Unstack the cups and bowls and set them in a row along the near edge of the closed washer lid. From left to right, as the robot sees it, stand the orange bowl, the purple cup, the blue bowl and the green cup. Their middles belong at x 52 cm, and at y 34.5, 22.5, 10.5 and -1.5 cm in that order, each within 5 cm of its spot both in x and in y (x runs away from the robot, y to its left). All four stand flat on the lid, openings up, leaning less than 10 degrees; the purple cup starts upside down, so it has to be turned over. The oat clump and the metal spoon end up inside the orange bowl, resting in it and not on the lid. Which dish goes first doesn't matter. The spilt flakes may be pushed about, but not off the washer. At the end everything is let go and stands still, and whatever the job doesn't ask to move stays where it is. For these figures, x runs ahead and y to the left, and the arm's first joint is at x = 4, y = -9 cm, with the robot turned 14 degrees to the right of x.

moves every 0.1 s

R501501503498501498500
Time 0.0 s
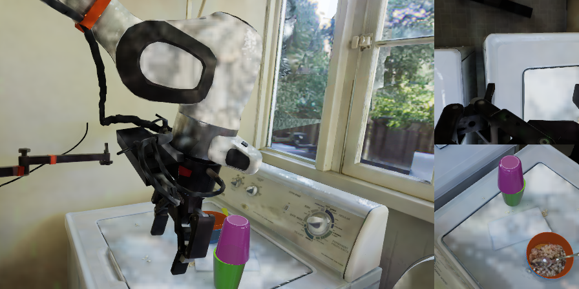C509 R485563352478597504450485585085e397451308

R501501505497502497500
R503504513492505492500
R505506518487508487500
R505507523484510483500
R505507525483511480500
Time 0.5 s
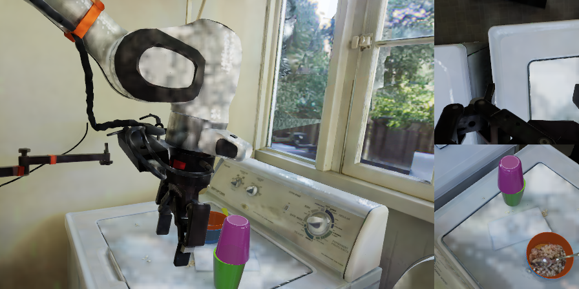C509 R486564357489599494456500590085e396451310

R505507525485511478500
R506507523486511477500
R506506521487510476500
R507506520488510475500
R507506520490509474500
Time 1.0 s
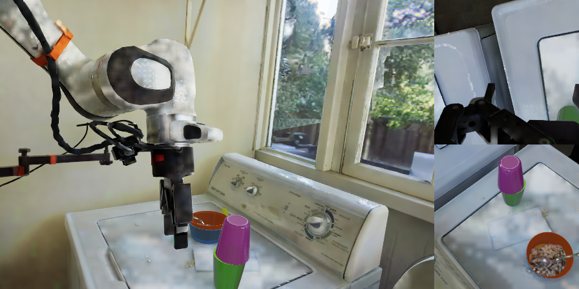C509 R488566366515596476471528592085e395451314

R508506520492508474500
R508506519494507473500
R509506518495506473500
R509505518496505472500
R509505518497505472500
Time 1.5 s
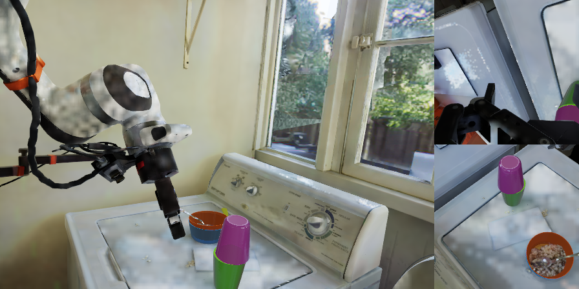C509 R490568374544583465489543590085e396451318

R509505519499504472500
R509505518500504473500
R509504517501503472500
R509503517501502472500
R509503519503501472500
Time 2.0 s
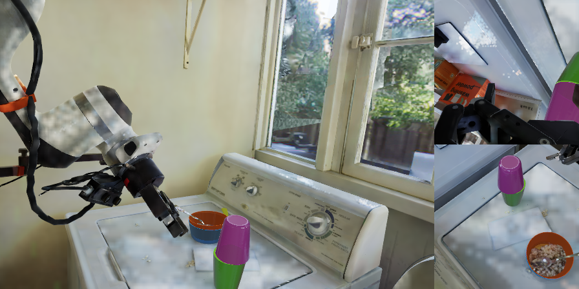C509 R492570380569563464507544589085e401453324

R508503521504501472500
R508503524506500472500
R508503527507498473500
R507504529509497473500
R507505529510496474500
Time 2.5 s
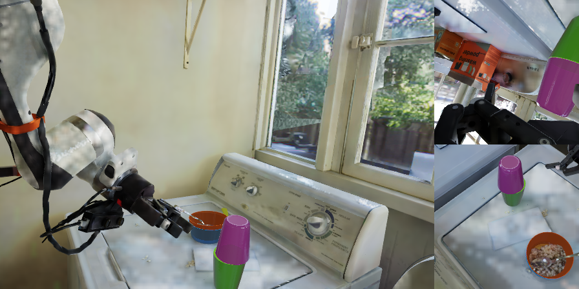C509 R494570387587538468519534592085e412456331

R507505529512496475500
R506506529513495476500
R505505522510496483500
R505505520509496485500
R507503518509496486500
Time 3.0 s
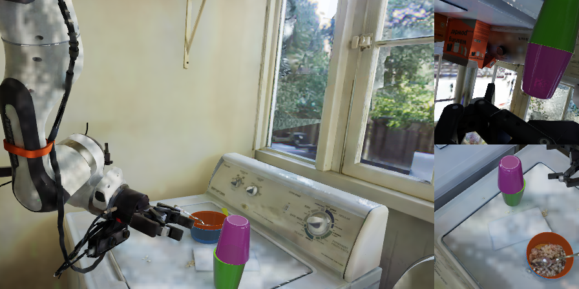C509 R495572394596518477520517597085e422462340

R507501518509496486500
R506502515507497488500
R505502513506497489500
R505502513506497490500
R505502514507497489500
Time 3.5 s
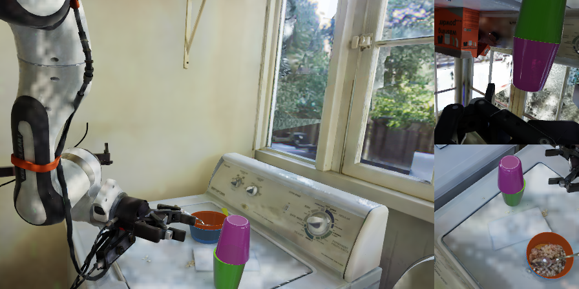C509 R496573398598507482517506598085e427467345

R505501514507497489500
R504501511505498492500
R503501508503498495500
R503500506501499497500
R503498505
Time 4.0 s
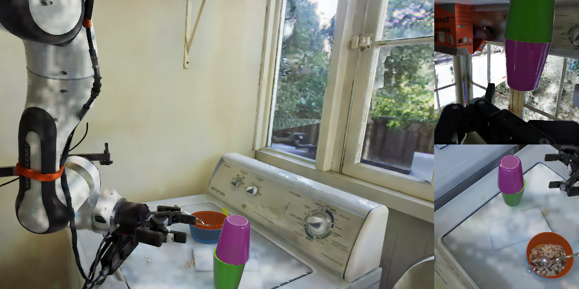C509 R496574400599502484516501599085e429470349

R503497504
R503497504
R502498503
R501500502
hold
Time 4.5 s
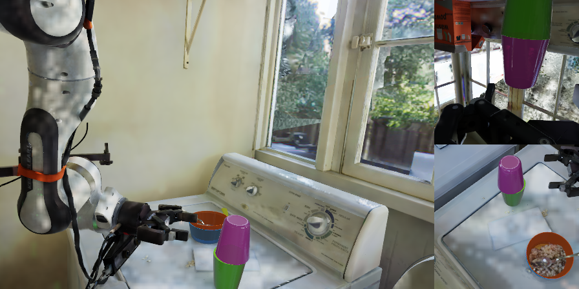C509 R497573401599500485515500599085e429471349

hold
hold
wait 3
R505501499
R509503498
R522508495
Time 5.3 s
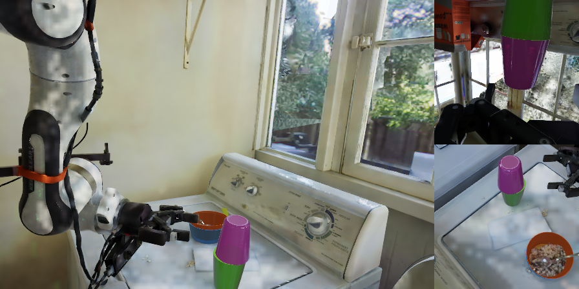C509 R498573401599499485515500599085e430471350

R533513492
R542513491
R546513492
R543510493501500503500e523507487
R537507495501500503500e521505487
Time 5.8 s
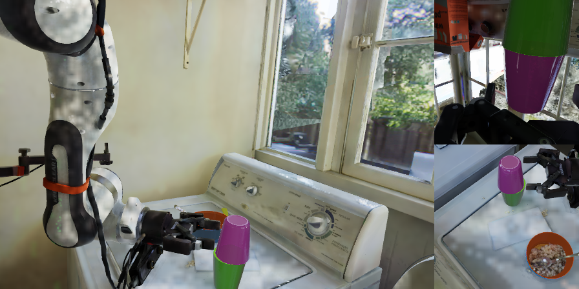C509 R512575397599496485515500599085e435474348

R532507497501500504500
R528507498500500504500
R523506500499500504500
R520505500499500504500
R514505501498500504500
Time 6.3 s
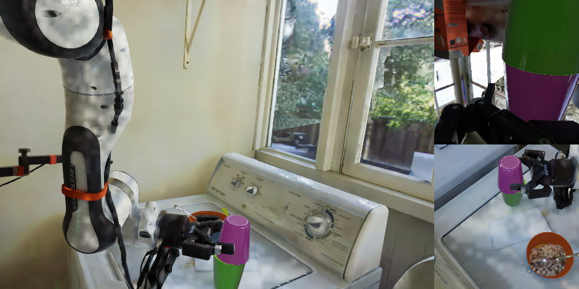C509 R521575396599497485515498599085e439475346

R509505501498500504500e509502492
R505505501498499504460e507501493
R503505501498499504460
R502504501498500503460
R501504502498500503460
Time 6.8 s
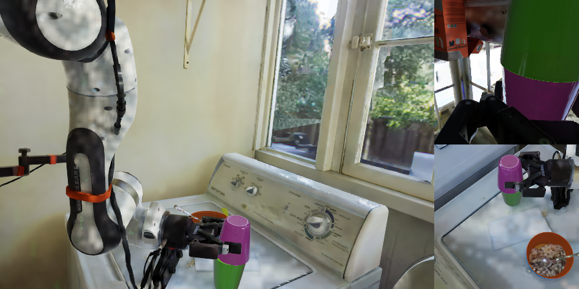C509 R523576396599497485515498599069e441475345

R501503502498500503460
R501503501499500503460
R500503501499500502460
R499503500
R499503500
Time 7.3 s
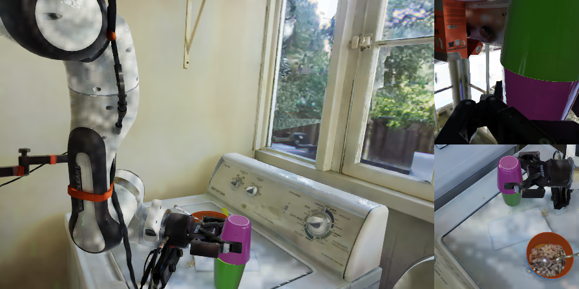C509 R523576396599499484516500599069e441475344

R499503500
R499503500
R499499500
R499494500
R499482500
R499470499
R498459498
R498449495
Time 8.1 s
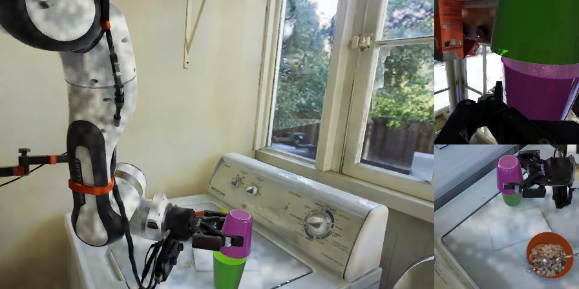C509 R524572398599501486514500599068e439473342

R497457492e476474481
R496467490e482481485
R495479489
R496487489
R496489490
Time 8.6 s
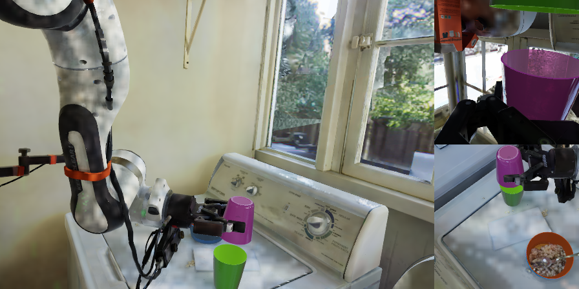C509 R524566398599501486514500599068e436469338

R497489492
R497488493
R498489495
R498492496
R499496498
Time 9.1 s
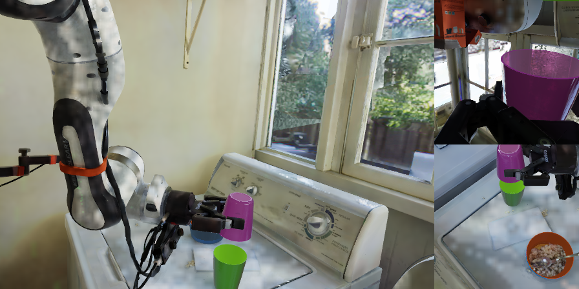C509 R523563396599500485515500599068e434467337

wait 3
R501502501
R501502501
R500502501
R500503502
R500503502
R501503501
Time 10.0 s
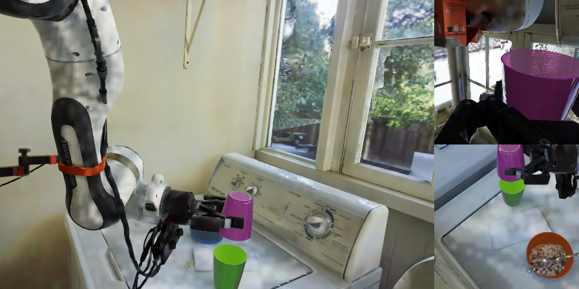C509 R523562396599499485515500599068e433467337

R501502501
R501501501
R501500502
R501499502
R501499502
R501500502
hold
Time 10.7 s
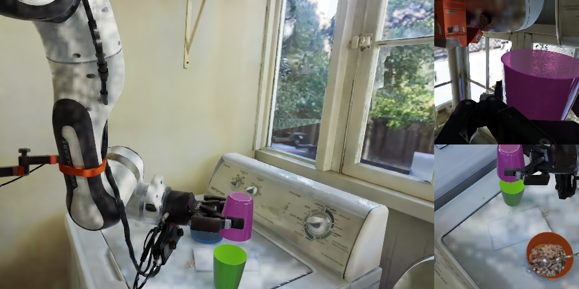C509 R523563396599499484516500599068e434467338

hold
hold
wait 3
R500499500486499502490
R500499500472499504490
R500499500452499506490
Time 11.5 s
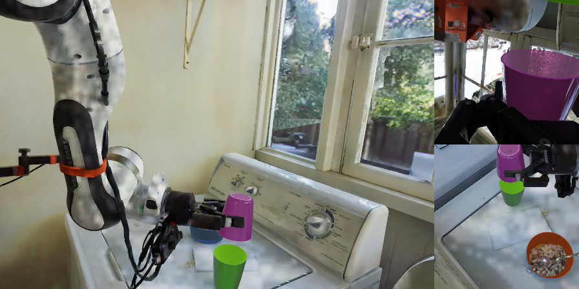C509 R523563396599500484515516598068e434467338

R500499500438499508490
R501499500429499510490
R501499499425500510490
R501498499423500511490
R501498499422500512490
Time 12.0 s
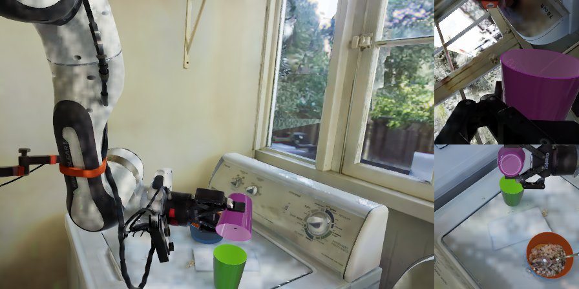C509 R523563397599498485510581557068e433467339

R501498498423500512490
R501498498443500510490
R501497497442501510490
R501497497438501510490
R501497497430501511490
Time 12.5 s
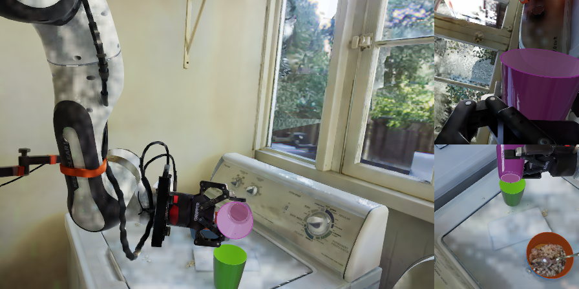C509 R523563397599498486497595469068e432467340

R501497497437501511490
R501497497446501510490
R495498499464499506490
R489499502477497504490
R476502508484492501490
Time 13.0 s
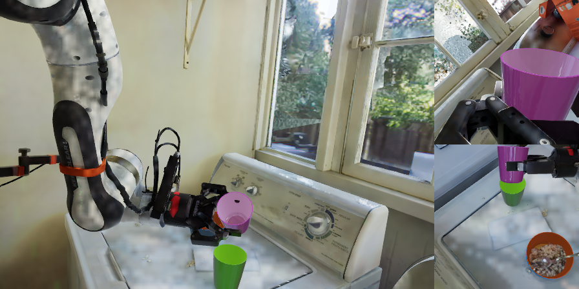C509 R522564399599499487491563423068e431467342

R465505511486489499490
R465504510488488498490
R462502511488487497490
R461501512488486496490
R462500512488486496490
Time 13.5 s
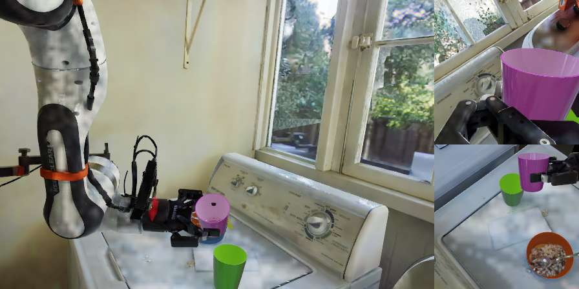C509 R510568404600497499501552415068e429467344

R459501513488485495490
R457501514487485495490
R459501513488486496490e481493503
R458502514487485496490e481493503
R457502515487485496490
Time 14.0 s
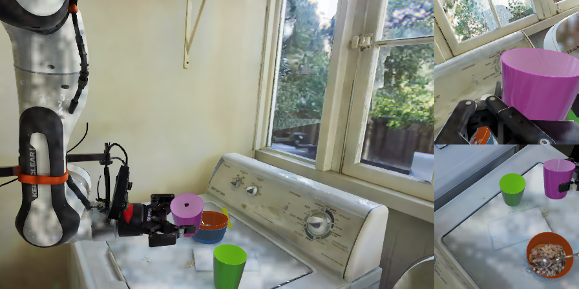C509 R494572412598494519520536409068e425467348

R461501513488485495490
R461501512488485495490
R460502512487485495490
R462502511488486496490
R461503515488486496490
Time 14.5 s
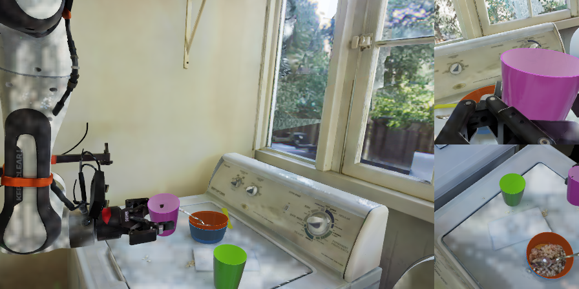C509 R480575419594495535535522409068e421467350

R460503518487485496490
R463502519488486496490
R466504523488485496490
R469506528487485497490
R472509531487486498490
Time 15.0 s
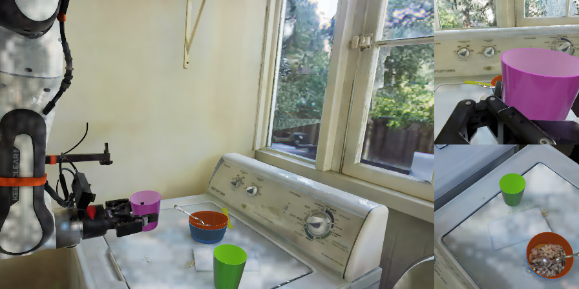C509 R466577429585496553553505415068e418468352

R475517531488487498490
R479523531489489498490
R484526528491491499490
R491532520493494500490
R497533513495496501490
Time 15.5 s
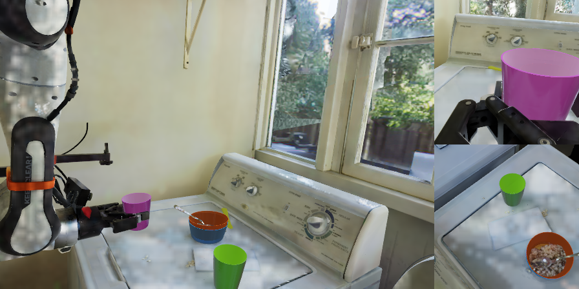C509 R458583439578500562562494422068e420471356

R500531508496497501490
R501527505498498501490
R502518503
R501514502e498509511
R501511502e496507509
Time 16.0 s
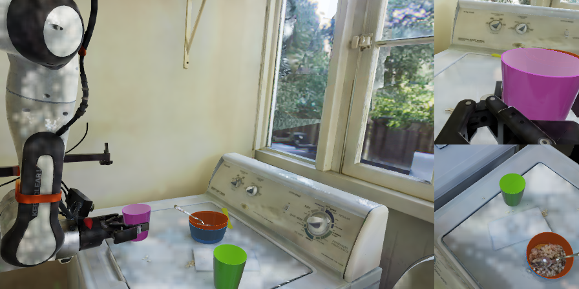C509 R458591440577503563563492423068e423476361

R501510501
R501510501
R502511500
R503511499
R503509499
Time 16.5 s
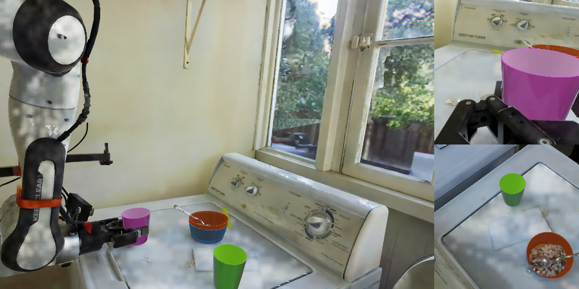C509 R458594440577502563563491423068e422479363

R502506499
R502503500
R502501500
hold
hold
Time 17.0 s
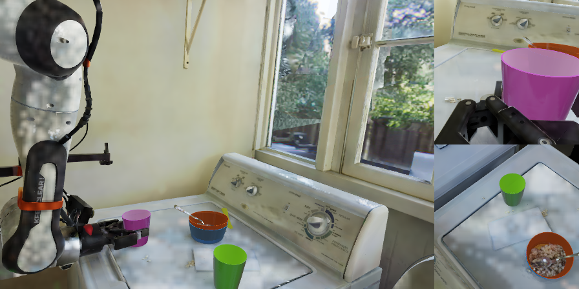C509 R458595440577502563563491423068e423480364

hold
hold
hold
hold
hold
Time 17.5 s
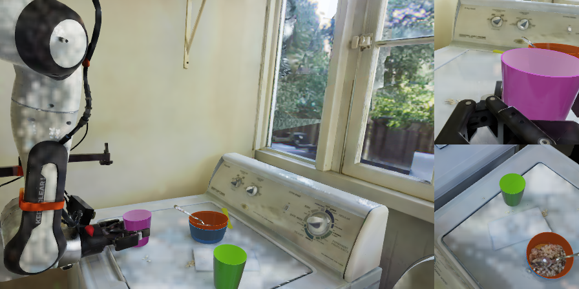C509 R458595441577502564564493423068e422480364

hold
R499501499499500500517
R499501499499500500517
R499501499499500500517
R500500499499500500511
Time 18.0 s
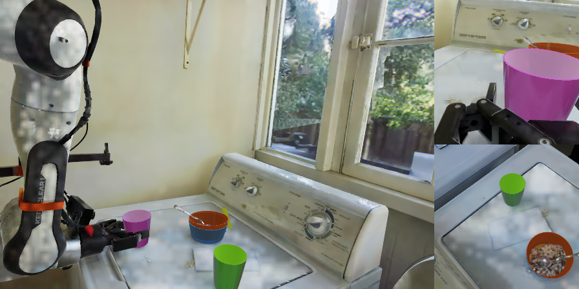C509 R458595440577502564564493423084e422480364

hold
hold
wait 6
R496496496500500501500
R491494492499501502500
R480485482499503507500
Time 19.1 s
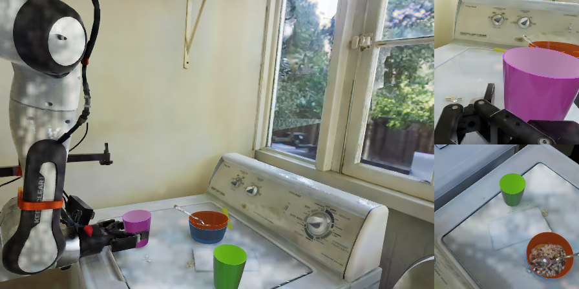C509 R457595439577504564564493424085e421478362

R470476473499505511500
R472460475500508517500
R480445478501510521500
R494439484501511523500
R504437488501512523500
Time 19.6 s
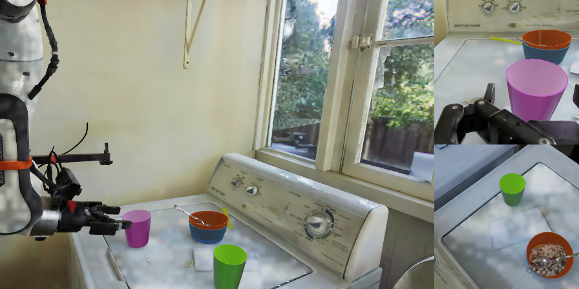C509 R449584435579524556556505418085e411463347

R515449490501512523500
R521463492500512522500
R528480496499512523500
R533494501499512523500
R537502505498512524500
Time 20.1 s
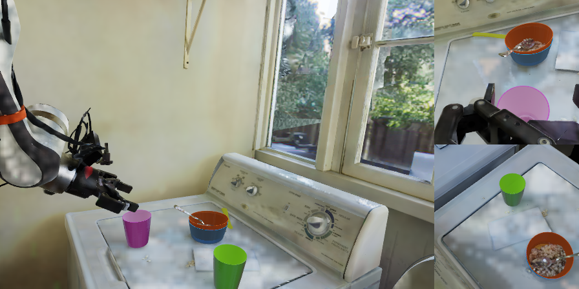C509 R456573432576547545541520411085e400453328

R539506508498512525500
R539508510498512525500
R539508511498512525500
R539511512498512525460
R539514513497512526460
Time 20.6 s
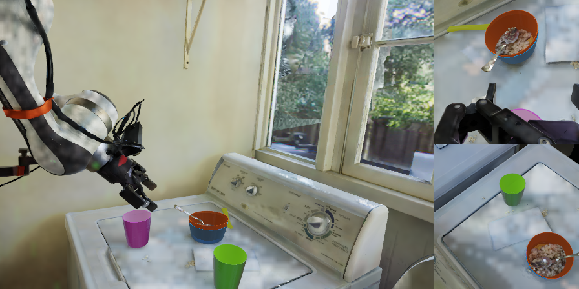C509 R469572433564569534519529406078e405454327

R539516513497511526460
R539517513497511526463
R539517512497510526471
R538518512497510526480
R537518512498510527488
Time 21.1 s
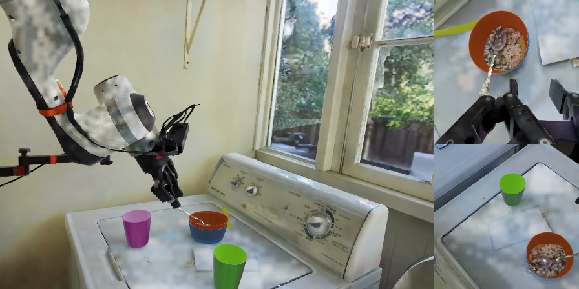C509 R483572435544586526496530405038e415456330

R534519512498510527500
R523519509497507520500
R518519509496506519500
R514519508496505519500
R512518508496505519500
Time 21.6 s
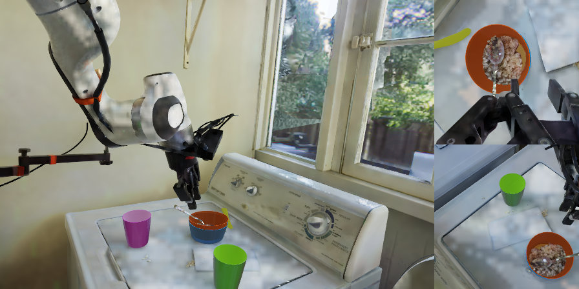C509 R493574436527594523480528406036e424460332

R510516507496504516500
R508516507497503515500
R505516506497502514500
R503515505497502514500
R503514505497502514500
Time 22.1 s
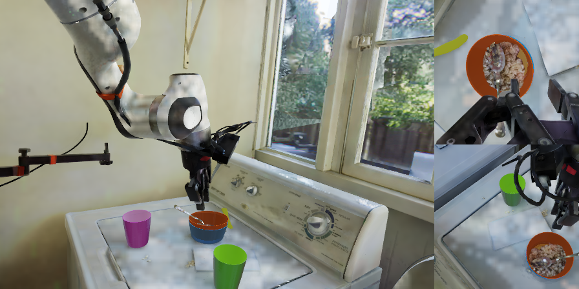C509 R498575437519596521473525407036e430463333

R503513505497502514500
R502513505497502514500
R499513504498501512500
R496513504498500510500
R493513503498500509500
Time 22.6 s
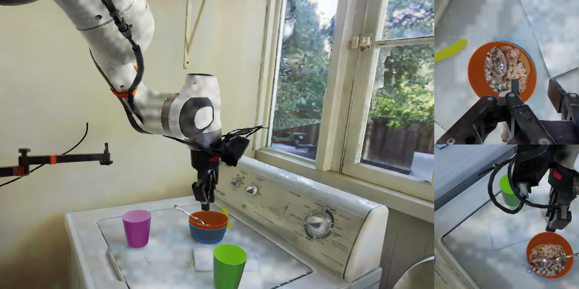C509 R501575438512597520469523408036e434466334

R492512502498499508500
R491511501498499507500
R492511501498499507500
R494510501498500506500
R497507501499500504500
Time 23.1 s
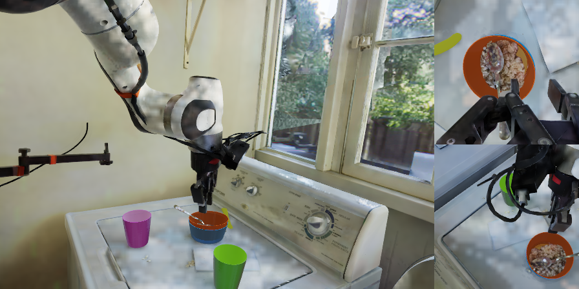C509 R499578438507598519468520407036e436467334

R499504501
hold
hold
R499498499
R499498498
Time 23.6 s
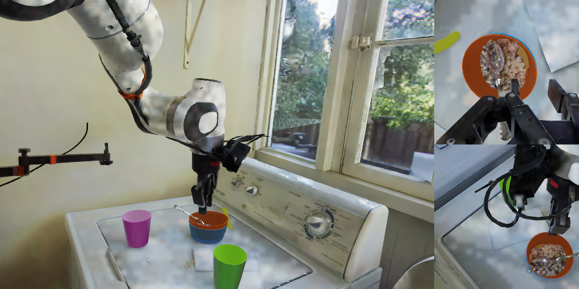C509 R499579439505598519468519407036e438468334

R499499498
R499499498
R499499498
R499499498
R499499498
R499499498
R499503498499500499500
R498507498498500498500
R496518498497500497500
R496527499495500495500
R498534500496501495500
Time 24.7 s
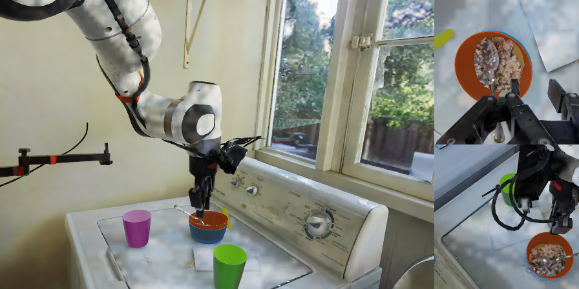C509 R498582438506599515469517406036e438468335

R500538503498502496500
R503534505500502497500
R505529505
R506520506
R506512506502502498500
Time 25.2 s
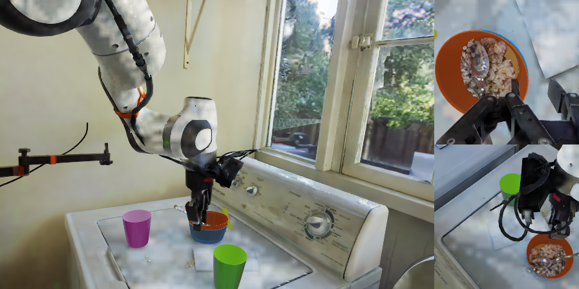C509 R497590437507599513469515406036e440471337

R505508506502501498500
R505506506501501498500
R505506506501501498464
R505506506501501498464
R504506506501501498467
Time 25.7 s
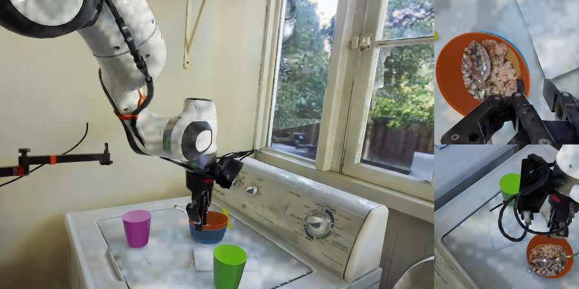C509 R497591438508599514469516406021e440471338

R503505505501501499476
R502503504501501499484
R502501502500501500493
hold
hold
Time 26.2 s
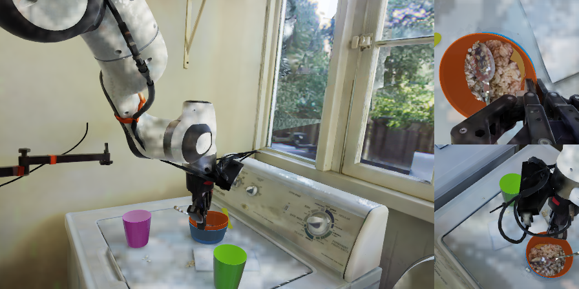C509 R498592439509598515468517407003e441472339

hold
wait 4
R499497499
R499494499
R499486499
R498477500
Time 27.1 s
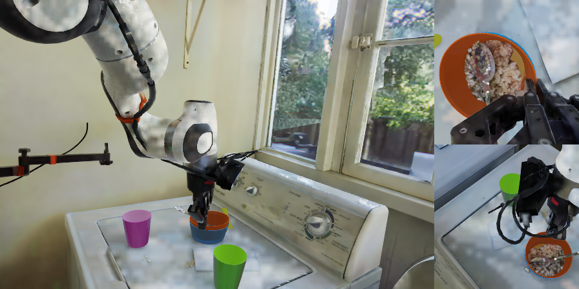C509 R499592439509599514468516407003e441472339

R497465501
R495455501
R494452499
R493453497
R493466495
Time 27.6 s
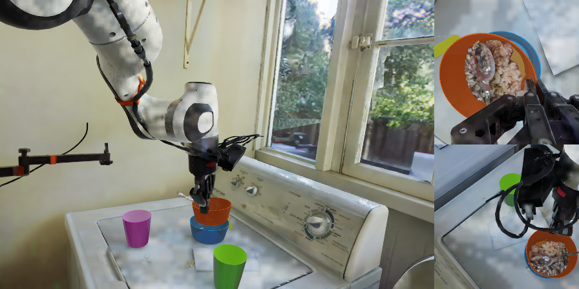C509 R499580441511598514467516407003e438469337

R494479494
R494488494
R494493495501498502497
R494494495501497502497
R493493495501497502497
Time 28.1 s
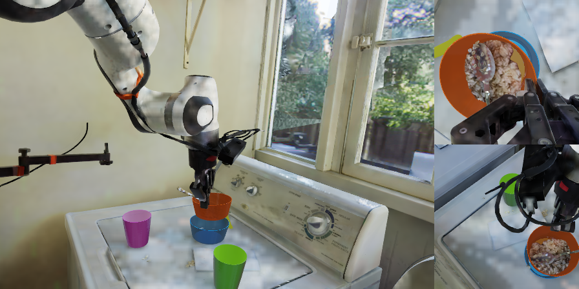C509 R499577441510598514467517407003e436468336

R494494495
R495495495
R496497496
R498498497
R499499498
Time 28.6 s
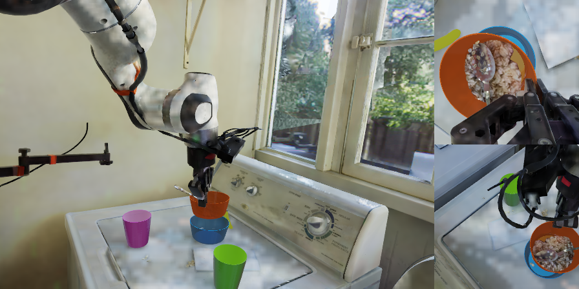C509 R497576439509599514469516406003e435467335

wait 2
R501501501
R501501502
R501501502
R501501502
R501501502
R501501502
R501501502
R495501504
R489501506500501500497
R475500510501503500497
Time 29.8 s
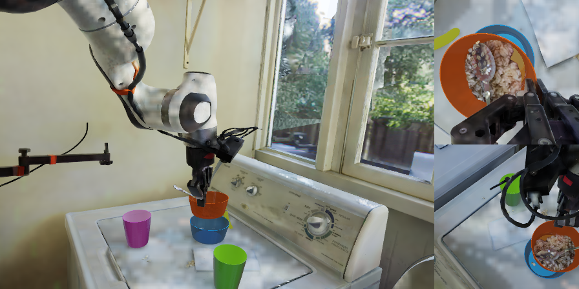C509 R496575440509599514469516406003e434466335

R462500514501504500497
R461499513501505500497
R457498513501505499497
R457496512501506498497
R455496512501506498497
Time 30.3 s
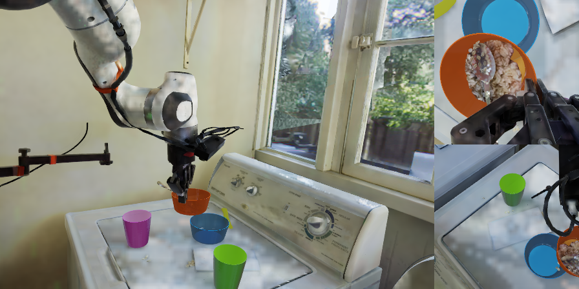C509 R481576445507599514466516407003e431465337

R467496508501505498498
R467496508501505497497
R466496509502506497497
R460497512502506497497
R469497509502505497497
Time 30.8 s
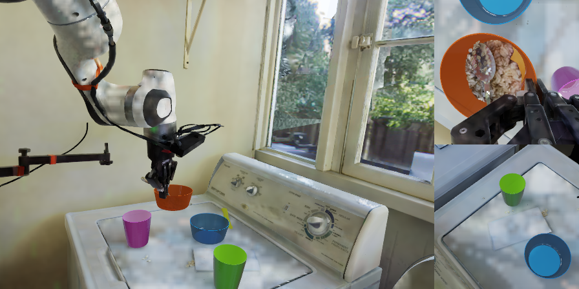C509 R467576450507599515462516409003e426463338

R468497509501505497497
R467497509501505497497
R462498511501505497497
R470498509501504497498
R469503505502505496497
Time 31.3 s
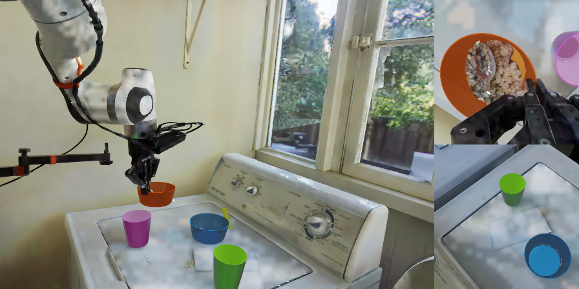C509 R453576454507599515459516410003e423462339

R468507502502505496497
R462512500502505496497
R460518495502505497498
R461522491502505497497
R466523488502505497498
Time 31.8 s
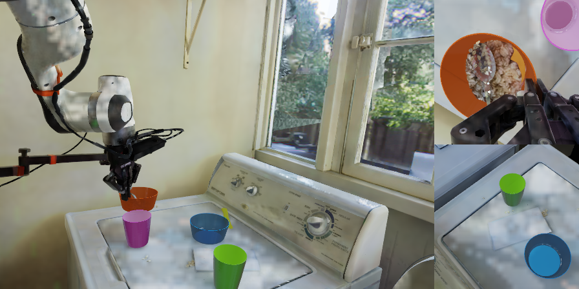C509 R439582454508599515455517412003e420462341

R477517490502504497498
R484516492502503497498
R490515495502503496498
R493516496502503496498
R493516498502502497498
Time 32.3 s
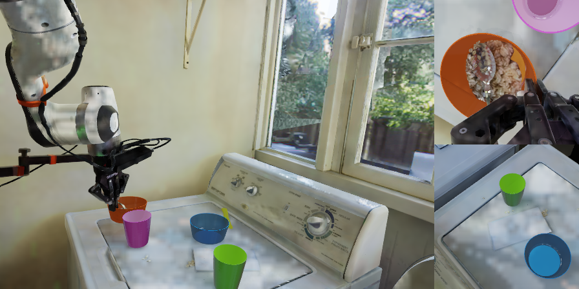C509 R432589450510599514454517413003e419462342

R494514500502502498498
R496513502502502499498
R499512504502502499498
R500512505503501498498e499504509
R500513505503501498498e499505509
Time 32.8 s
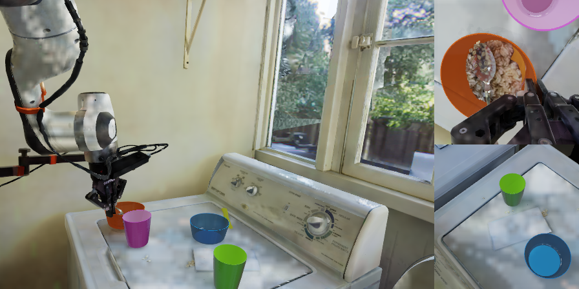C509 R431593449510598514453517413003e419463343

R499513505
R498510505
R499506505
R499505504
R500505504
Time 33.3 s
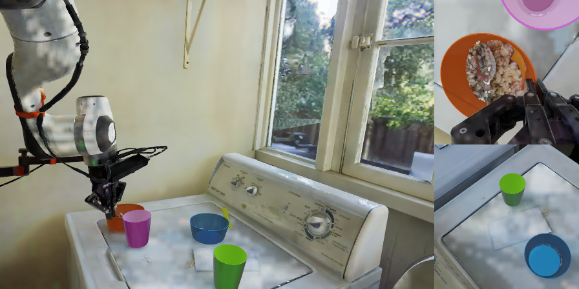C509 R431595449511598515453518413003e419463344

R500505504
R500505504
R499504503
R499504502
R499503501
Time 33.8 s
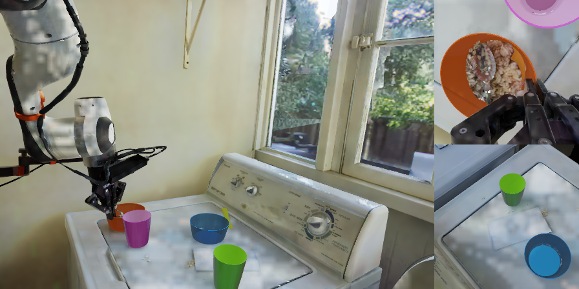C509 R431595450512598516453520414003e419464345

R499503500
R499502500
R499502500
R499502500
R499502500
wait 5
R500501500499500501533
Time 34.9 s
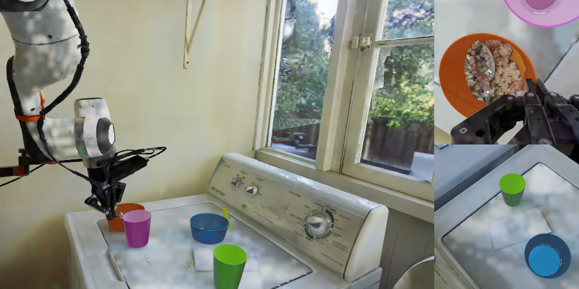C509 R431596450512598516453520414004e419464345

R500500500499500501533
R500500500500500500530
R502495502500500500522
R503491503501500499514
R503491502501500499506
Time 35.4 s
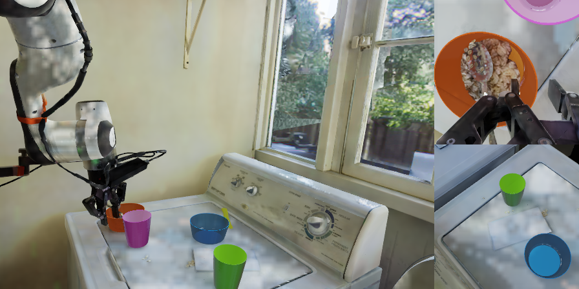C509 R430598450511598516452519414036e420465346

R502493500
R501495497
R501496496
R500497496
R500498495
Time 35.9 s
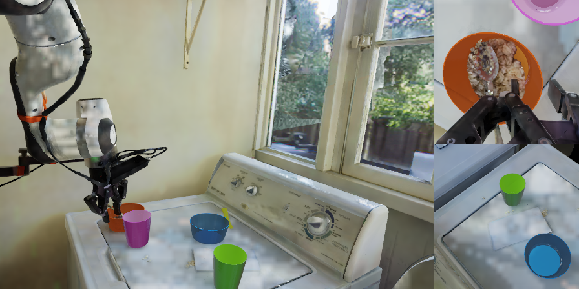C509 R431596451511598517452520415036e420464346

R499500495
R499501495
R499495495
R498488496
R499471494
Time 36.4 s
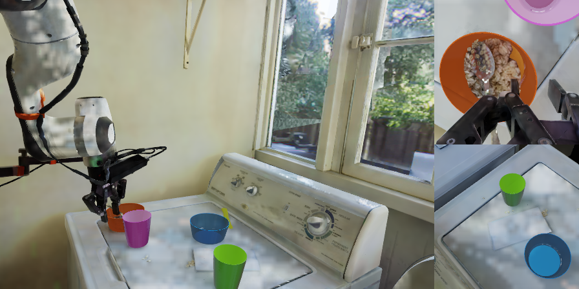C509 R430595450511598516452519414036e418463344

R499456492
R514455491500503499500
R528459491500505498500
R537469491500506498500
R543480494500506500500
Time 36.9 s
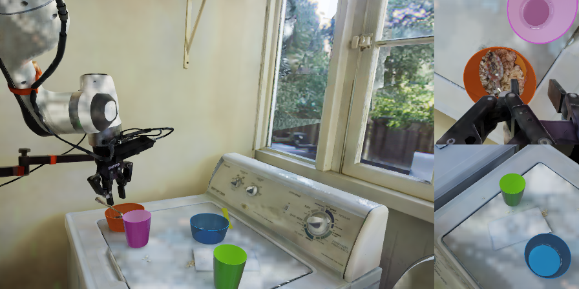C509 R435581448512598515449519416036e412458337

R546487496501507501500
R548490499501507501500
R536493503501505501500
R537495505501505501500
R539496506501506501500
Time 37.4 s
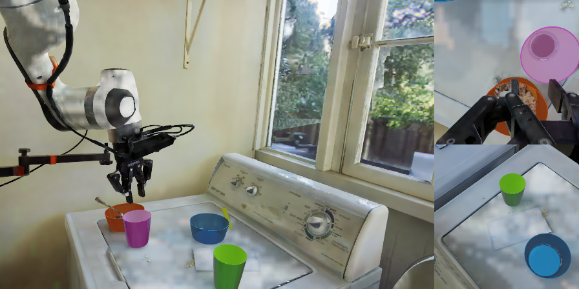C509 R450577444513598515443520420036e413457334

R546497506501507502500
R537499507501506502500
R540503508501506502500
R542506508500506502500
R548508508500507502500
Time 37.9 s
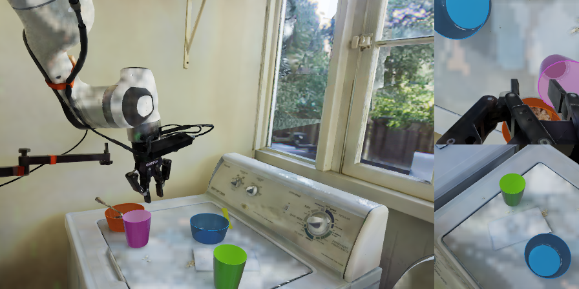C509 R465575442514598514436520426036e417458334

R539508509500505502500
R542510509501505502500
R543512509501505501500
R544512508501506501500
R542512507500505500500
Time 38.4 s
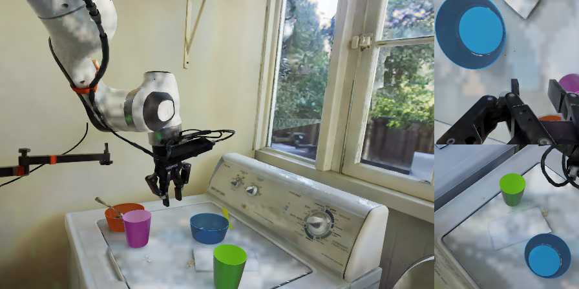C509 R478577442513598514430520431036e424461336

R538512507500504500500
R533511508500503500500
R529510508500503500500
R526510507
R523509507
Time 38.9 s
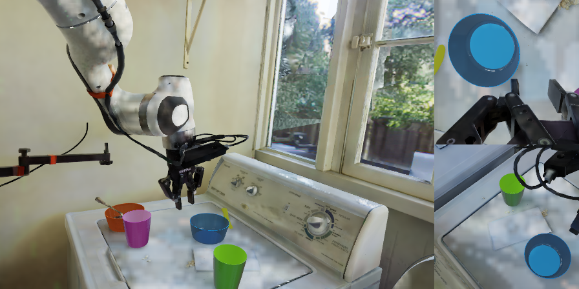C509 R486578442513598514427519434036e428464337

R522509506499502499500
R521509506
R521509505
R520509505
R517509505
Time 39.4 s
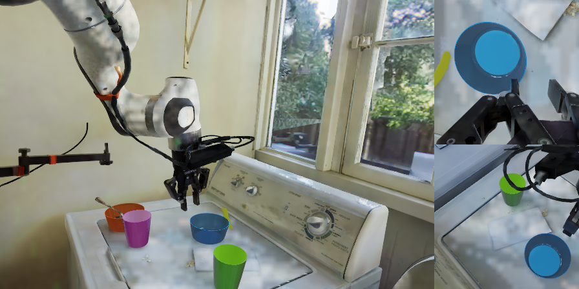C509 R489579442513598514426519435036e430465338

R515508505
R513508505
R512508505
R511508505
R511508505
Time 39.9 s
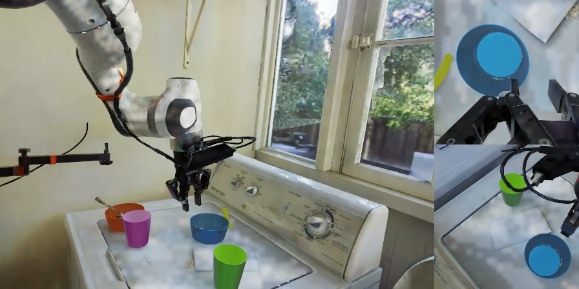C509 R491579442514598514426519435036e431466338

R510507505
R506505504
R503503504
R500500503
R498498501
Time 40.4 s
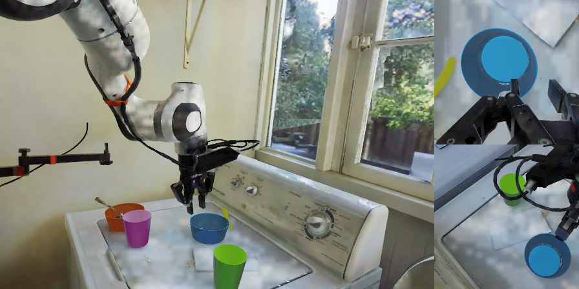C509 R493581443514598514427519435036e433468340

R497498500
R498498499
R499498498
R500498497
R500498497
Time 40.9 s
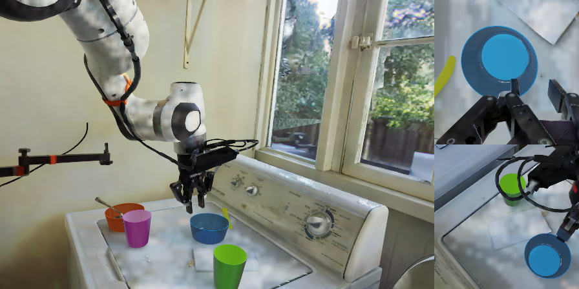C509 R493581444514598514426519435036e433468340

R500498497
R499498497
R499499498
R499499498
R498500498
R498501498
R498501498
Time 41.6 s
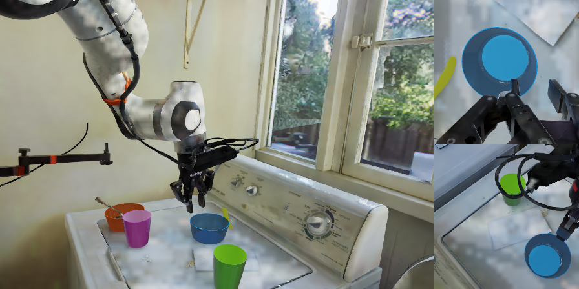C509 R493581443514598513426519435036e433467340

R499501499
hold
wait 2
R501503500
R501506500
R502516500
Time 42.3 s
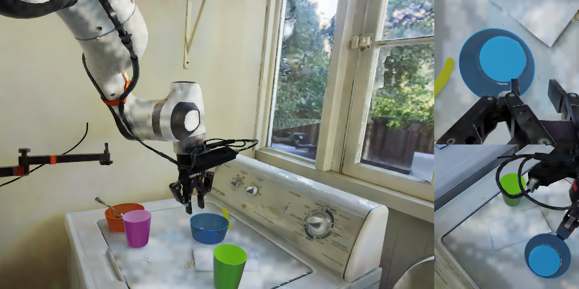C509 R492581442514598512426519435036e433467340

R503524500
R504531502
R503536505
R502537508
R502536509
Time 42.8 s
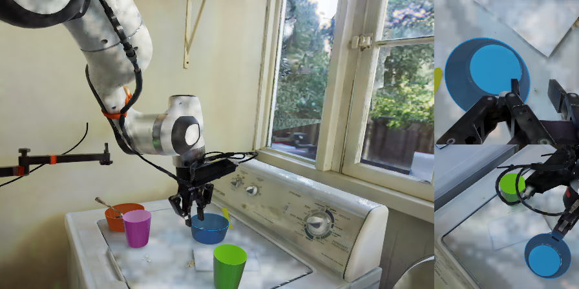C509 R493589440514598511426518435036e435469341

R502529510
R502523510
R502515510
R503509510
R503506509502500499465
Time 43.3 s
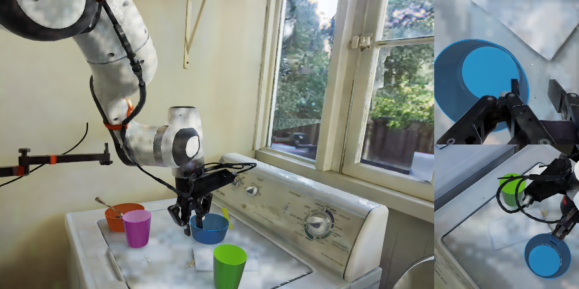C509 R493596440514598511426518435035e437472343

R503505509502500499465
R503505509502500500467
R503505509502500500476
R503505508502500500485
R503504506501500500493
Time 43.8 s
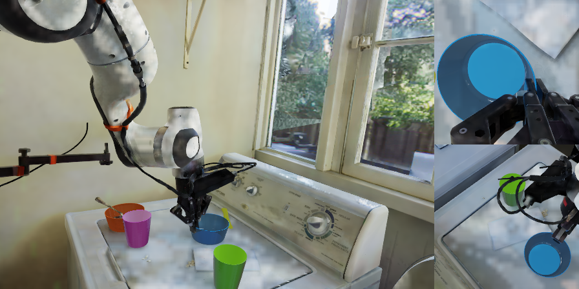C509 R493596442515598513426520436003e438472343

R501505503
R500505502
R499505501
R499505500
R498505499
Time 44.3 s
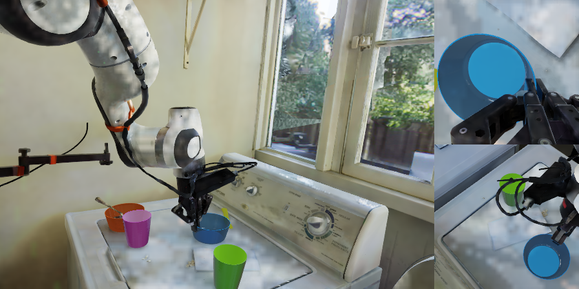C509 R494596443515598514426521436003e438473344

R498505499
R498505498
R498500498
R498496498
R498485498
R498475498
R498475498
R497476497
R496479495
R495482494
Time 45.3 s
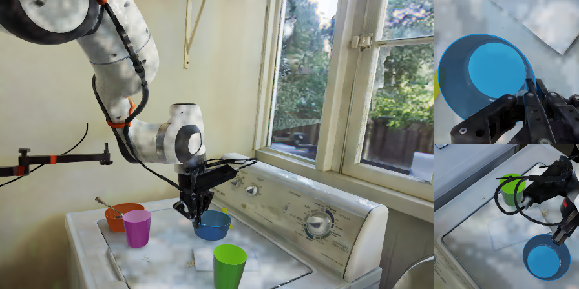C509 R494593444515598514425521437003e437472344

R496484494
R497489494
R498496495
R498501496
R498504497
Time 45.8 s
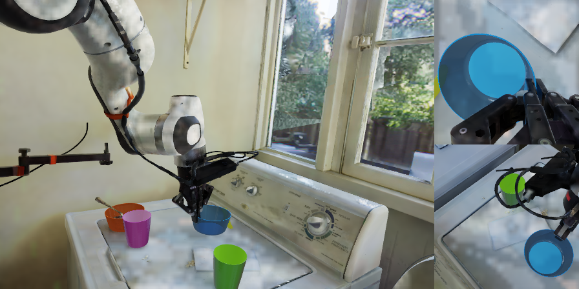C509 R494589443515598513426519436003e436470342

R499504499
R500502501
R501500503
R501499503
R501499503
R501499503
R501500503
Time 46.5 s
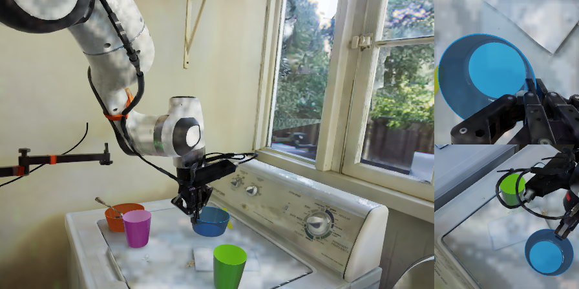C509 R493590442515598513426519436003e436470342

R501500502
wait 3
R498501496
R495501491
R487501478501500500498
R480500465
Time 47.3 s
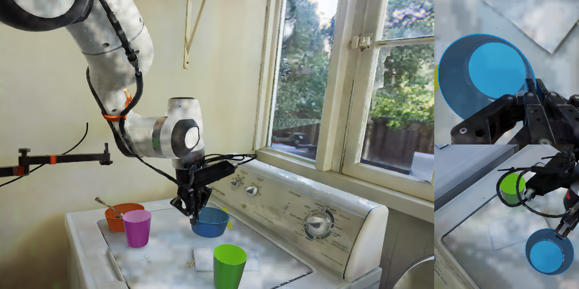C509 R492591441514598514426520436003e435469341

R480498465501500499498
R478496459
R475495456501500498498
R473496454
R472496450
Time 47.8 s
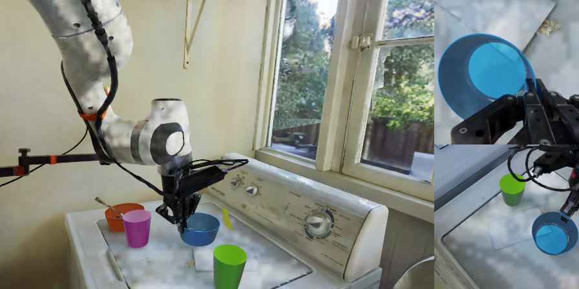C509 R485591429515598516426521437003e428463334

R471496448500500497498
R472495450
R472495449501500497498
R473494450
R476494453501500497498
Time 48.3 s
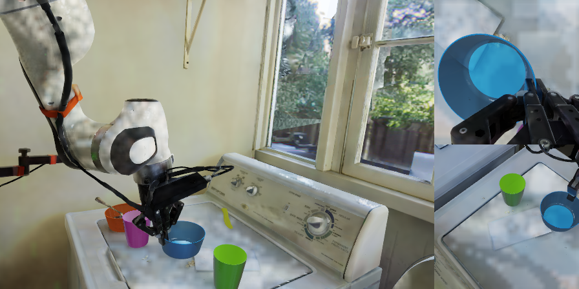C509 R475592413515597517426523437003e417456328

R482493463500500497498
R486498470500499497498
R488502476500499497498
R490506480
R492507484
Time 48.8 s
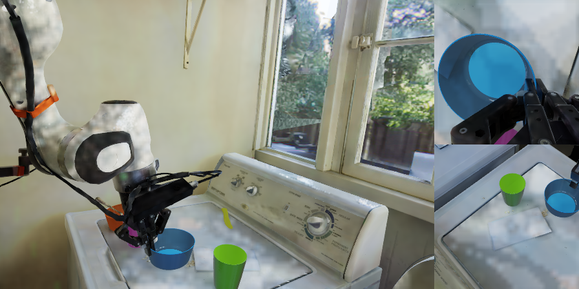C509 R469593403517597517426524437003e408454325

R494505488
R497504493
R499504496
R501506498
R501507499
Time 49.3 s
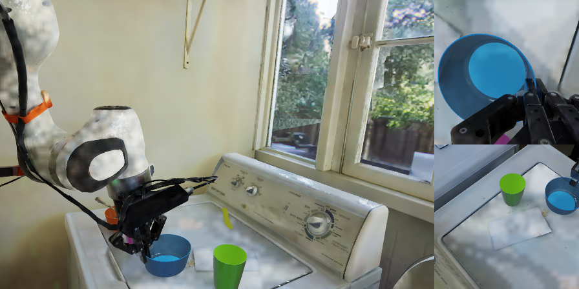C509 R468595400517597518427525436003e408453324

R501509501
R500508502
R500506503
R501504503
R502502503
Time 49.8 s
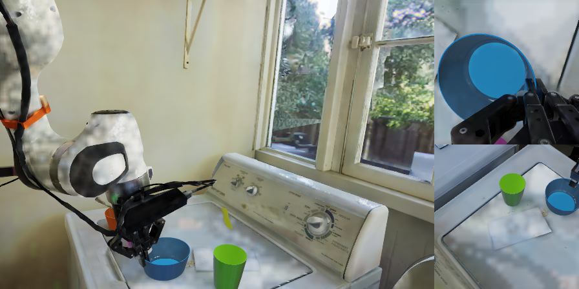C509 R467597400518597517427525436003e410454325

R502501503
R503501503
R502501502
R502501502
R502500502
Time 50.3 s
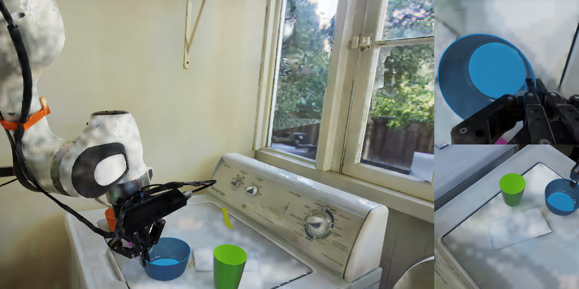C509 R468598400518597518427525437003e411454325

R501500502
hold
hold
hold
hold
hold
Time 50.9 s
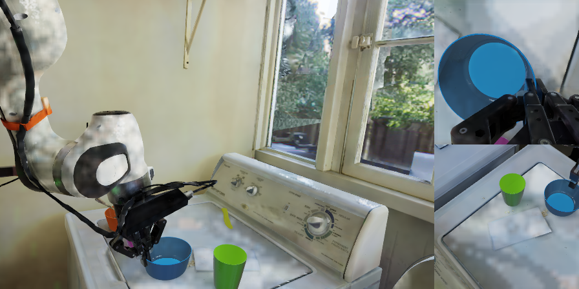C509 R468598401518597518427525437003e412454325

R500500499500500500534
R500500499500500500534
R500500499500500500532
R500500499500500500523
R500500499500500500515
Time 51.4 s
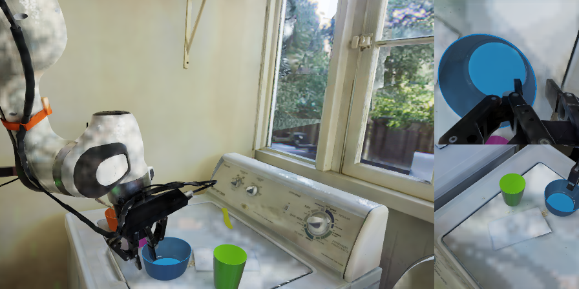C509 R468598401518597518427525437030e412454325

R500500499500500500507
hold
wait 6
R498495499
R497490498
R495475495
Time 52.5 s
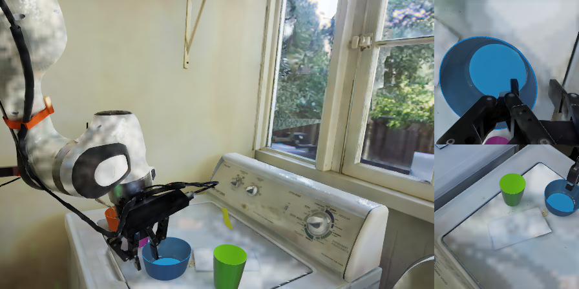C509 R469597401517597519425525438037e410454324

R491461493
R503452489
R516447486497498499500
R531457485497498500500
R540469488498498502500
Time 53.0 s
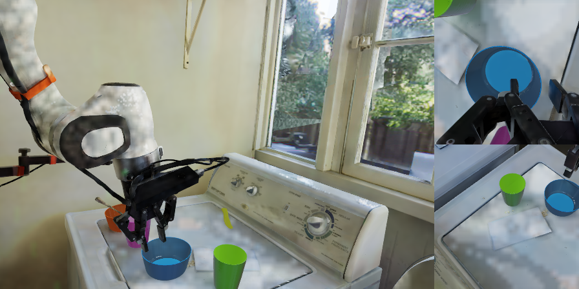C509 R474583397518597518426525438037e399452320

R540481493498498503500
R542488496498498505500
R544491498498499505500
R544493500498498505500
R546494500498498505500
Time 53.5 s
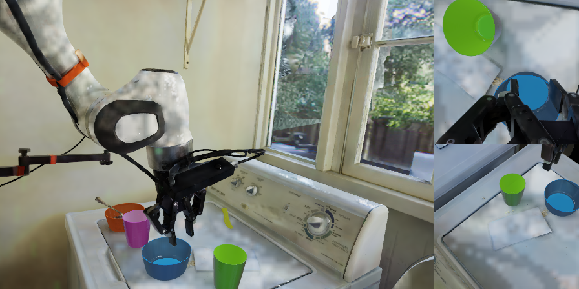C509 R488578394515597517425523438037e403452319

R544494500498498505500
R541495500498498504500
R534496500498498503500
R528497501498497503500
R522497501498497503500
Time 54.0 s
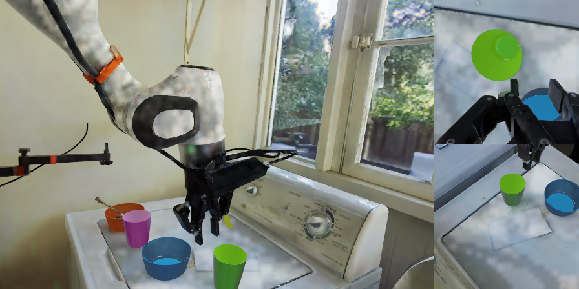C509 R502575393512598516424520438037e412454321

R519497501498497503500
R517497500498498502500
R515498500498498502500
R513498500498498502500
R512498500498497502500
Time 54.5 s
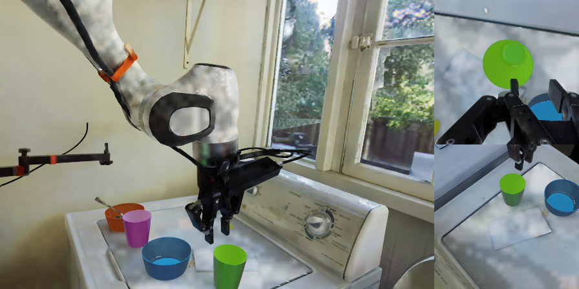C509 R507574393511598516424518438037e416455322

R512498500498497502500
R510499499498498501500
R507500499498498501500
R504500500498498501500
R502500500498498501500
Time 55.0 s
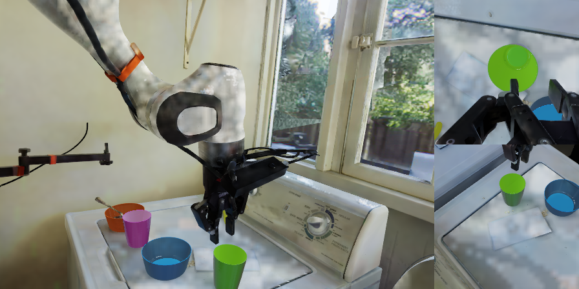C509 R510574393510598516424518438037e418455322

R502499500498498501500
R502499500498498501500
R502500500
hold
hold
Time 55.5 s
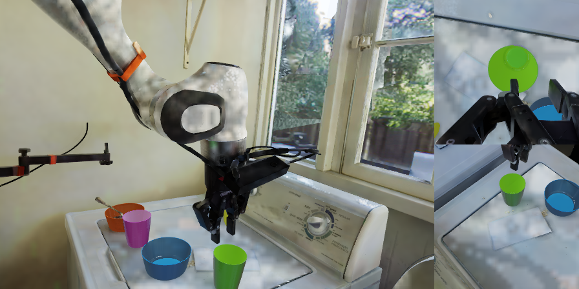C509 R510574392509599514425516436037e418455322

hold
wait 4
R498503500
R498506500
R496517500
R495526500
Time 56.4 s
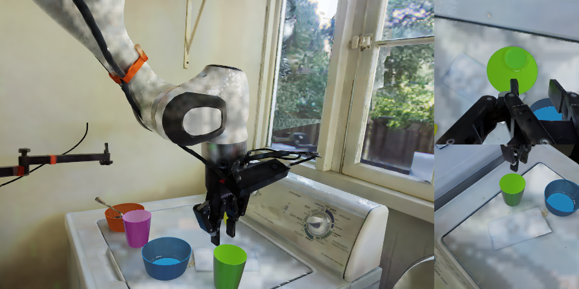C509 R510576392508599514425515436037e420456322

R496533500
R497537501
R498536501
R499534501
R500527501502502498500
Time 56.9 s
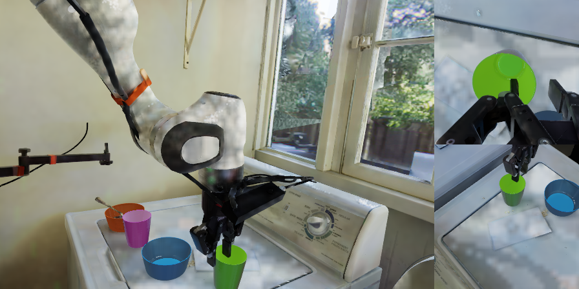C509 R509588392507599514426514434037e426459324

R500521501502502498500
R501513501502503498500
R501507500501503498500
R501503499501503498463
R501501499501503498463
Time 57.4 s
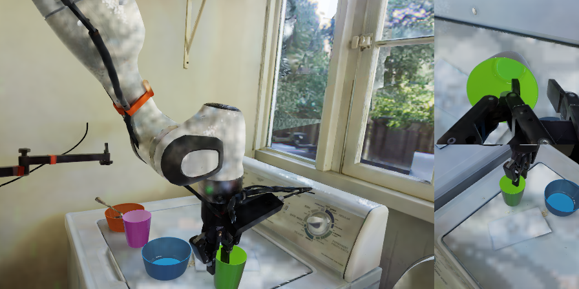C509 R509592392506599514426514434030e429460325

R501500499501503498466
R501500499501503498475
R500501499501502498484
R499501498500502499492
R498501498
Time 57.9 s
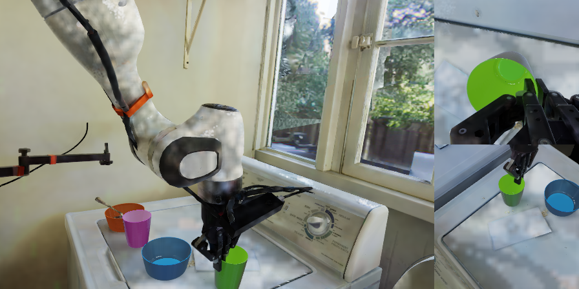C509 R510592393508598515425516436005e429460325

R498500498
R498500498
R498500498
R498500498
R498500498
R498500498
R498495499
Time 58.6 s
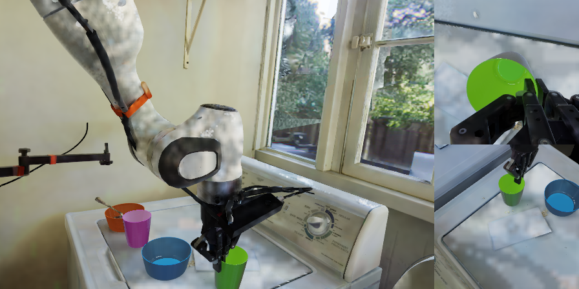C509 R509592392509598515424516437005e428460325

R498490499
R499479500
R499468501
R499471502
R499477502
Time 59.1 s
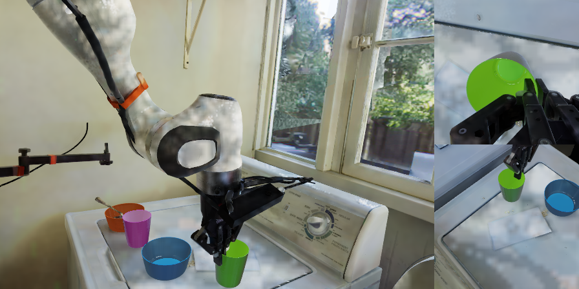C509 R510587391510599514425517436005e425458324

R498486504
R498493504
R498496505
R498496505
R499496505
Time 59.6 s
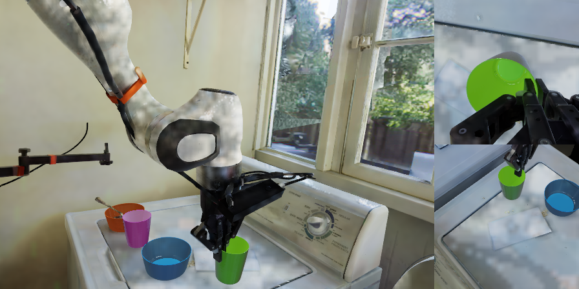C509 R509585391509599514424516437005e423457324

R500495505
R500496505
R501497503
hold
hold
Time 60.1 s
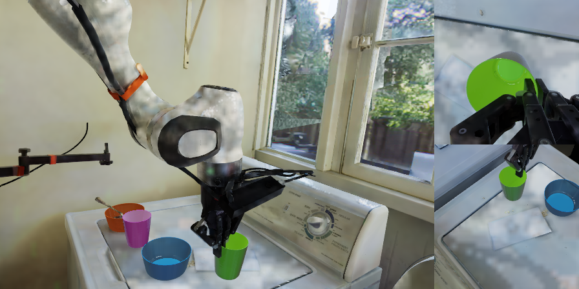C509 R509584393508599515424516437005e423457324

R501501498
R501501498
hold
hold
hold
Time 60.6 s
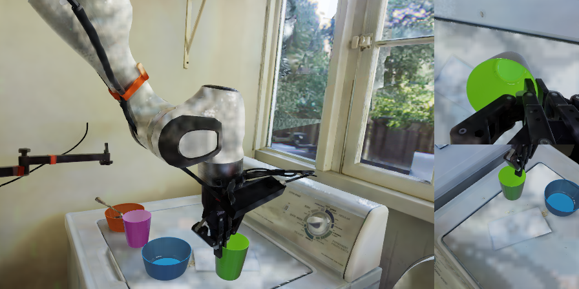C509 R509584392508599515425516436005e423457323

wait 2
R495502497
R490502493
R478502485
R467501477500500498496
R467499476
R463497472500500496496
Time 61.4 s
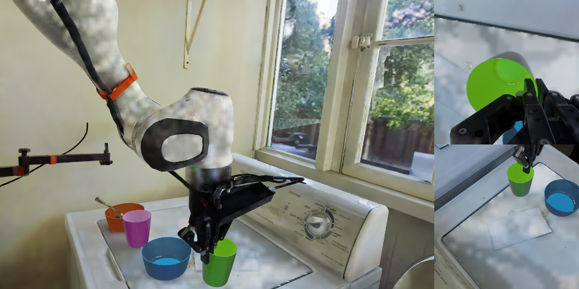C509 R501586388506599514424514436005e418455322

R462496470500500496496
R462497469500500495496
R471496475500500495496
R475501479500500495496
R480504483500500495496
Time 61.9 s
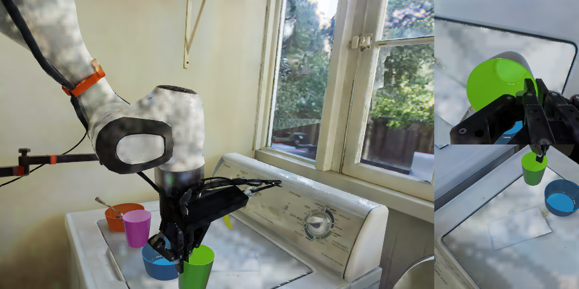C509 R489586380507599513425514436005e407452319

R483507486500500496496
R485507489501500496496
R488505493501500497496
R493505496501500497496
R496505499501500497496
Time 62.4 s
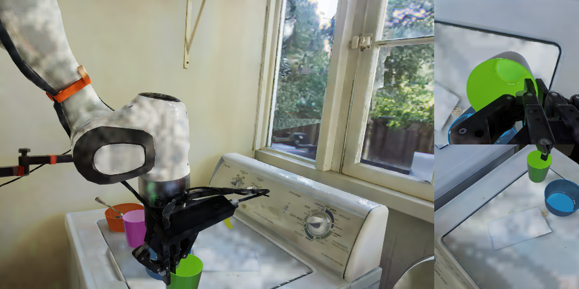C509 R485590376508599513425514436005e404452318

R499506501501500496496
R500507502502500497496
R500509503501500497496
R501508503
R501506504
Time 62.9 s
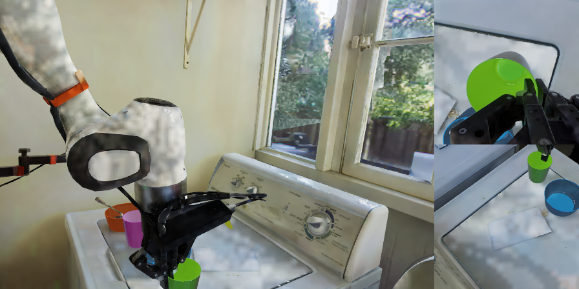C509 R484592375508599513425515436005e405452319

R502504504
R502502504
R502502504
R502502504
R501502503
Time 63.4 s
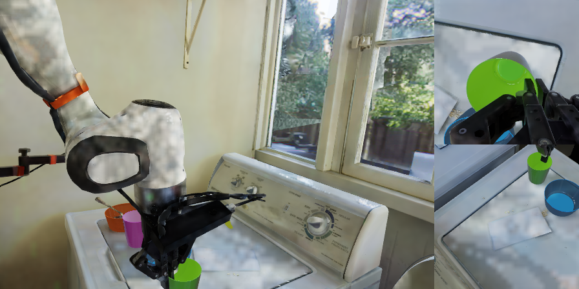C509 R484592376510599514425516436005e405452319

R500502501
R501501500
hold
hold
hold
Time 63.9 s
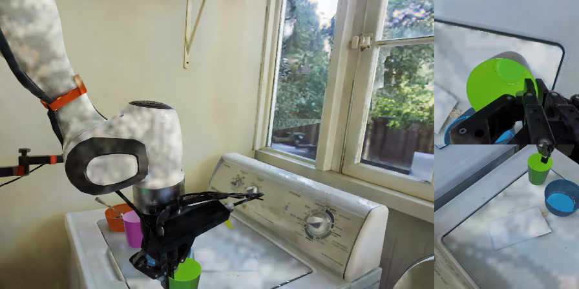C509 R484592376511598514425517436005e406452319

hold
hold
hold
hold
hold
R500500500500500500531
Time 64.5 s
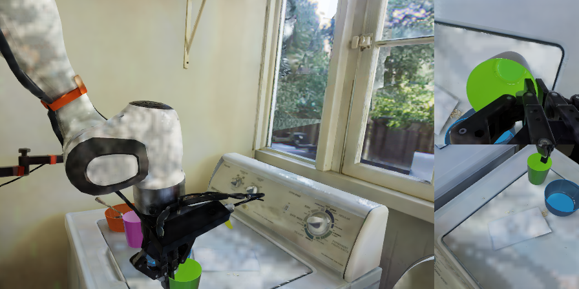C509 R484593376511598513425517436006e406452319

R500500500500500500531
R500500500500500500529
R500499500500500500521
R500498501501500500513
R500498501501500500505
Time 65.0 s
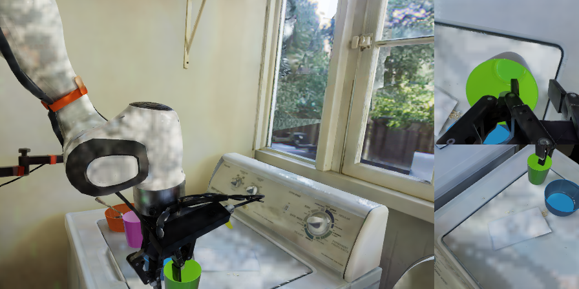C509 R484593376510599513425517436036e406452319

hold
R500498501
R500498501
hold
hold
hold
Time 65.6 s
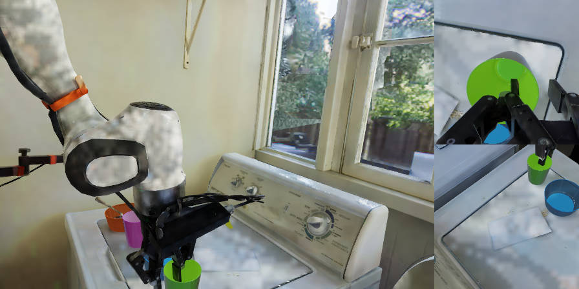C509 R484593376510598514424517437036e406452319

hold
R500493499
R499487498
R496472496
R493458493
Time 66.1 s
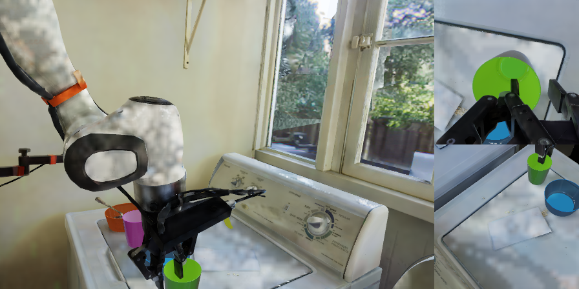C509 R485589376511598515425518437036e402452318

R491443492499500501540
R491433491499500500540
R492437493499500500540
R493445493499500501538
R493466494498500501530
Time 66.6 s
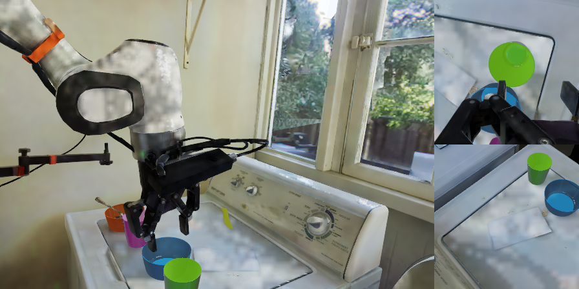C509 R484568375512598515425519436067e385451311

R495484495498500502522
R496496496498500502514
R497502496498500503505
R498503497498500503500
R498503497498500502500
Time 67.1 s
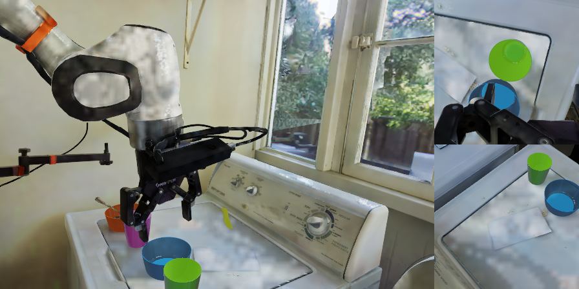C509 R483565374512598515425519436085e382452310

R499502498
R501502499
R501501499
R502501499
R502501499
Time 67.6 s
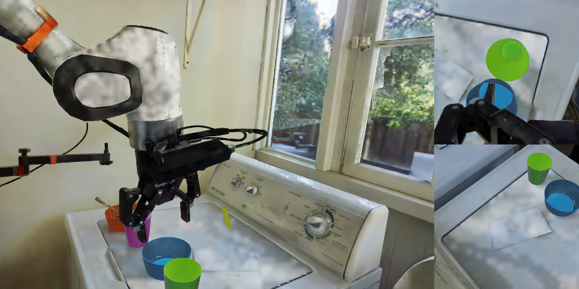C509 R482565374511598514426517436085e382452310

R502500499
hold
hold
hold
hold
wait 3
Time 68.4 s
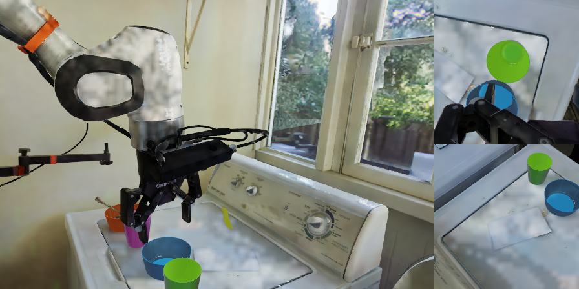C509 R483565374511598514426517436085e383452310

hold
hold
hold
hold
hold
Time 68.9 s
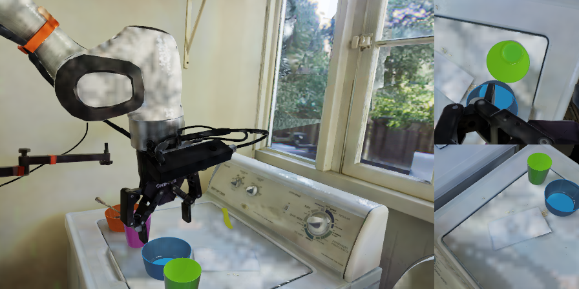C509 R483565374511598514425517436085e383452310

hold
hold
hold
hold
hold
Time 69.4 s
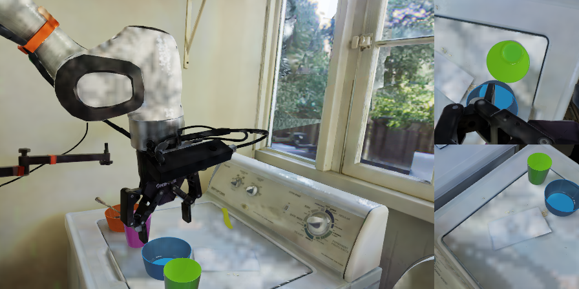C509 R483565374511598514425517436085e383452310

done
